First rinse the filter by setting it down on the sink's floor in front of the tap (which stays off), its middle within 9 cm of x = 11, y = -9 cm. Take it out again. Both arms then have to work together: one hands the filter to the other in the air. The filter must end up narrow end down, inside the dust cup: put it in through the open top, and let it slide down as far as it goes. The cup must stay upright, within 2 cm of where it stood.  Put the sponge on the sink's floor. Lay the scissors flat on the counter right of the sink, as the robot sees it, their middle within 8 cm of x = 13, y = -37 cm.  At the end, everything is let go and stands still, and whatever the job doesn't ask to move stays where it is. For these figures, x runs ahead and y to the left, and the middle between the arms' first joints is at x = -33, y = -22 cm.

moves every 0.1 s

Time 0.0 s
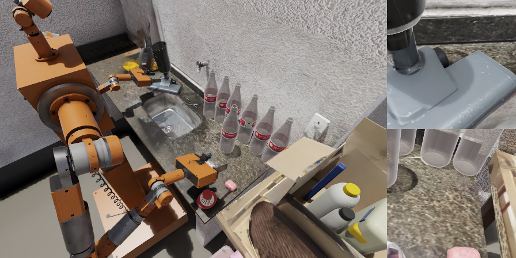C549 R524683362579534551561469427088e418682266 L434695536579533552555500416088e312694459

L509490489498504499500e500501512
R498501502 L524468464494513498500e498501540
R498501502 L528457443492521499500e499499559
R499500501 L516468451495518500500e500497548
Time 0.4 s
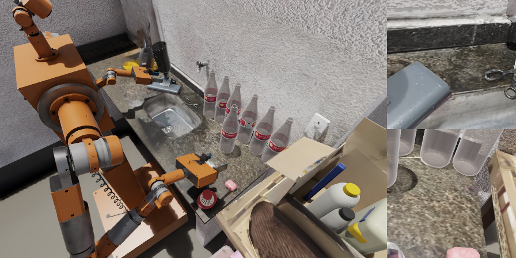C549 R524683362579534551561469427088e419682266 L443684519588536531536491407088e312694472

L504485480499507500500e499498521
L500496498
L499498501
L499499501
hold
L498498501
hold
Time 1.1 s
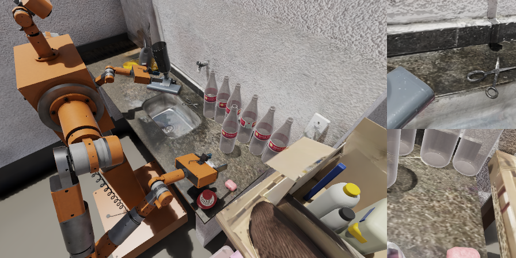C549 R524683362579534551561469427088e418682266 L444682516589537527533491406088e313694477

hold
L502499500499501500500e501500506
L507495501498502500500e508500514
L514489502497503500500e516500524
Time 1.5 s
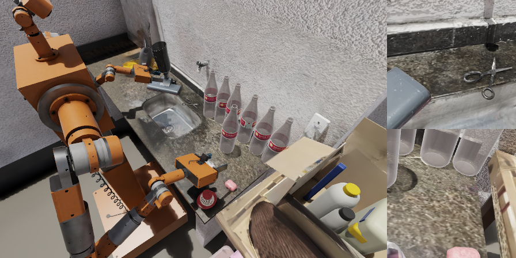C549 R524683362579534551561469427088e418682266 L446681516589538524531488406088e315693481

L520483502496504500500e524498535
L524477503495505500500e531495544
L526472504495506501500e536489551
L526467505496507502500e540482558
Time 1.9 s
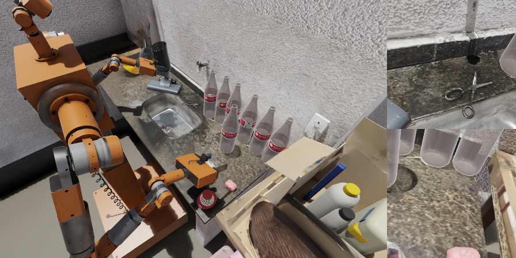C549 R524683362579534551561469427088e418682266 L456671516590541513523480405088e329690501

L523462506497507504500e542474562
L518458508498506506500e543464564
L512455510499505507500e540455564
L504453513501504508500e536447561
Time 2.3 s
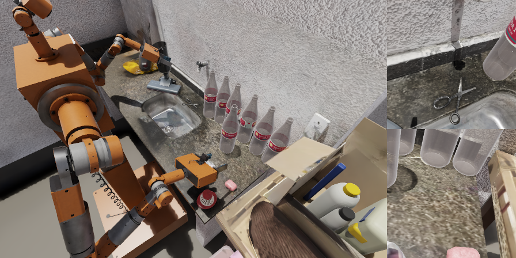C549 R524683362579534551561469427088e418682266 L462655519585552503517478404088e346673527

L496450516503503509500e530439557
L489449519504501510500e524433552
L481449521505498510500e517431545
L474450521505497510500e510431538
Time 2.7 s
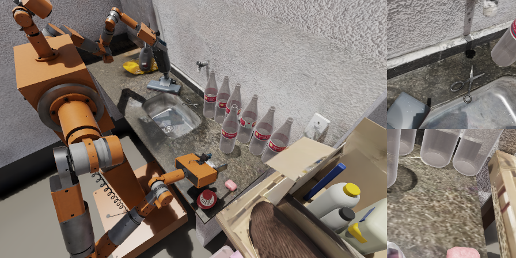C549 R524683362579534551561469427088e418682266 L455635526575566505520485403088e355646548

L470452521505496509500e503433531
L467455521506494508500e497438524
L466460519506494507500e493445518
L468465515505495506500e491453513
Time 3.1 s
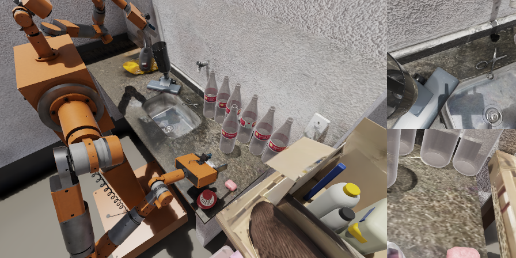C549 R524683362579534551561469427088e418682266 L441618534565575516529495404088e354621558

L473471512504495504500e491463509
L480479509503496503500e492474505
L488488505501498502500e495485503
L495495502e497495501
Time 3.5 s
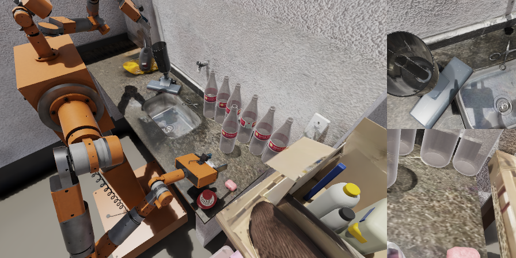C549 R524683362579534551561469427088e418682266 L434611537561577521533499406088e352611561

hold
hold
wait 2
R501502498e501500500
R503505495499501503500e504501500
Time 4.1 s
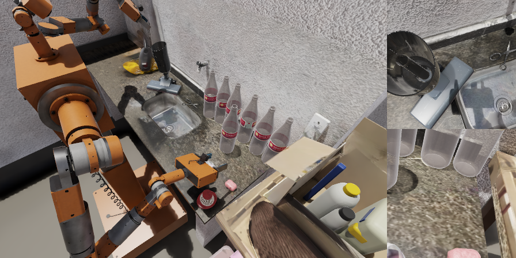C549 R524684362578536551561470427088e419682266 L433611537561577521533499406088e352610561

R505510491497502506500e509503502
R507512488496502508500e512503502
R507515485495502510500e515504502
R506515483495501511500e516503502
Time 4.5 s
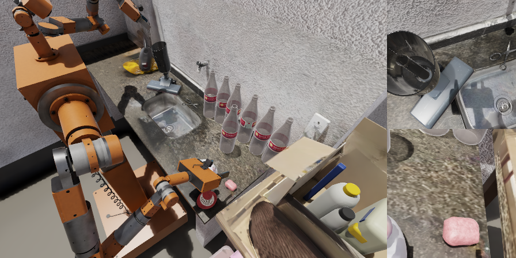C549 R526691356573550546563474427088e424684267 L433611537561577521533499406088e352610561

R503515482495501513500e518503502
R500514481495500514500e520503502
R497511482495499513500e520502502
R493508482495498513500e521502502
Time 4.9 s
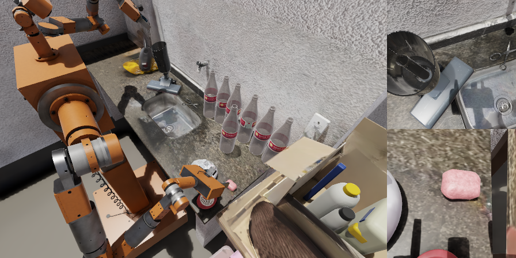C549 R524697348560569542569483429088e433685268 L433611537561577521533499406088e352610561

R489505484496496514500e521502503
R488502485496496513500e521502503
R486499486496496511500e520501503
R485497487497495510500e517500502
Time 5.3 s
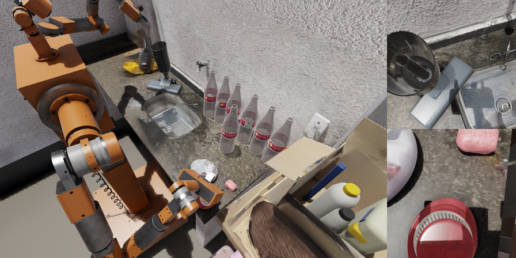C549 R517699341541582540576494435088e441686269 L433611537561577521533499406088e352610561

R486496488498495509500e516500502
R489496490498496507500e513500501
R492497493498497505500e510500501
R496498496499498502500e506500501
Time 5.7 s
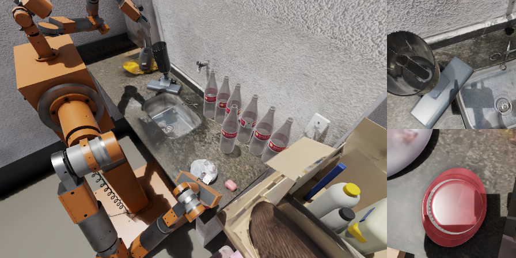C549 R513698338531586540580499440088e446685270 L433611537561577521533499406088e352610561

R499499499e501500500
hold
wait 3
R501510501e492501501
R503533503501500501500e473503502
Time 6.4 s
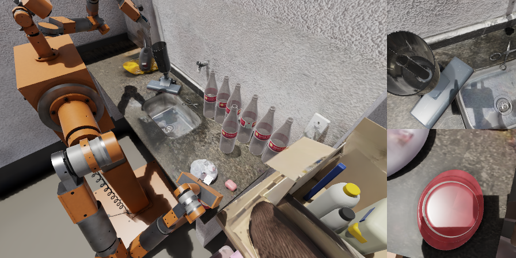C549 R514701338531586540580499440088e443686270 L433611537561577521533499406088e352610561

R500552502e459503503
R496545499499500501500e465501502
R495520499e485500501
R498504500
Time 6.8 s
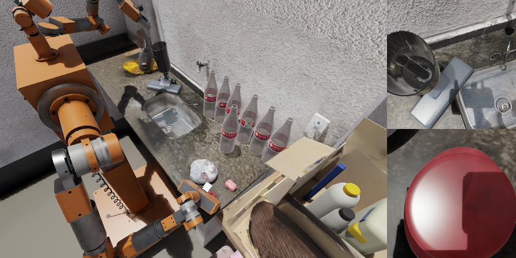C549 R513715338530587540580500440088e432686270 L433611537561577521533499406088e352610561

hold
hold
hold
R500500500500500500460
R500500500500500500460
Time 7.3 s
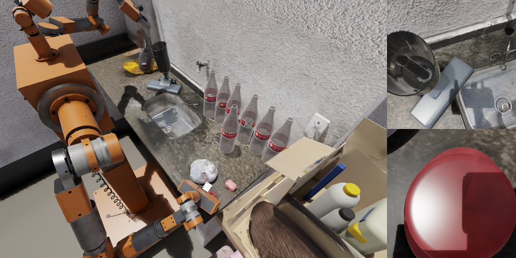C549 R513715338530587540580500440072e432686270 L433611537561577521533499406088e352610561

R500500500500500500460
R500500500500500500465
R500500500500500500477
R500500500500500500484
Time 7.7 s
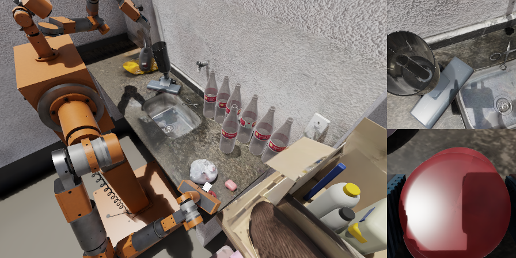C549 R513715338530587540580500440047e432686271 L433611537561577521533499406088e352610561

R500500500500500500484
R500500500500500500484
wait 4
R501492503501497499490e503500500
R503469509503491495490e513501502
R504443515505483489490e524502504
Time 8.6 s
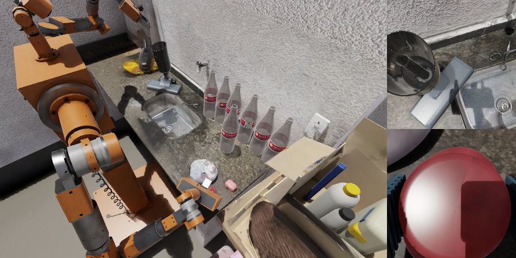C549 R513706341530584546586497449047e437687271 L433611537561577521533499406088e352610561

R500427517506476483490e532501505
R493422514504472479490e537500505
R485428509501471477490e539498506
R481441505499473477490e534497505
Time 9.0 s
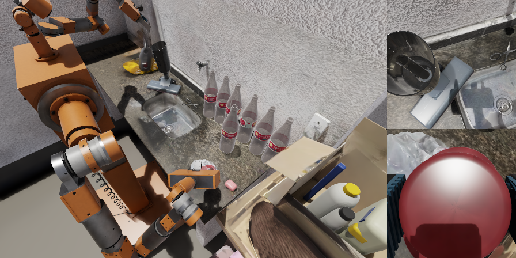C549 R507674346529572563595470490047e451686274 L433611537561577521533499406088e352610561

R482459501498479480490e526496504
R489478499498488487490e515497502
R496493499499496496490e507499501
hold
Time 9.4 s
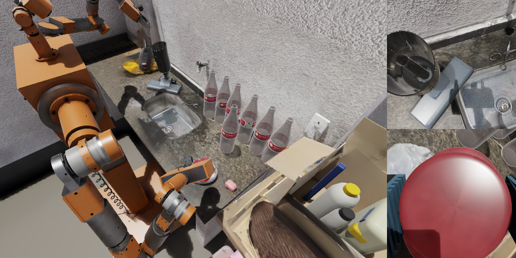C549 R503666346530569566590456505047e458686275 L433611537561577521533499406088e352610561

hold
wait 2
R501500502e501500501
R502501508502500502490e502502505
R504502517506499505490e501505511
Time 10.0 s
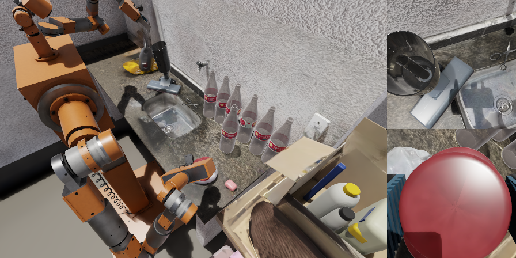C549 R504666349528568568591458504047e458686276 L433611537561577521533499406088e352610561

R506504526508499508490e502507516
R506506535509499511490e505507521
R506508544510498513490e506508526
R506511552510497514490e506509530
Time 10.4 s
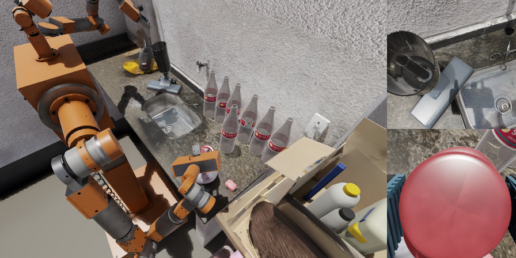C549 R507669366516561578596474501047e460689286 L433611537561577521533499406088e352610561

R504514560509497516490e506509534
R500518568508497517490e506508538
R495521575507496517490e506507540
R488525581504495517490e507505543
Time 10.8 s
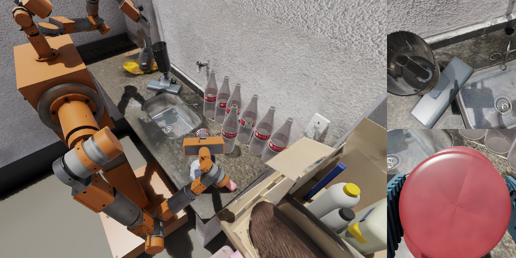C549 R507678396497554584600499504047e463692302 L433611537561577521533499406088e352610561

R480530585501494516490e508502545
R472533587499493515490e508500545
R464537586496493512490e509498545
R457541582493493509490e508495545
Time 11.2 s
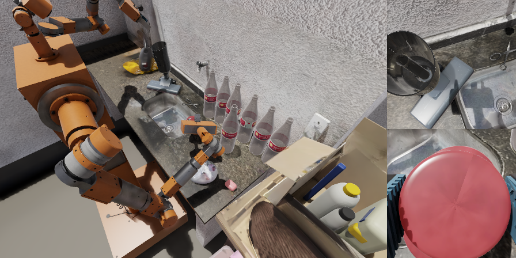C549 R494694434479555581597520512047e466692322 L433611537561577521533499406088e352610561

R452544576491493506490e508493545
R451547568490493503490e508491543
R452549558489493499490e508489541
R457550547488494496490e507487539
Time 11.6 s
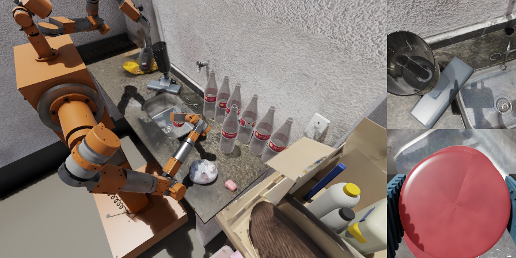C549 R474716461470566569595525517047e469688340 L433611537561577521533499406088e352610561

R463550537489494493490e506487536
R472549529490495491490e505486533
R481545521491496490490e505486530
R490540515492497489490e504486527
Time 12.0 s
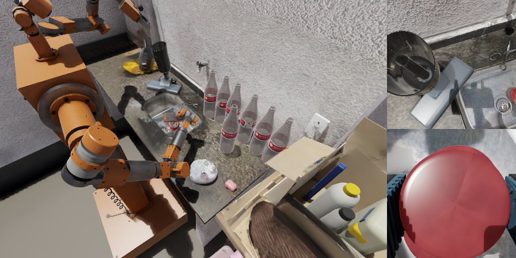C549 R464737473477579556597514520047e471683353 L433611537561577521533499406088e352610561

R497535511493497489490e503487524
R502527508495497490490e503488520
R505521506496499491490e502491515
R505515504497499493490e501493511
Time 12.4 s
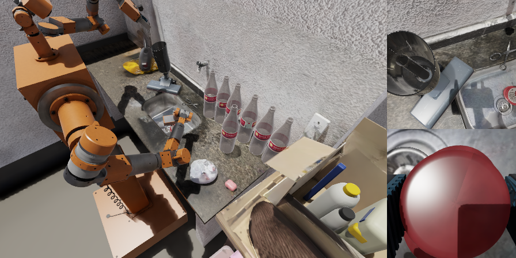C549 R465749476487586550597502522047e473678361 L433611537561577521533499406088e352610561

R502507502499499497490e501496506
R501502500e500499502
hold
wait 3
R500502500
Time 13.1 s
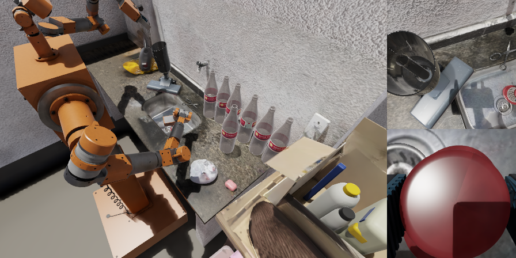C549 R465750476488586549597500523047e473678362 L433611537561577521533499406088e352610561

R500503500
R500503500
R500503500e491503502
R500503500e490503501
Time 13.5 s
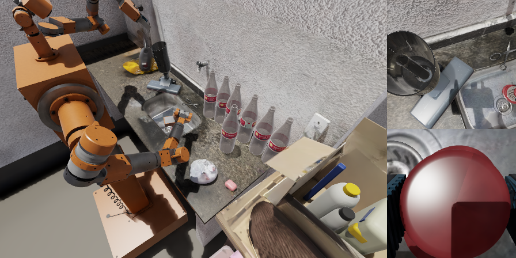C549 R466751477489586549597499523047e471678362 L433611537561577521533499406088e352610561

R498504500
R499504500
R500503500
R500502500
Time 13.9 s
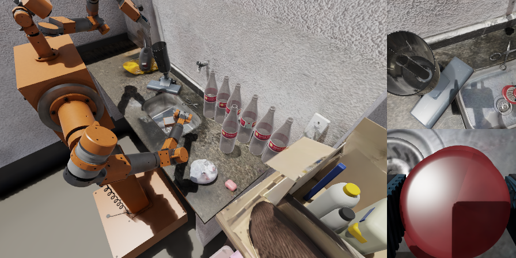C549 R466753476489586549597500523047e470679362 L433611537561577521533499406088e352610561

R500501500500500500518
R500500500500500500518
R500500500499500500512
hold
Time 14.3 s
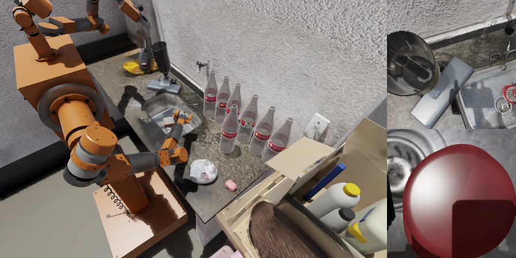C549 R465753476488587548597500523064e470679362 L433611537561577521533499406088e352610561

hold
hold
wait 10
R500500500500500500466
R500500500501500500466
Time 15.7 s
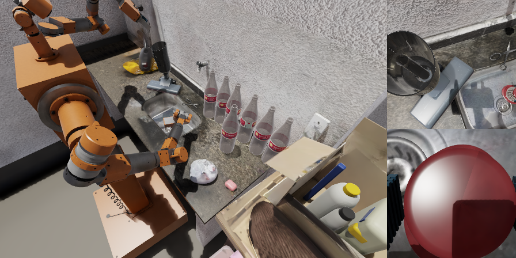C549 R465753476488587549597500523051e470679363 L433611537561577521533499406088e352610561

R500500500500500500476
R500500500500500500484
R500500501501500500484
R500501500500500500484
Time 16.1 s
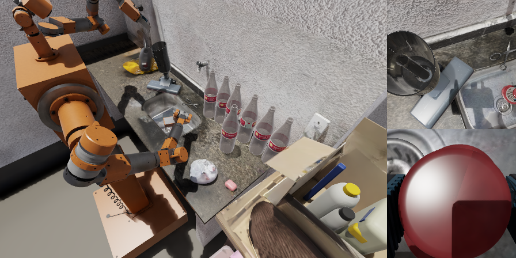C549 R465753477489587549597500523047e470679362 L433611537561577521533499406088e352610561

hold
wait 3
R498498499500500501490e500501498
R491493498502499505490e500504494
R484486499505498509490e499507489
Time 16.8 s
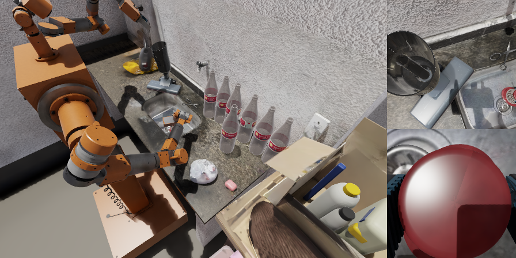C549 R462750476483584551597505524047e469680360 L433611537561577521533499406088e352610561

R480478497507497513490e499509484
R478468495509497516490e499511480
R482458493512497518490e498513475
R487447491516496519490e496514472
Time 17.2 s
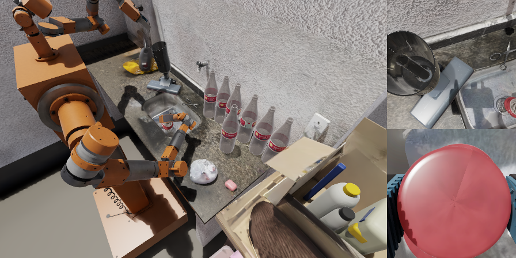C549 R453733474460567562591524533047e469685351 L433611537561577521533499406088e352610561

R495438487519497518490e496514468
R503430481522497516490e495514465
R512425473524498513490e495513464
R520423466526500511490e494511463
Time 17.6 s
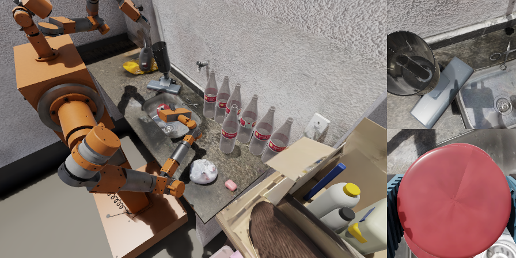C549 R455701465445530578583530547047e467690337 L433611537561577521533499406088e352610561

R525423459527500509490e494510463
R527427454526501506490e494507465
R527432451525502502490e494506467
R525439449523503500490e494504470
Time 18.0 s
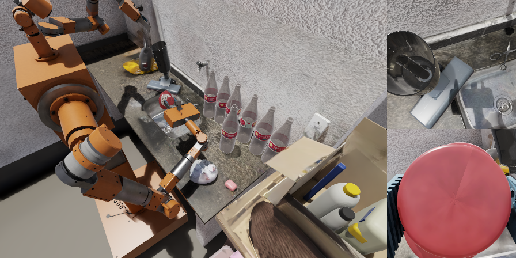C549 R466668445444493583582515556047e464693322 L433611537561577521533499406088e352610561

R521448452520503500490e494503473
R516460459517502499490e496502478
R511472469512502499490e497501484
R506485483506502499490e497501491
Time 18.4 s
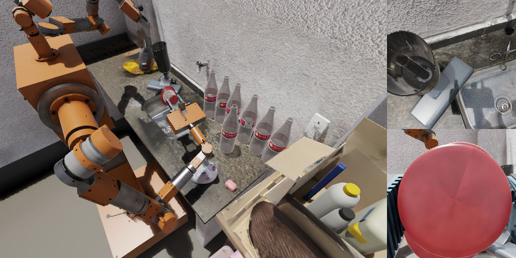C549 R472652429447475581583501555047e462694314 L433611537561577521533499406088e352610561

R502495494e499500497
hold
hold
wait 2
L502501498e502501500
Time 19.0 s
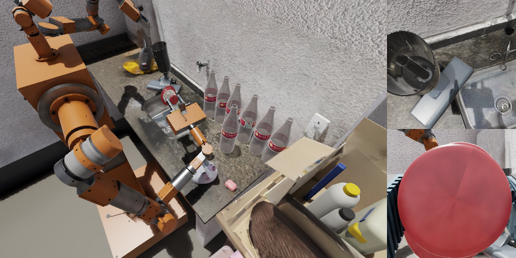C549 R472651428447475581584500555047e462694313 L433611537561577521533499406088e352611561

L505507494499504501500e504506499
L509515487498509503500e506512497
L512522480497512504500e509517496
L515527474495516504500e512523494
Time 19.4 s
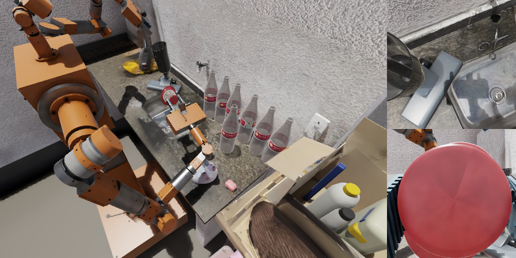C549 R472651428447475581584500555047e462694313 L438618531559580509519498402088e355617559

L516532468494519504500e513529491
L517535461492521504500e514534489
L517537456491523503500e514538486
L516538451489524500500e512543482
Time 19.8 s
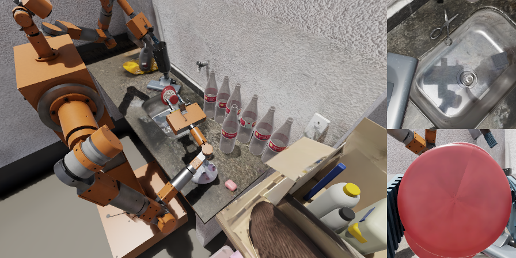C549 R472651428447475581584500555047e462694313 L445633513554582480485486402088e361631554

L514537446487524499500e510546479
L512535444486524497500e509547475
L510531442484524494500e506550471
L508527442482522493500e503550467
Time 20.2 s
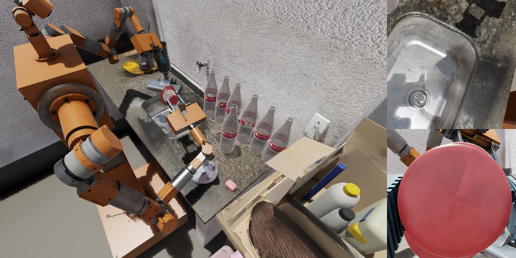C549 R472651428447475581584500555047e462694313 L450647488545569444448469420088e364652542

L507523444481519491500e500550463
L506518446480516488500e496549459
L505513450479513487500e493546457
L505510455479510487500e491542455
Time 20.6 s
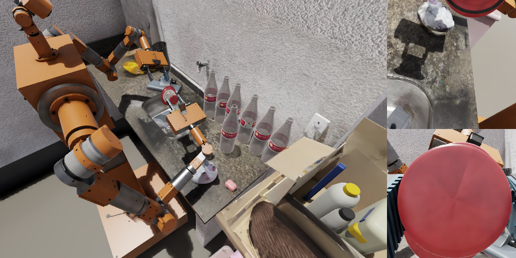C549 R472651428447475581584500555047e462694313 L453654465539539417425461447088e362672525

L506508460479506487500e489539454
L506506467480502487500e486535453
L506505473481499487500e485531453
L506504478483497489500e484526455
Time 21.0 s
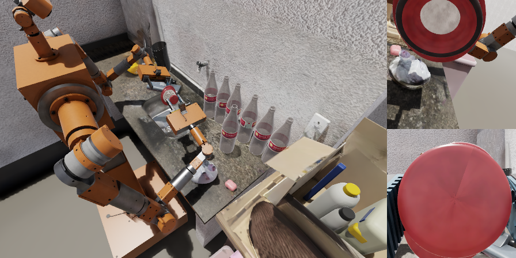C549 R472651428447475581584500555047e462694313 L456655452542505409416465459088e357686505

L506504483485495490500e485521458
L506505487486494491500e485517461
L506506491488494494500e486513466
L505505494490493495500e488510471
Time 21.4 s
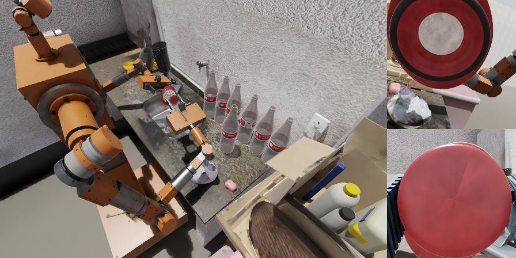C549 R472651428447475581584500555047e462694313 L459657447549482415415468458088e351693490

L504505496493494496500e490507476
L503505497495496498500e494505483
L501502499497498499500e496502490
Le499501496
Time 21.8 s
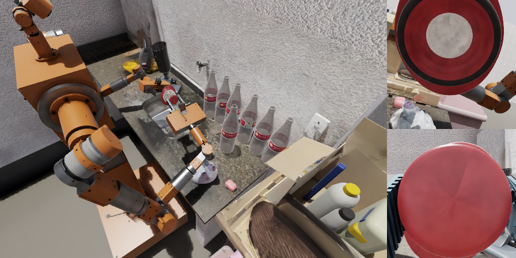C549 R472651428447475581584500555047e462694313 L460658446553475419416468456088e349695483

hold
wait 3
L504498496
L506497492
L506496492
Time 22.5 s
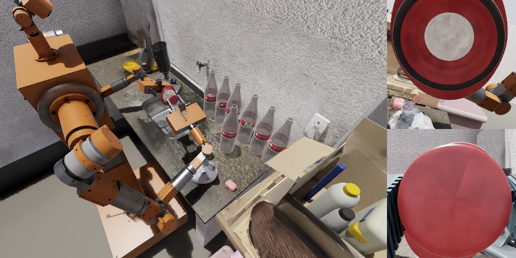C549 R472651428447475581584500555047e462694313 L462658444553474419416467456088e350695482

L505496493
L505497493
L505497494
L503498496
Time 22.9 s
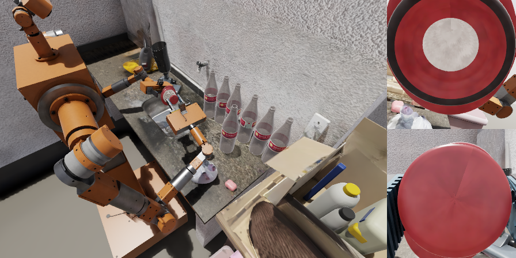C549 R472651428447475581584500555047e462694313 L464657441553474419416467456088e352695481

L503498496
L503498495
L502498495
L502498496
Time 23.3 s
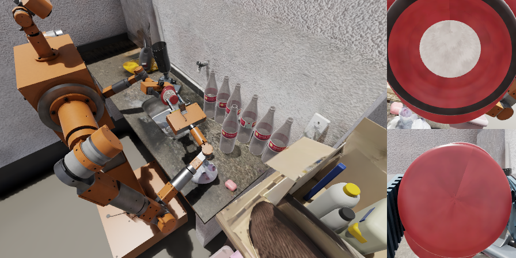C549 R472651428447475581584500555047e462694313 L465656439553474419416467456088e353695480

L502498497
L502499497
L503499497
L503498497
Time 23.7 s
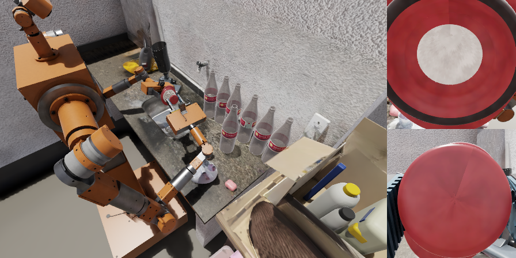C549 R472651428447475581584500555047e462694313 L466655438553474419416468456088e354695479

L502498497
L502499497
L502499497
L502499497
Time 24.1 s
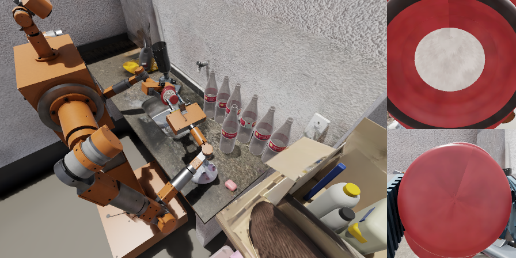C549 R472651428447475581584500555047e462694313 L467655437553474419416468456088e354695479

L502499496
L502499497
L501499498
hold
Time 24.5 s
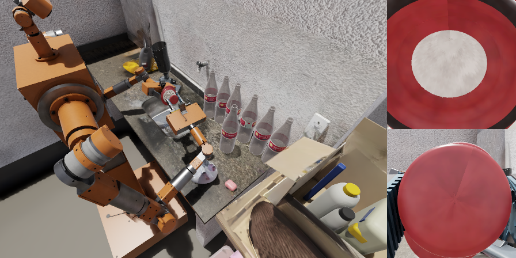C549 R472651428447475581584500555047e462694313 L467655436553474419416468456088e355695478

hold
hold
hold
L500499500500501500478
L500499500500501500478
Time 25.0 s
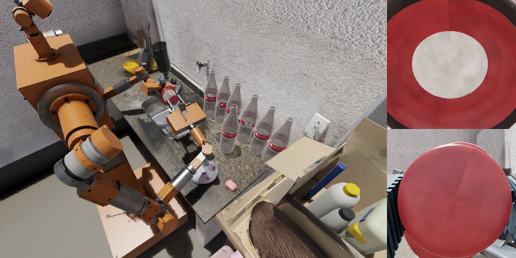C549 R472651428447475581584500555047e462694313 L467654436553474419416468456084e355695478

L501500500500500500483
L500500500500500500483
L499500500500500500483
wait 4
R500500500500500500528
R500500500500500500528
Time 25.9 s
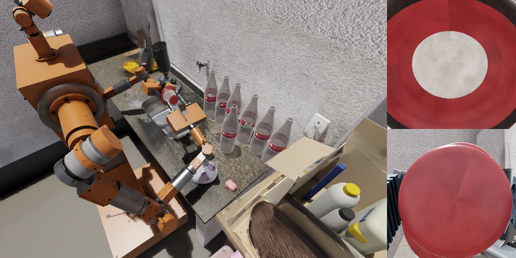C549 R472651428447475581584500555061e462694313 L468655436553475419416468456084e356695478

R500500500500500500520
R500500500500500500507
hold
hold
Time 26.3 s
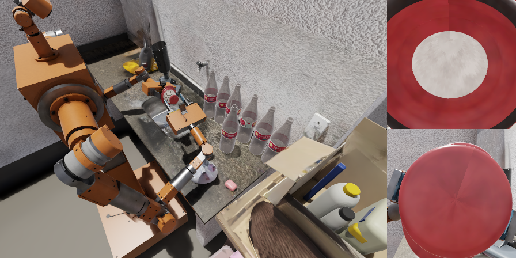C549 R472651428447475581584500555074e463694312 L468655436553475419416468456084e356695478

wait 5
R508497489e505499493
R522490467e513495479
R524489464e514494477
R512495483e507497489
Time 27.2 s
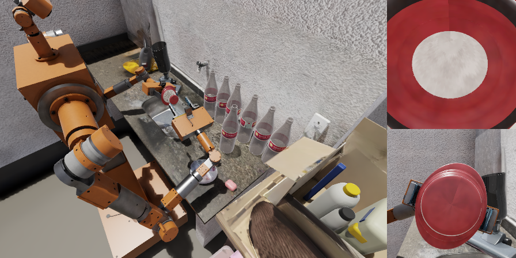C549 R480647417447474581584500554074e466692306 L468655436553475419416468456084e356695478

R502500497
hold
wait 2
L500500501503501499490e503498506
L497502506511503495490e509494521
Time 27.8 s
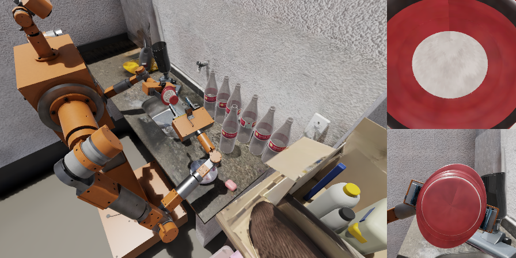C549 R480647417447474581584500554074e466692306 L467655436551477417415471456084e357694482

L494504514521506490490e516488539
L492507525530509486490e523479555
L491507540537510484490e527469567
L490505558542511483490e526457574
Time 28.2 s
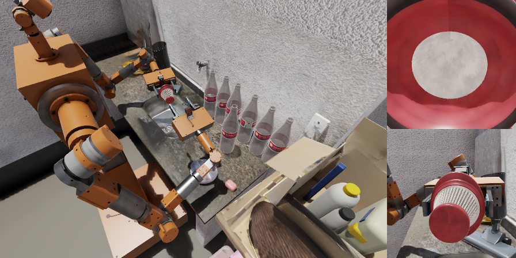C549 R480647417447474581584500554074e466692306 L462659449536512407407511465084e366683505

L489500576545512482490e524445577
L487490592546511484490e519435576
L484478602545510487490e512427570
L480465606542509490490e504423562
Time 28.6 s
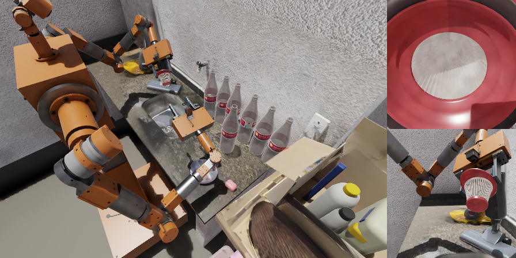C549 R480647417447474581584500554074e466692306 L455654490528564429410543503084e373655536

L474455603539506493490e496425551
L471451592533504495490e490432540
L471453574526502496490e487444529
L474461553519501498490e488458519
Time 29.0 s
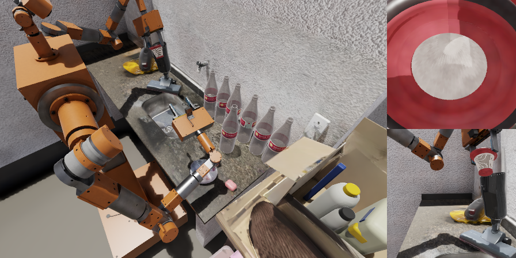C549 R480647417447474581584500554074e466692306 L442635526529588463414541529084e370629552

L484476530511500499490e492475511
L495490511504500499490e497491504
L499498502
hold
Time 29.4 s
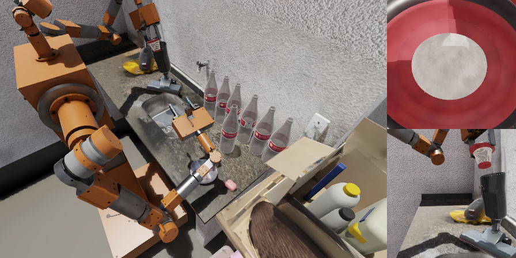C549 R480647417447474581584500554074e466692306 L439631531530590468414540532084e368623554

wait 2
L502502507502500502490e503497500
L507505524508501505490e511488499
L509506542514502510490e519477499
L505503552517503514490e523469497
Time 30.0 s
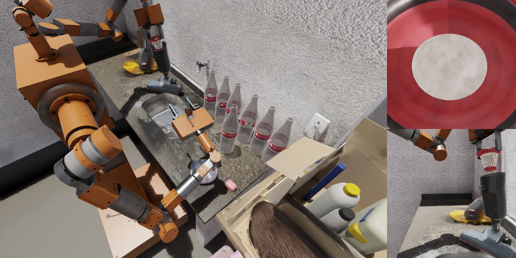C549 R480647417447474581584500554074e466692306 L441633545518597483411524539084e373617554

L498498553517503516490e522468496
L493493543514502515490e518471496
L494493526509501509490e511481497
L498496509503500503490e504493499
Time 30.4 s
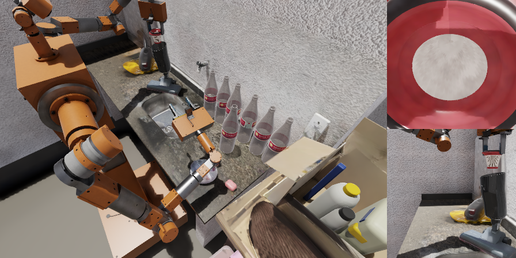C549 R480647417447474581584500554074e466692306 L439632561501600500410500543084e380608552

hold
hold
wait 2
L501517500e496511501
L500549500e487533502
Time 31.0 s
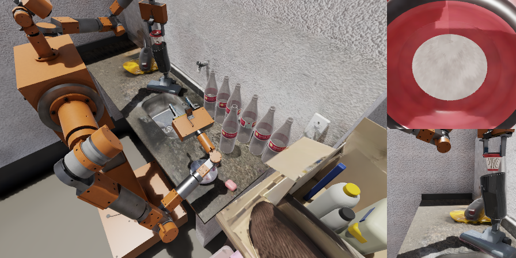C549 R480647417447474581584500554074e466692306 L440637561501600500410501544084e379610552

L497555499e485537501
L497528498e492518500
L499506499
hold
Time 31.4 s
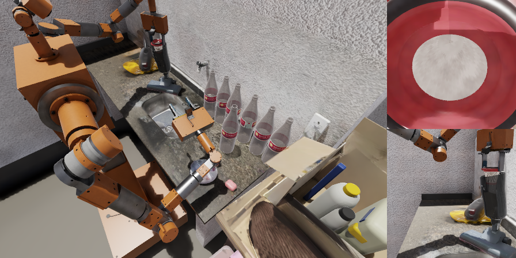C549 R480647417447474581584500554074e466692306 L439648561500600500410500544084e376618553

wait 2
L500502500
L500503500
L500504500
L500504500
L500504500e506510495
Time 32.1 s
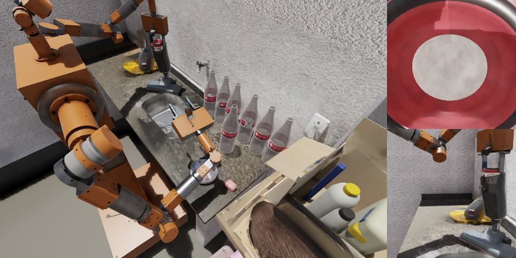C549 R480647417447474581584500554074e466692306 L439649561500600500410500543084e375619552

L500504500e507511494
L501505498
L500504500
L500503500
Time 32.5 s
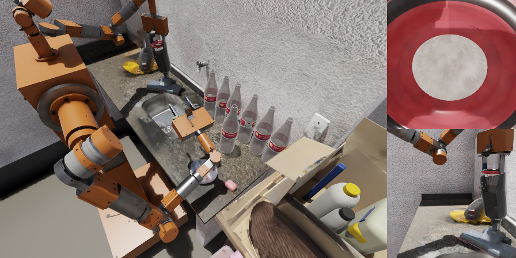C549 R480647417447474581584500554074e466692306 L439651561501600500410500543084e377622551

L500501500500501500514
L500501500500501500505
Le503504498
Le503503497
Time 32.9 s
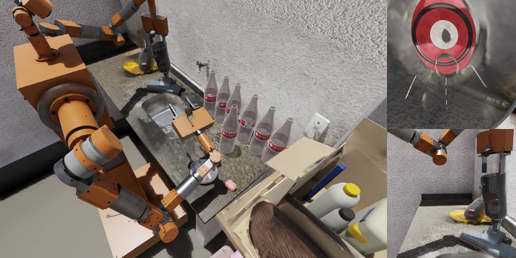C549 R480647417447474581584500554074e466692306 L439651561501600501410500544089e377623551

hold
hold
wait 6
L500499497e502501499
L504495489500498499500e505501497
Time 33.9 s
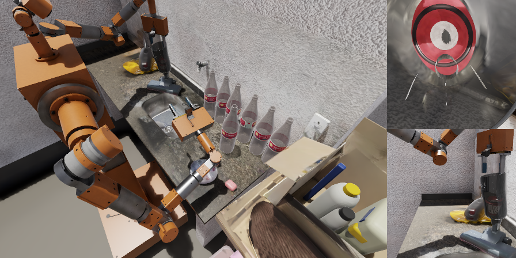C549 R480647417447474581584500554074e466692306 L439651560501600500410501543089e378623551

L508489480500496497500e508502496
L510484472500495495500e511502494
L511481466500495494500e513503492
L510479462500494493500e515503491
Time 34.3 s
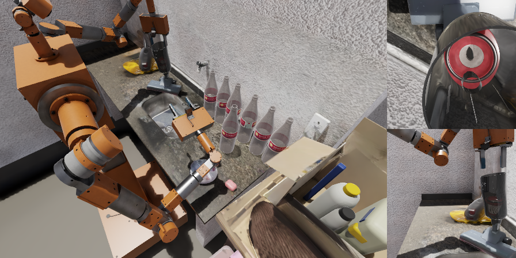C549 R480647417447474581584500554074e466692306 L443644546508600500407507535089e382624548

L508478461500493493500e515503491
L505479462500493493500e515502490
L503480465500493492500e514503490
L501483469499494493500e513503491
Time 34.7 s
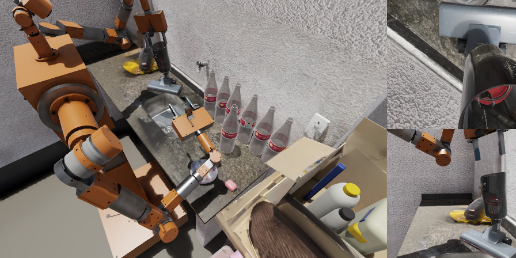C549 R480647417447474581584500554074e466692306 L445635530519598501404518524089e388625544

L499486475499495494500e511502492
L498490482500496495500e508502494
L499494490500498497500e505501496
L500498497e502500498
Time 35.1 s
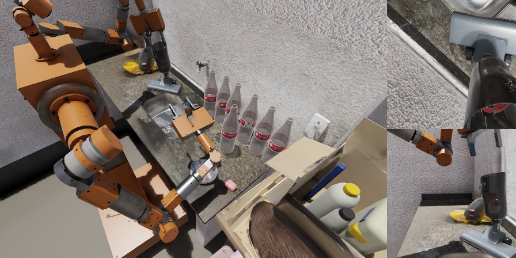C549 R480647417447474581584500554074e466692306 L445632523524597501405523519089e391625542

hold
hold
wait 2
R500502500499499500500e501500500
R498508500495499499500e504499499
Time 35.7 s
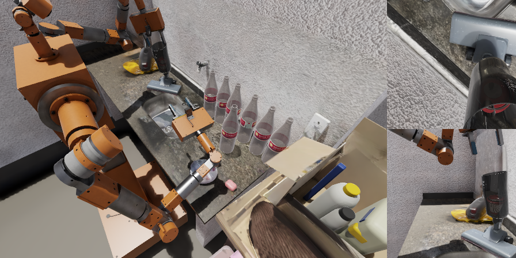C549 R480649417447476581583501555074e467692306 L445632523524597501405523519089e391625542

R498517500490498497500e506498496
R498526498486498495500e510496495
R501534496481499494500e511495493
R506542493477499494500e514494493
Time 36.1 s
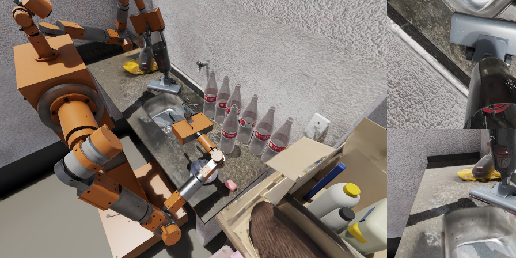C549 R479663416443502582582510556074e471691303 L445631523524597501405524519089e391625542

R513547489474502494500e516493492
R521551484470505494500e517492490
R530552478468508493500e519490490
R539551471468512493500e518490490
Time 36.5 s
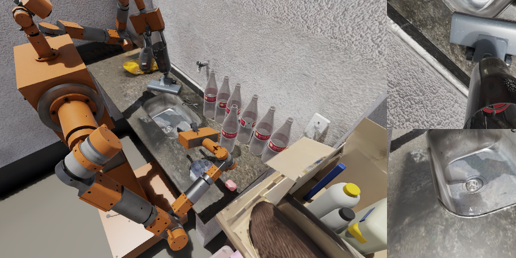C549 R490686407453545576588525539074e478687299 L445631523524597501405524519089e391625542

R546548464468515494500e517489489
R553542457468519494500e518488489
R557534452470523494500e517488488
R557526448472525494500e515488489
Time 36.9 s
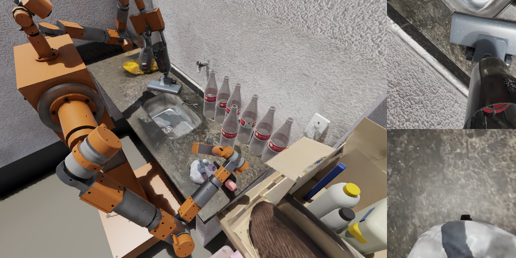C549 R513704387480581555596527496074e485682294 L445631523524597501405524519089e391625542

R556518446475525494500e514489490
R552509448479525493500e513489490
R546503450482525493500e511490490
R539499455486522494500e509491492
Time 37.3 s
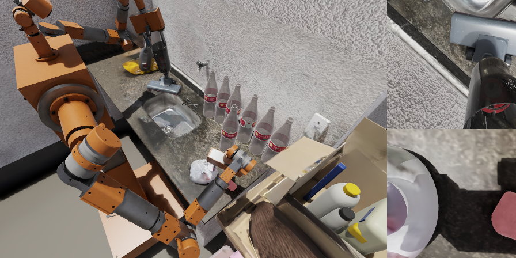C549 R535708364505596529588510453074e490678290 L445631523524597501405524519089e391625542

R530496463489518495500e507493494
R521496473492513496500e505495496
R512497485496507497500e502497497
R504498495499503499500e500499498
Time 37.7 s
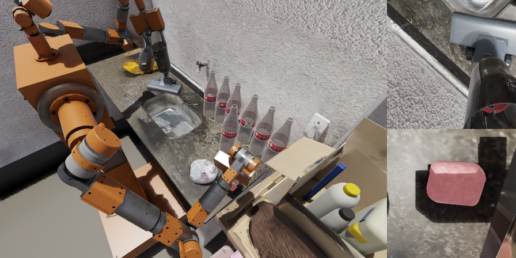C549 R542707354514597518579500439074e492676289 L445631523524597501405524519089e391625542

hold
hold
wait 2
R501512500500502500500e494504499
R502540501501507500500e481512497
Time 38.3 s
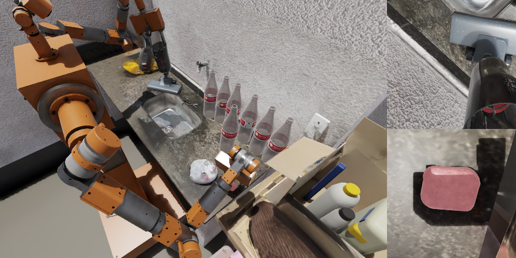C549 R544711355516597518577499436074e490677288 L445631523524597501405524519089e391625542

R499560499500509501500e471517495
R495550497499506501500e476513497
R495521498e489506499
R497504499
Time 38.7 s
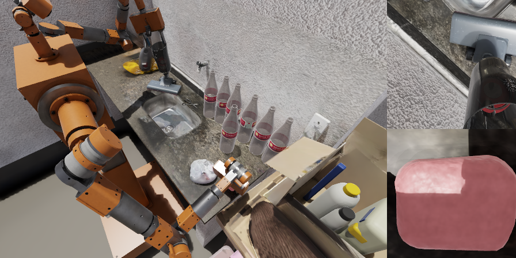C549 R542727354516597516572500431074e482682287 L445631523524597501405524519089e391625542

hold
hold
hold
R500500500500500500460
R500500500500500500460
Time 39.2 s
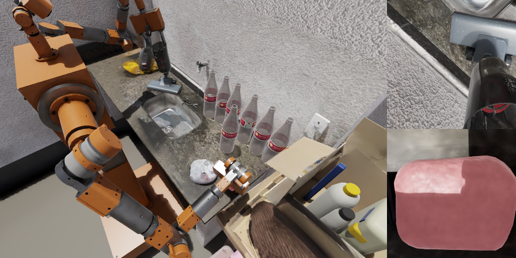C549 R543727354516597516572500430058e482682287 L445631523524597501405524519089e391625542

R500500500500500500465
R500500500500500500478
R500500500500500500490
R500500500500500500490
R500500500500500500490
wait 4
R498493511501496500490e504500507
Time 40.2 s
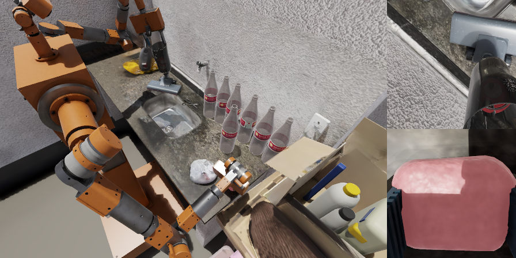C549 R542726354516597516573500431041e483681289 L445631523524597501405524519089e391625542

R490472539504485500490e514498522
R479446569507472498490e526495541
R470426584508461494490e535489555
R461414582507454490490e539480562
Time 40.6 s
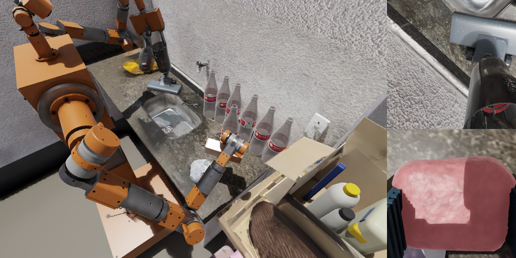C549 R531701383509595531596500474040e494678306 L445631523524597501405524519089e391625542

R456414567505453487490e538473563
R458424549503456485490e532470557
R466441531501465486490e525472546
R480465516500480490490e515480528
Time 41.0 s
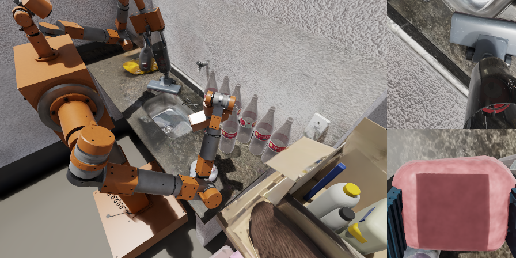C549 R514673402506592538593481531040e506667327 L445631523524597501405524519089e391625542

R494487506500493496490e506492511
R499498501
hold
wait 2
R499501504e500500502
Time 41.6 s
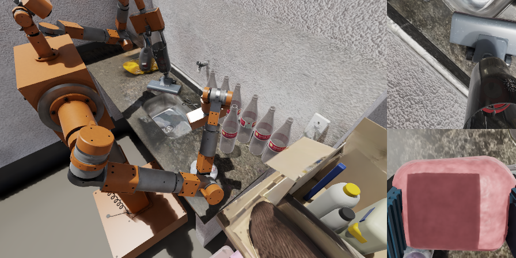C549 R513671403507592538591479535041e507666330 L445631523524597501405524519089e391625542

R496505514501499503490e498501506
R492512526501498506490e495503511
R487519538501498508490e492504516
R482525548502498509490e489506520
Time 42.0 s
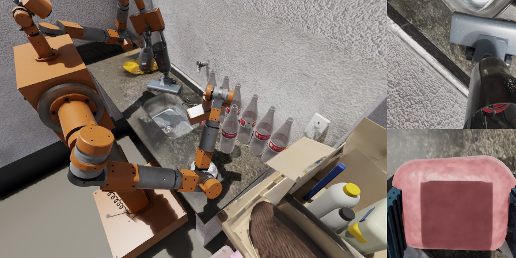C549 R509677416497591540592487536040e505667335 L445631523524597501405524519089e391625542

R477533554502498510490e486506523
R472540559501499511490e484506526
R468546560500500511490e482505529
R464552560499500510490e480505530
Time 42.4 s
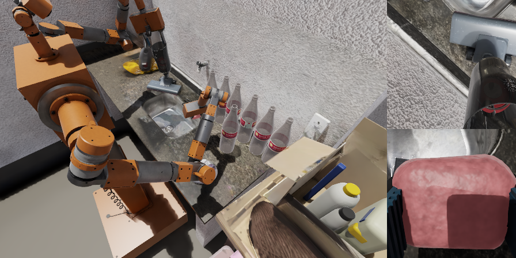C549 R498695443483589542593501537040e497670346 L445631523524597501405524519089e391625542

R463559557498501508490e478504531
R462563551497503507490e477503530
R463565545497504505490e476502529
R467566537497503501490e475501528
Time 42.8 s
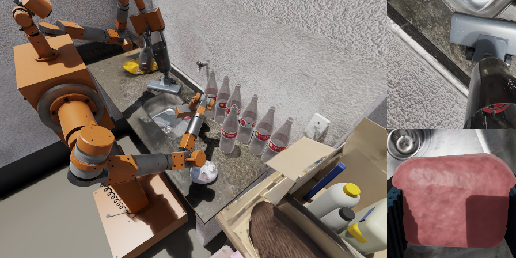C549 R483723465477588541594510532040e488671358 L445631523524597501405524519089e391625542

R471564529497503499490e475500526
R476560523497504498490e475499525
R482554517497504496490e477498522
R487546512498503495490e479498519
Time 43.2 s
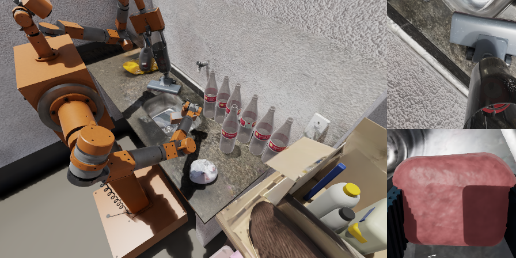C549 R474748475484591539597506525040e478671368 L445631523524597501405524519089e391625542

R492538508499502495490e482498515
R496529505499502495490e485498512
R498520503499501496490e489499509
R498511502e493499505
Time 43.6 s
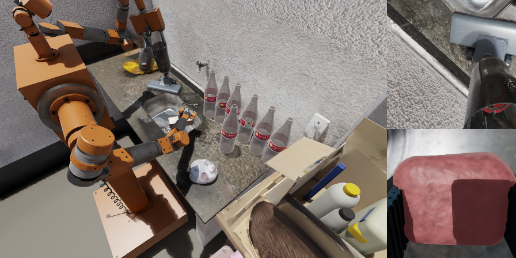C549 R473760477491592538597500523040e472670373 L445631523524597501405524519089e391625542

R500504500e498500501
hold
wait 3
R499501500
R500503500
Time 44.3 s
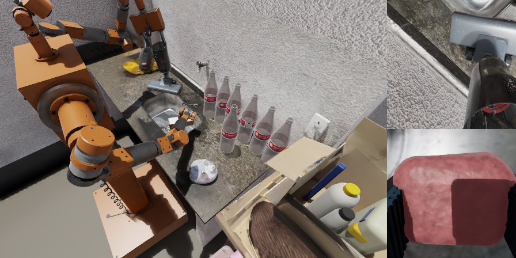C549 R473761477491592538597500523041e471670374 L445631523524597501405524519089e391625542

R500503500
R499503500e490504500
R500504500e489504500
R497504500
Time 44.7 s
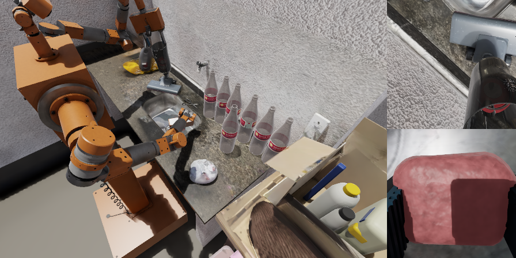C549 R473762477491592538597500523040e468671374 L445631523524597501405524519089e391625542

R499503500
R500503500
R500503500
R499501500500500500538
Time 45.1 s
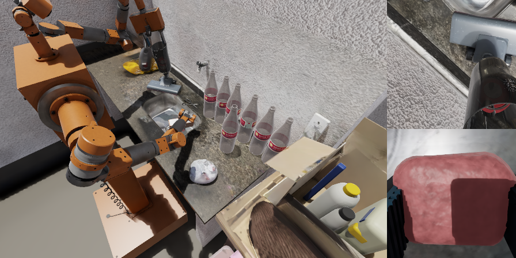C549 R473764476491592538597500523045e468671375 L445631523524597501405524519089e391625542

R499500500500500500538
R500500500500501500528
R500500500500501500516
hold
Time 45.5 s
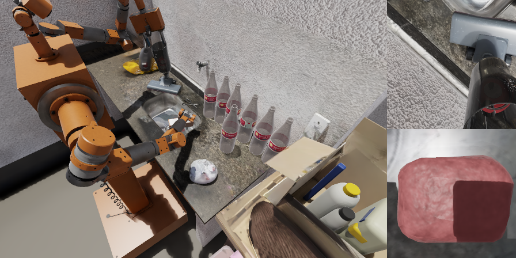C549 R473763477491592538597500523078e468671375 L445631523524597501405524519089e391625542

hold
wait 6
R500499500e501501499
R499496500501501502500e502502496
R497491500502502505500e505505491
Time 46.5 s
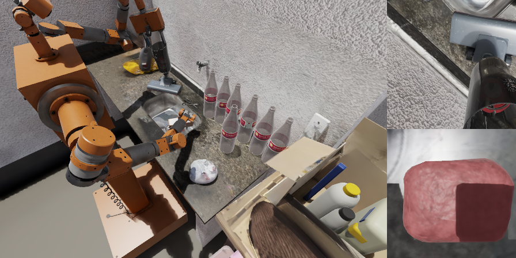C549 R472762477489591539598502522078e468671373 L445631523524597501405524519089e391625542

R498485499503503507500e507507487
R500479498504504508500e509509483
R501474496504505510500e510510479
R505469493505505511500e512511476
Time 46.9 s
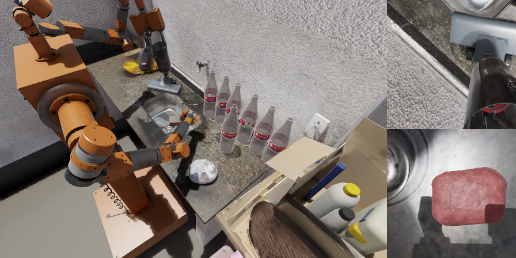C549 R472752476479587545598515516078e472675366 L445631523524597501405524519089e391625542

R511463490506506510500e513512471
R516458485507507510500e513513468
R520453480507506510500e512513465
R526449473507506508500e512511463
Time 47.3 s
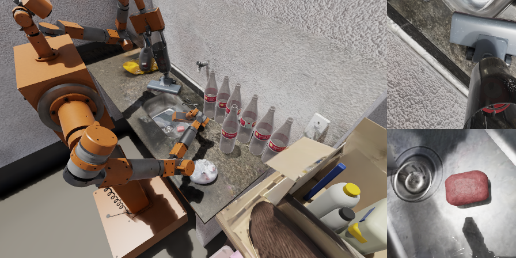C549 R478732468471578556595528510078e477680352 L445631523524597501405524519089e391625542

R529446466508506506500e512511459
R530446458507506504500e512510457
R531446451507505502500e511507456
R529447445506504500500e510506455
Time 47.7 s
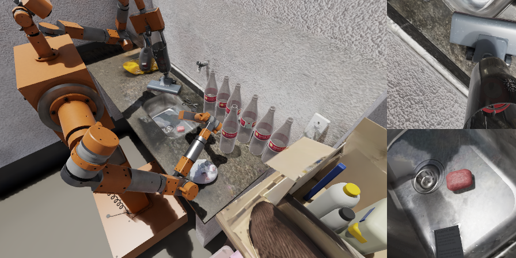C549 R490707449471569566594533506078e482684333 L445631523524597501405524519089e391625542

R526451440505505498500e508504454
R521454438504504496500e507502454
R515459436502503494500e507499456
R511464436500503492500e506497457
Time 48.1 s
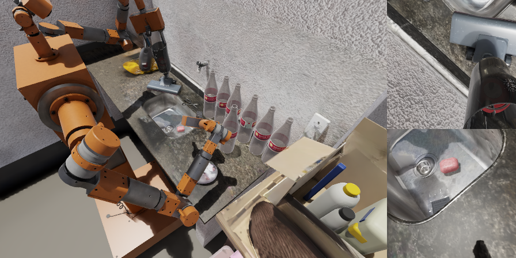C549 R498687422479567571596527503078e485684314 L445631523524597501405524519089e391625542

R506470437499502491500e504496459
R502474441498502490500e503494461
R498480446497502490500e502493464
R496485451497502490500e501493467
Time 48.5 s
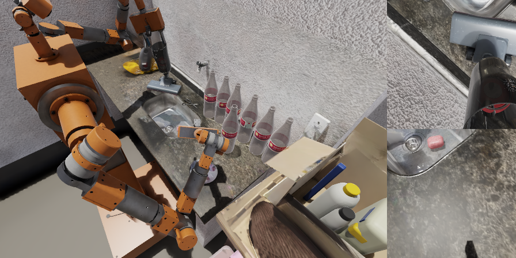C549 R498677398491572569599513499078e487682298 L445631523524597501405524519089e391625542

R496489457496502491500e501493471
R495492464496501492500e502493477
R496495472497501493500e501494481
R497497479497501495500e501495487
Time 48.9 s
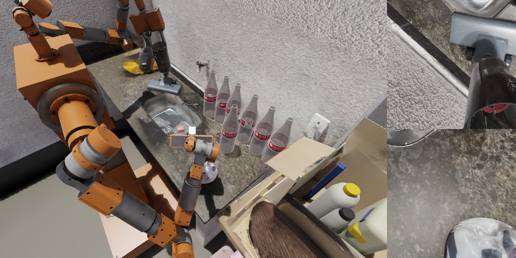C549 R496674383501576565600501497078e487680289 L445631523524597501405524519089e391625542

R498498488498500497500e501497494
R499500496e501499498
hold
hold
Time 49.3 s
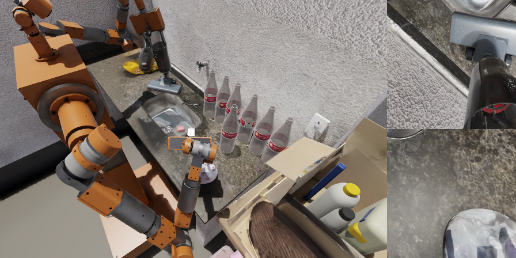C549 R496673381502576564600500497078e487679287 L445631523524597501405524519089e391626542

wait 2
L504502499499498500500e502501498
L515510496495492501500e506507494
L529521493490485501500e510514488
L540533491487478502500e513521482
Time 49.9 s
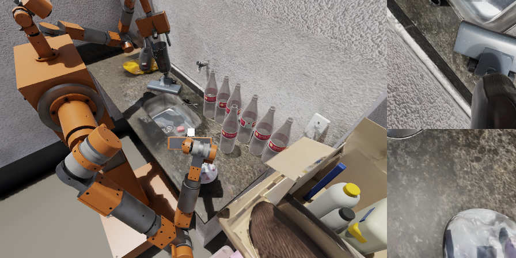C549 R495673381502576564600500497078e487679287 L454638521524597496403524499089e394630538

L547545490485472504500e516525476
L551558488485469506500e517529471
L549569488487466508500e516531467
L544579487489465509500e515532463
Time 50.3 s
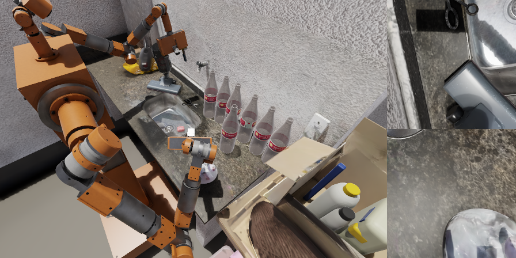C549 R495673381502576564600500497078e487679287 L476664518520597487416511447089e401642525

L536585486492467510500e513531461
L526587484496470511500e511528461
L516584482498474511500e509525463
L507576482500478510500e507521466
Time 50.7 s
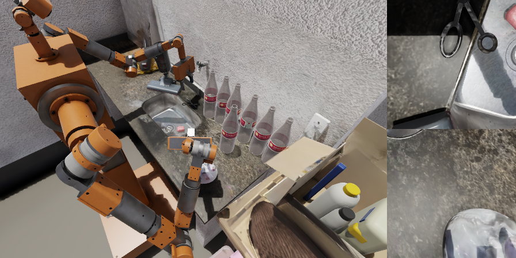C549 R495673381502576564600500497078e487679287 L487701512511599490448497415089e406653509

L502563484501483508500e505517471
L499547486501488506500e503512478
L498527491501493504500e501507487
L499510496e500503495
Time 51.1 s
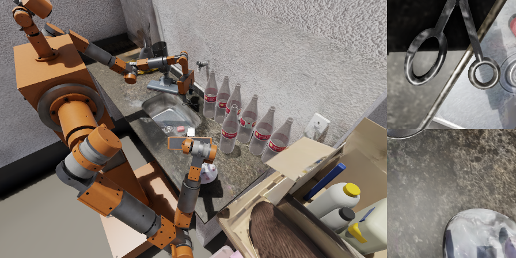C549 R495673381502576564600500497078e487679287 L487718507505600492462495408089e407658501

hold
hold
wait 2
L507502495502501499500e505498493
L521506486505503498500e515494480
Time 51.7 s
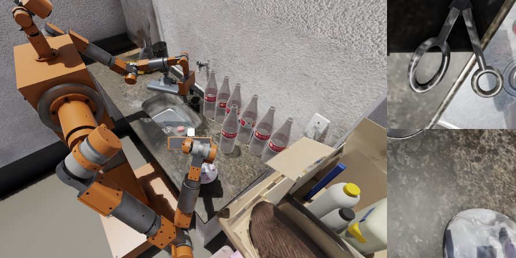C549 R495673381502576564600500497078e487679287 L490719506506600496461498408089e408657499

L523506483505504499500e517491477
L512502490e509494488
L503500498
hold
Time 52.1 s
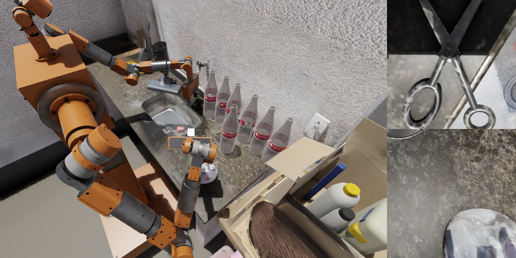C549 R495673381502576564600500497078e487679287 L494720502506600498458501409089e412655494

hold
hold
L500504500501500500460
L500507500502500501460
L500507500502500501460
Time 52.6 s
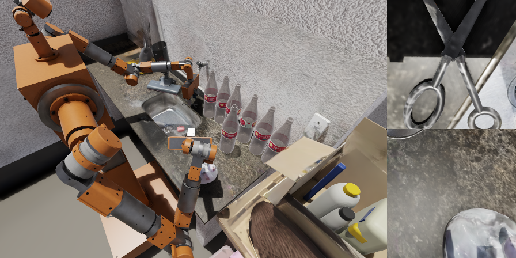C549 R495673381502576564600500497078e487679287 L494722503506600500458503409060e413655493

L501506500501500500470
L501506500501500501483
L500506500502500501494
L500505500
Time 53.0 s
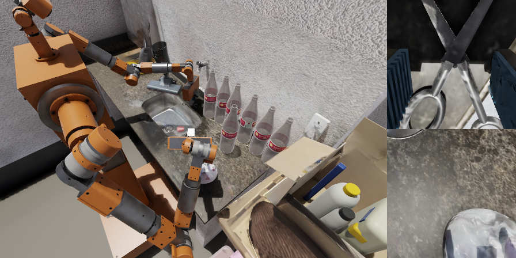C549 R495673381502576564600500497078e487679287 L494724503505600503458504409038e413655492

L500505500
L500504500501500501500
L500503500
L500504499
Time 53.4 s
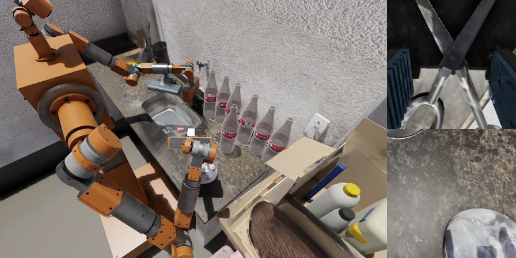C549 R495673381502576564600500497078e487679287 L494726503504600503458505409038e414654492

L500504500501500500500
L500504500
L501504500501500501500
L500504500
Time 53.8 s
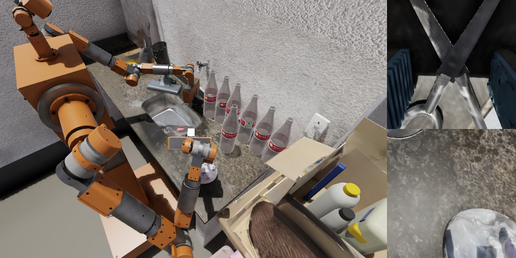C549 R495673381502576564600500497078e487679287 L494728503503600505458506409038e414654491

L501502500501500500500
L500504500
L500503500501500500500
hold
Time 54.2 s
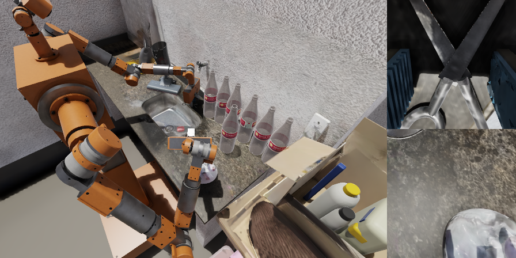C549 R495673381502576564600500497078e487679287 L495728503503600507457507410038e415654490

hold
hold
hold
L500501500500500500463
L500501500500500500463
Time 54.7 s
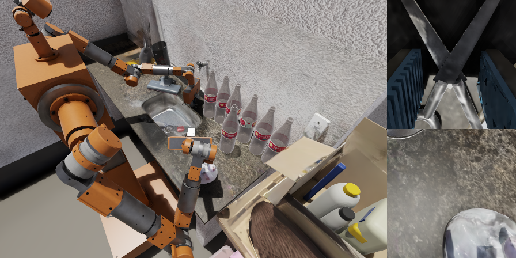C549 R495673381502576564600500497078e487679287 L495728502503600506457507410023e414654490

L499501501500499500473
L500499500500500500483
L500501501500500500483
L500500501500500500483
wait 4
L497498500501501500490e498503500
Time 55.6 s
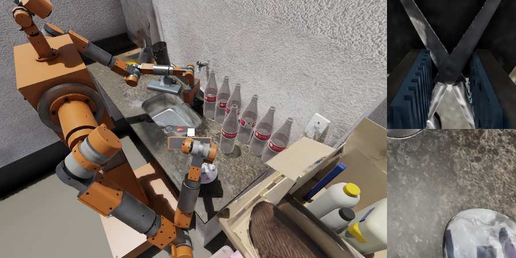C549 R495673381502576564600500497078e487679287 L495728502503600507457507410018e414655490

L490492501503503501490e493509503
L483486500505505502490e488514505
L476483499507507503490e484517506
L472483498507507503490e482518506
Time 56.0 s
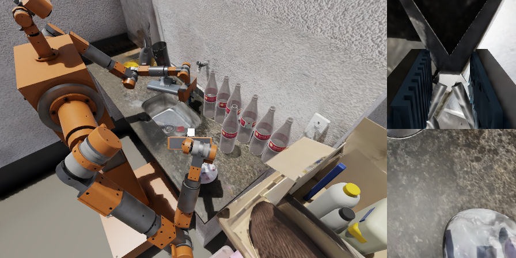C549 R495673381502576564600500497078e487679287 L486722502500599515450513415018e409660492

L475486497505506502490e484516505
L484492497503504501490e489510503
L493498499e496504501
hold
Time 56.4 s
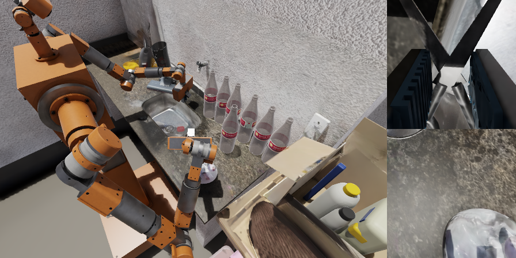C549 R495673381502576564600500497078e487679287 L480719502500598519445516418018e405664494

hold
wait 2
L502500497500501500490e501500499
L505502489499506500490e502500496
L509504479498513500490e502500493
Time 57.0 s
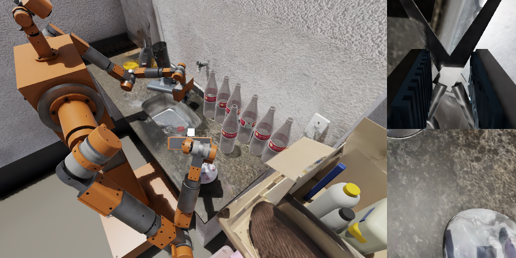C549 R495673381502576564600500497078e487679287 L482719499501598518440515422018e405664492

L513505470497519500490e504500490
L515506461497524499490e504500488
L516507453497528499490e505501486
L516507448496531499490e506500483
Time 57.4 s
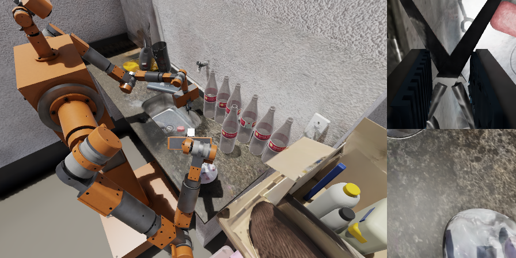C549 R495673381502576564600500497078e487679287 L489722481508599512414513451018e407664487

L516506443496533498490e506500482
L515505439497534497490e506499481
L513503437497534496490e506499481
L511502438497533496490e505499481
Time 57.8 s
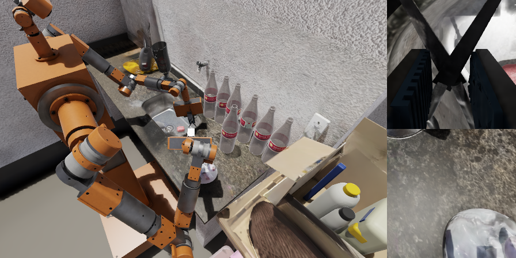C549 R495673381502576564600500497078e487679287 L495724454516599500401516501018e410664479

L508501440498532496490e505498481
L506499443498530495490e504498483
L504498448498527495490e503498485
L502498455499523495490e503498486
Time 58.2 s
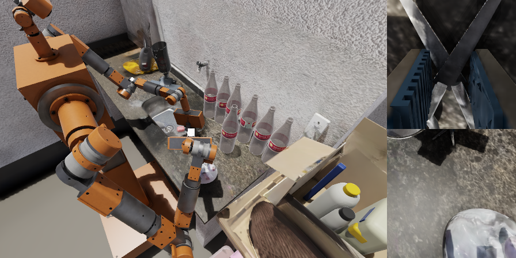C549 R495673381502576564600500497078e487679287 L498724430521597489413524543018e412663472

L502497463499519495490e502499489
L501498473499514497490e502499492
L500499485500508499490e501499495
L500499495e500500498
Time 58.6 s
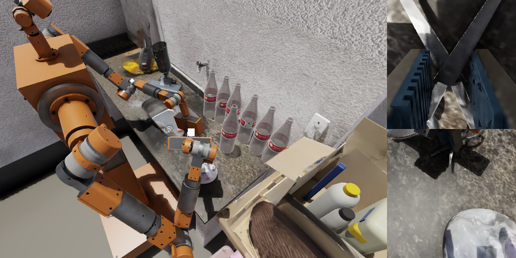C549 R495673381502576564600500497078e487679287 L498723420522596484423527557018e413662468

hold
hold
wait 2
L500502500
L500504500
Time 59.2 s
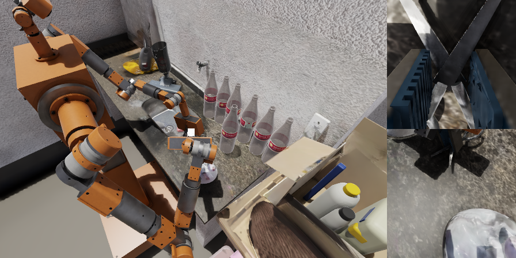C549 R495673381502576564600500497078e487679287 L498724420522596484423527558018e413663468

L499504500e492509487
L499504500e491510484
L498505496
L500504499
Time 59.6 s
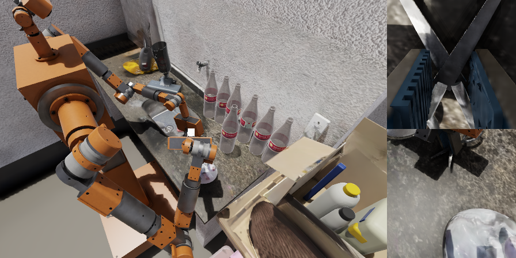C549 R495673381502576564600500497078e487679287 L498725420522596485423527558018e411665464

L500503500
L500504500e495505491
L500503500e494506489
L499501498499499500525
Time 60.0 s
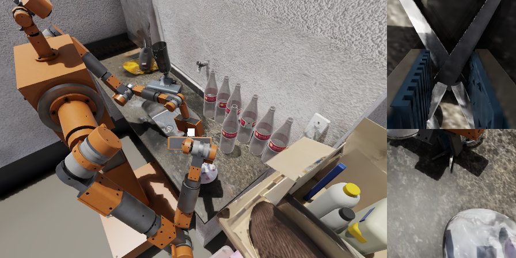C549 R495673381502576564600500497078e487679287 L498727420522596484423527558021e409666461

L500500499499500500525
L500500500500500500519
L500500500500500500506
hold
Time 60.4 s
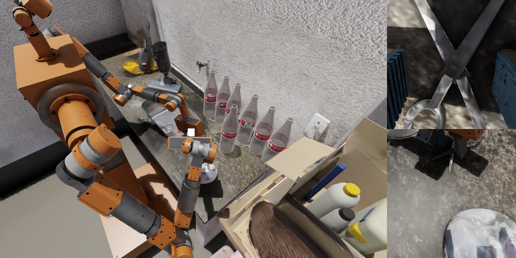C549 R495673381502576564600500497078e487679287 L498726420523596484423528558042e409666461

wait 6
L499492502e500500502
L497473506e501499506
L493455510e503497510
L489447513e503496513
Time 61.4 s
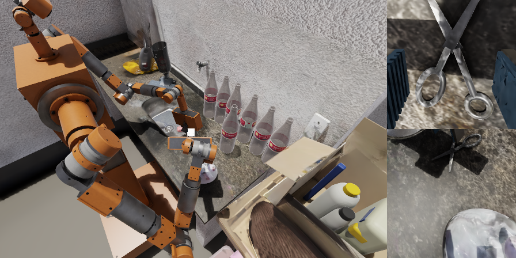C549 R495673381502576564600500497078e487679287 L495713423522596484423527558042e410665463

L488452514e503496512
L492468510e502497508
L497488504e501499503
L500498501
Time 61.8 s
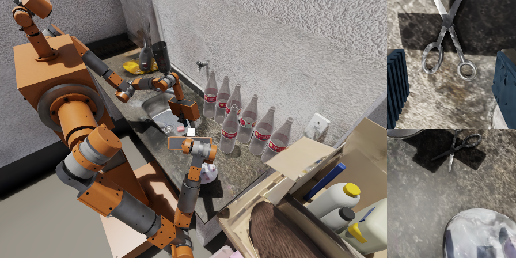C549 R495673381502576564600500497078e487679287 L492702426522596484423528558042e411664466

hold
hold
hold
hold
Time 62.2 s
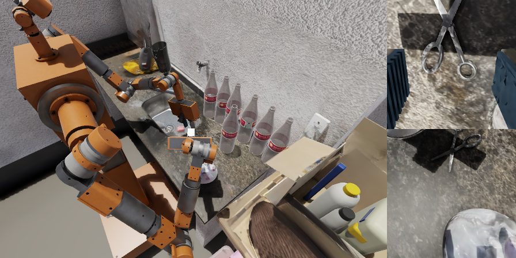C549 R495673381502576564600500497078e487679287 L492702426522596484423528558042e411664467

hold
hold
hold
hold
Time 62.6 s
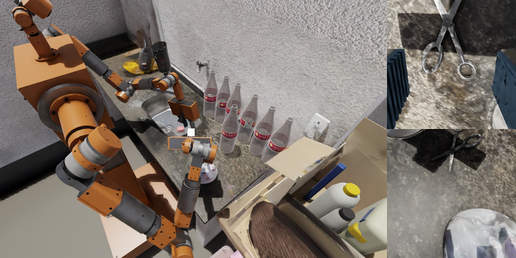C549 R495673381502576564600500497078e487679287 L492702426522596484423528558042e411664467

hold
hold
hold
hold
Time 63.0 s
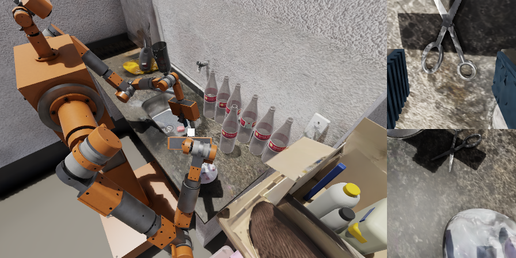C549 R495673381502576564600500497078e487679287 L492702426522596484423528558042e411664467

done
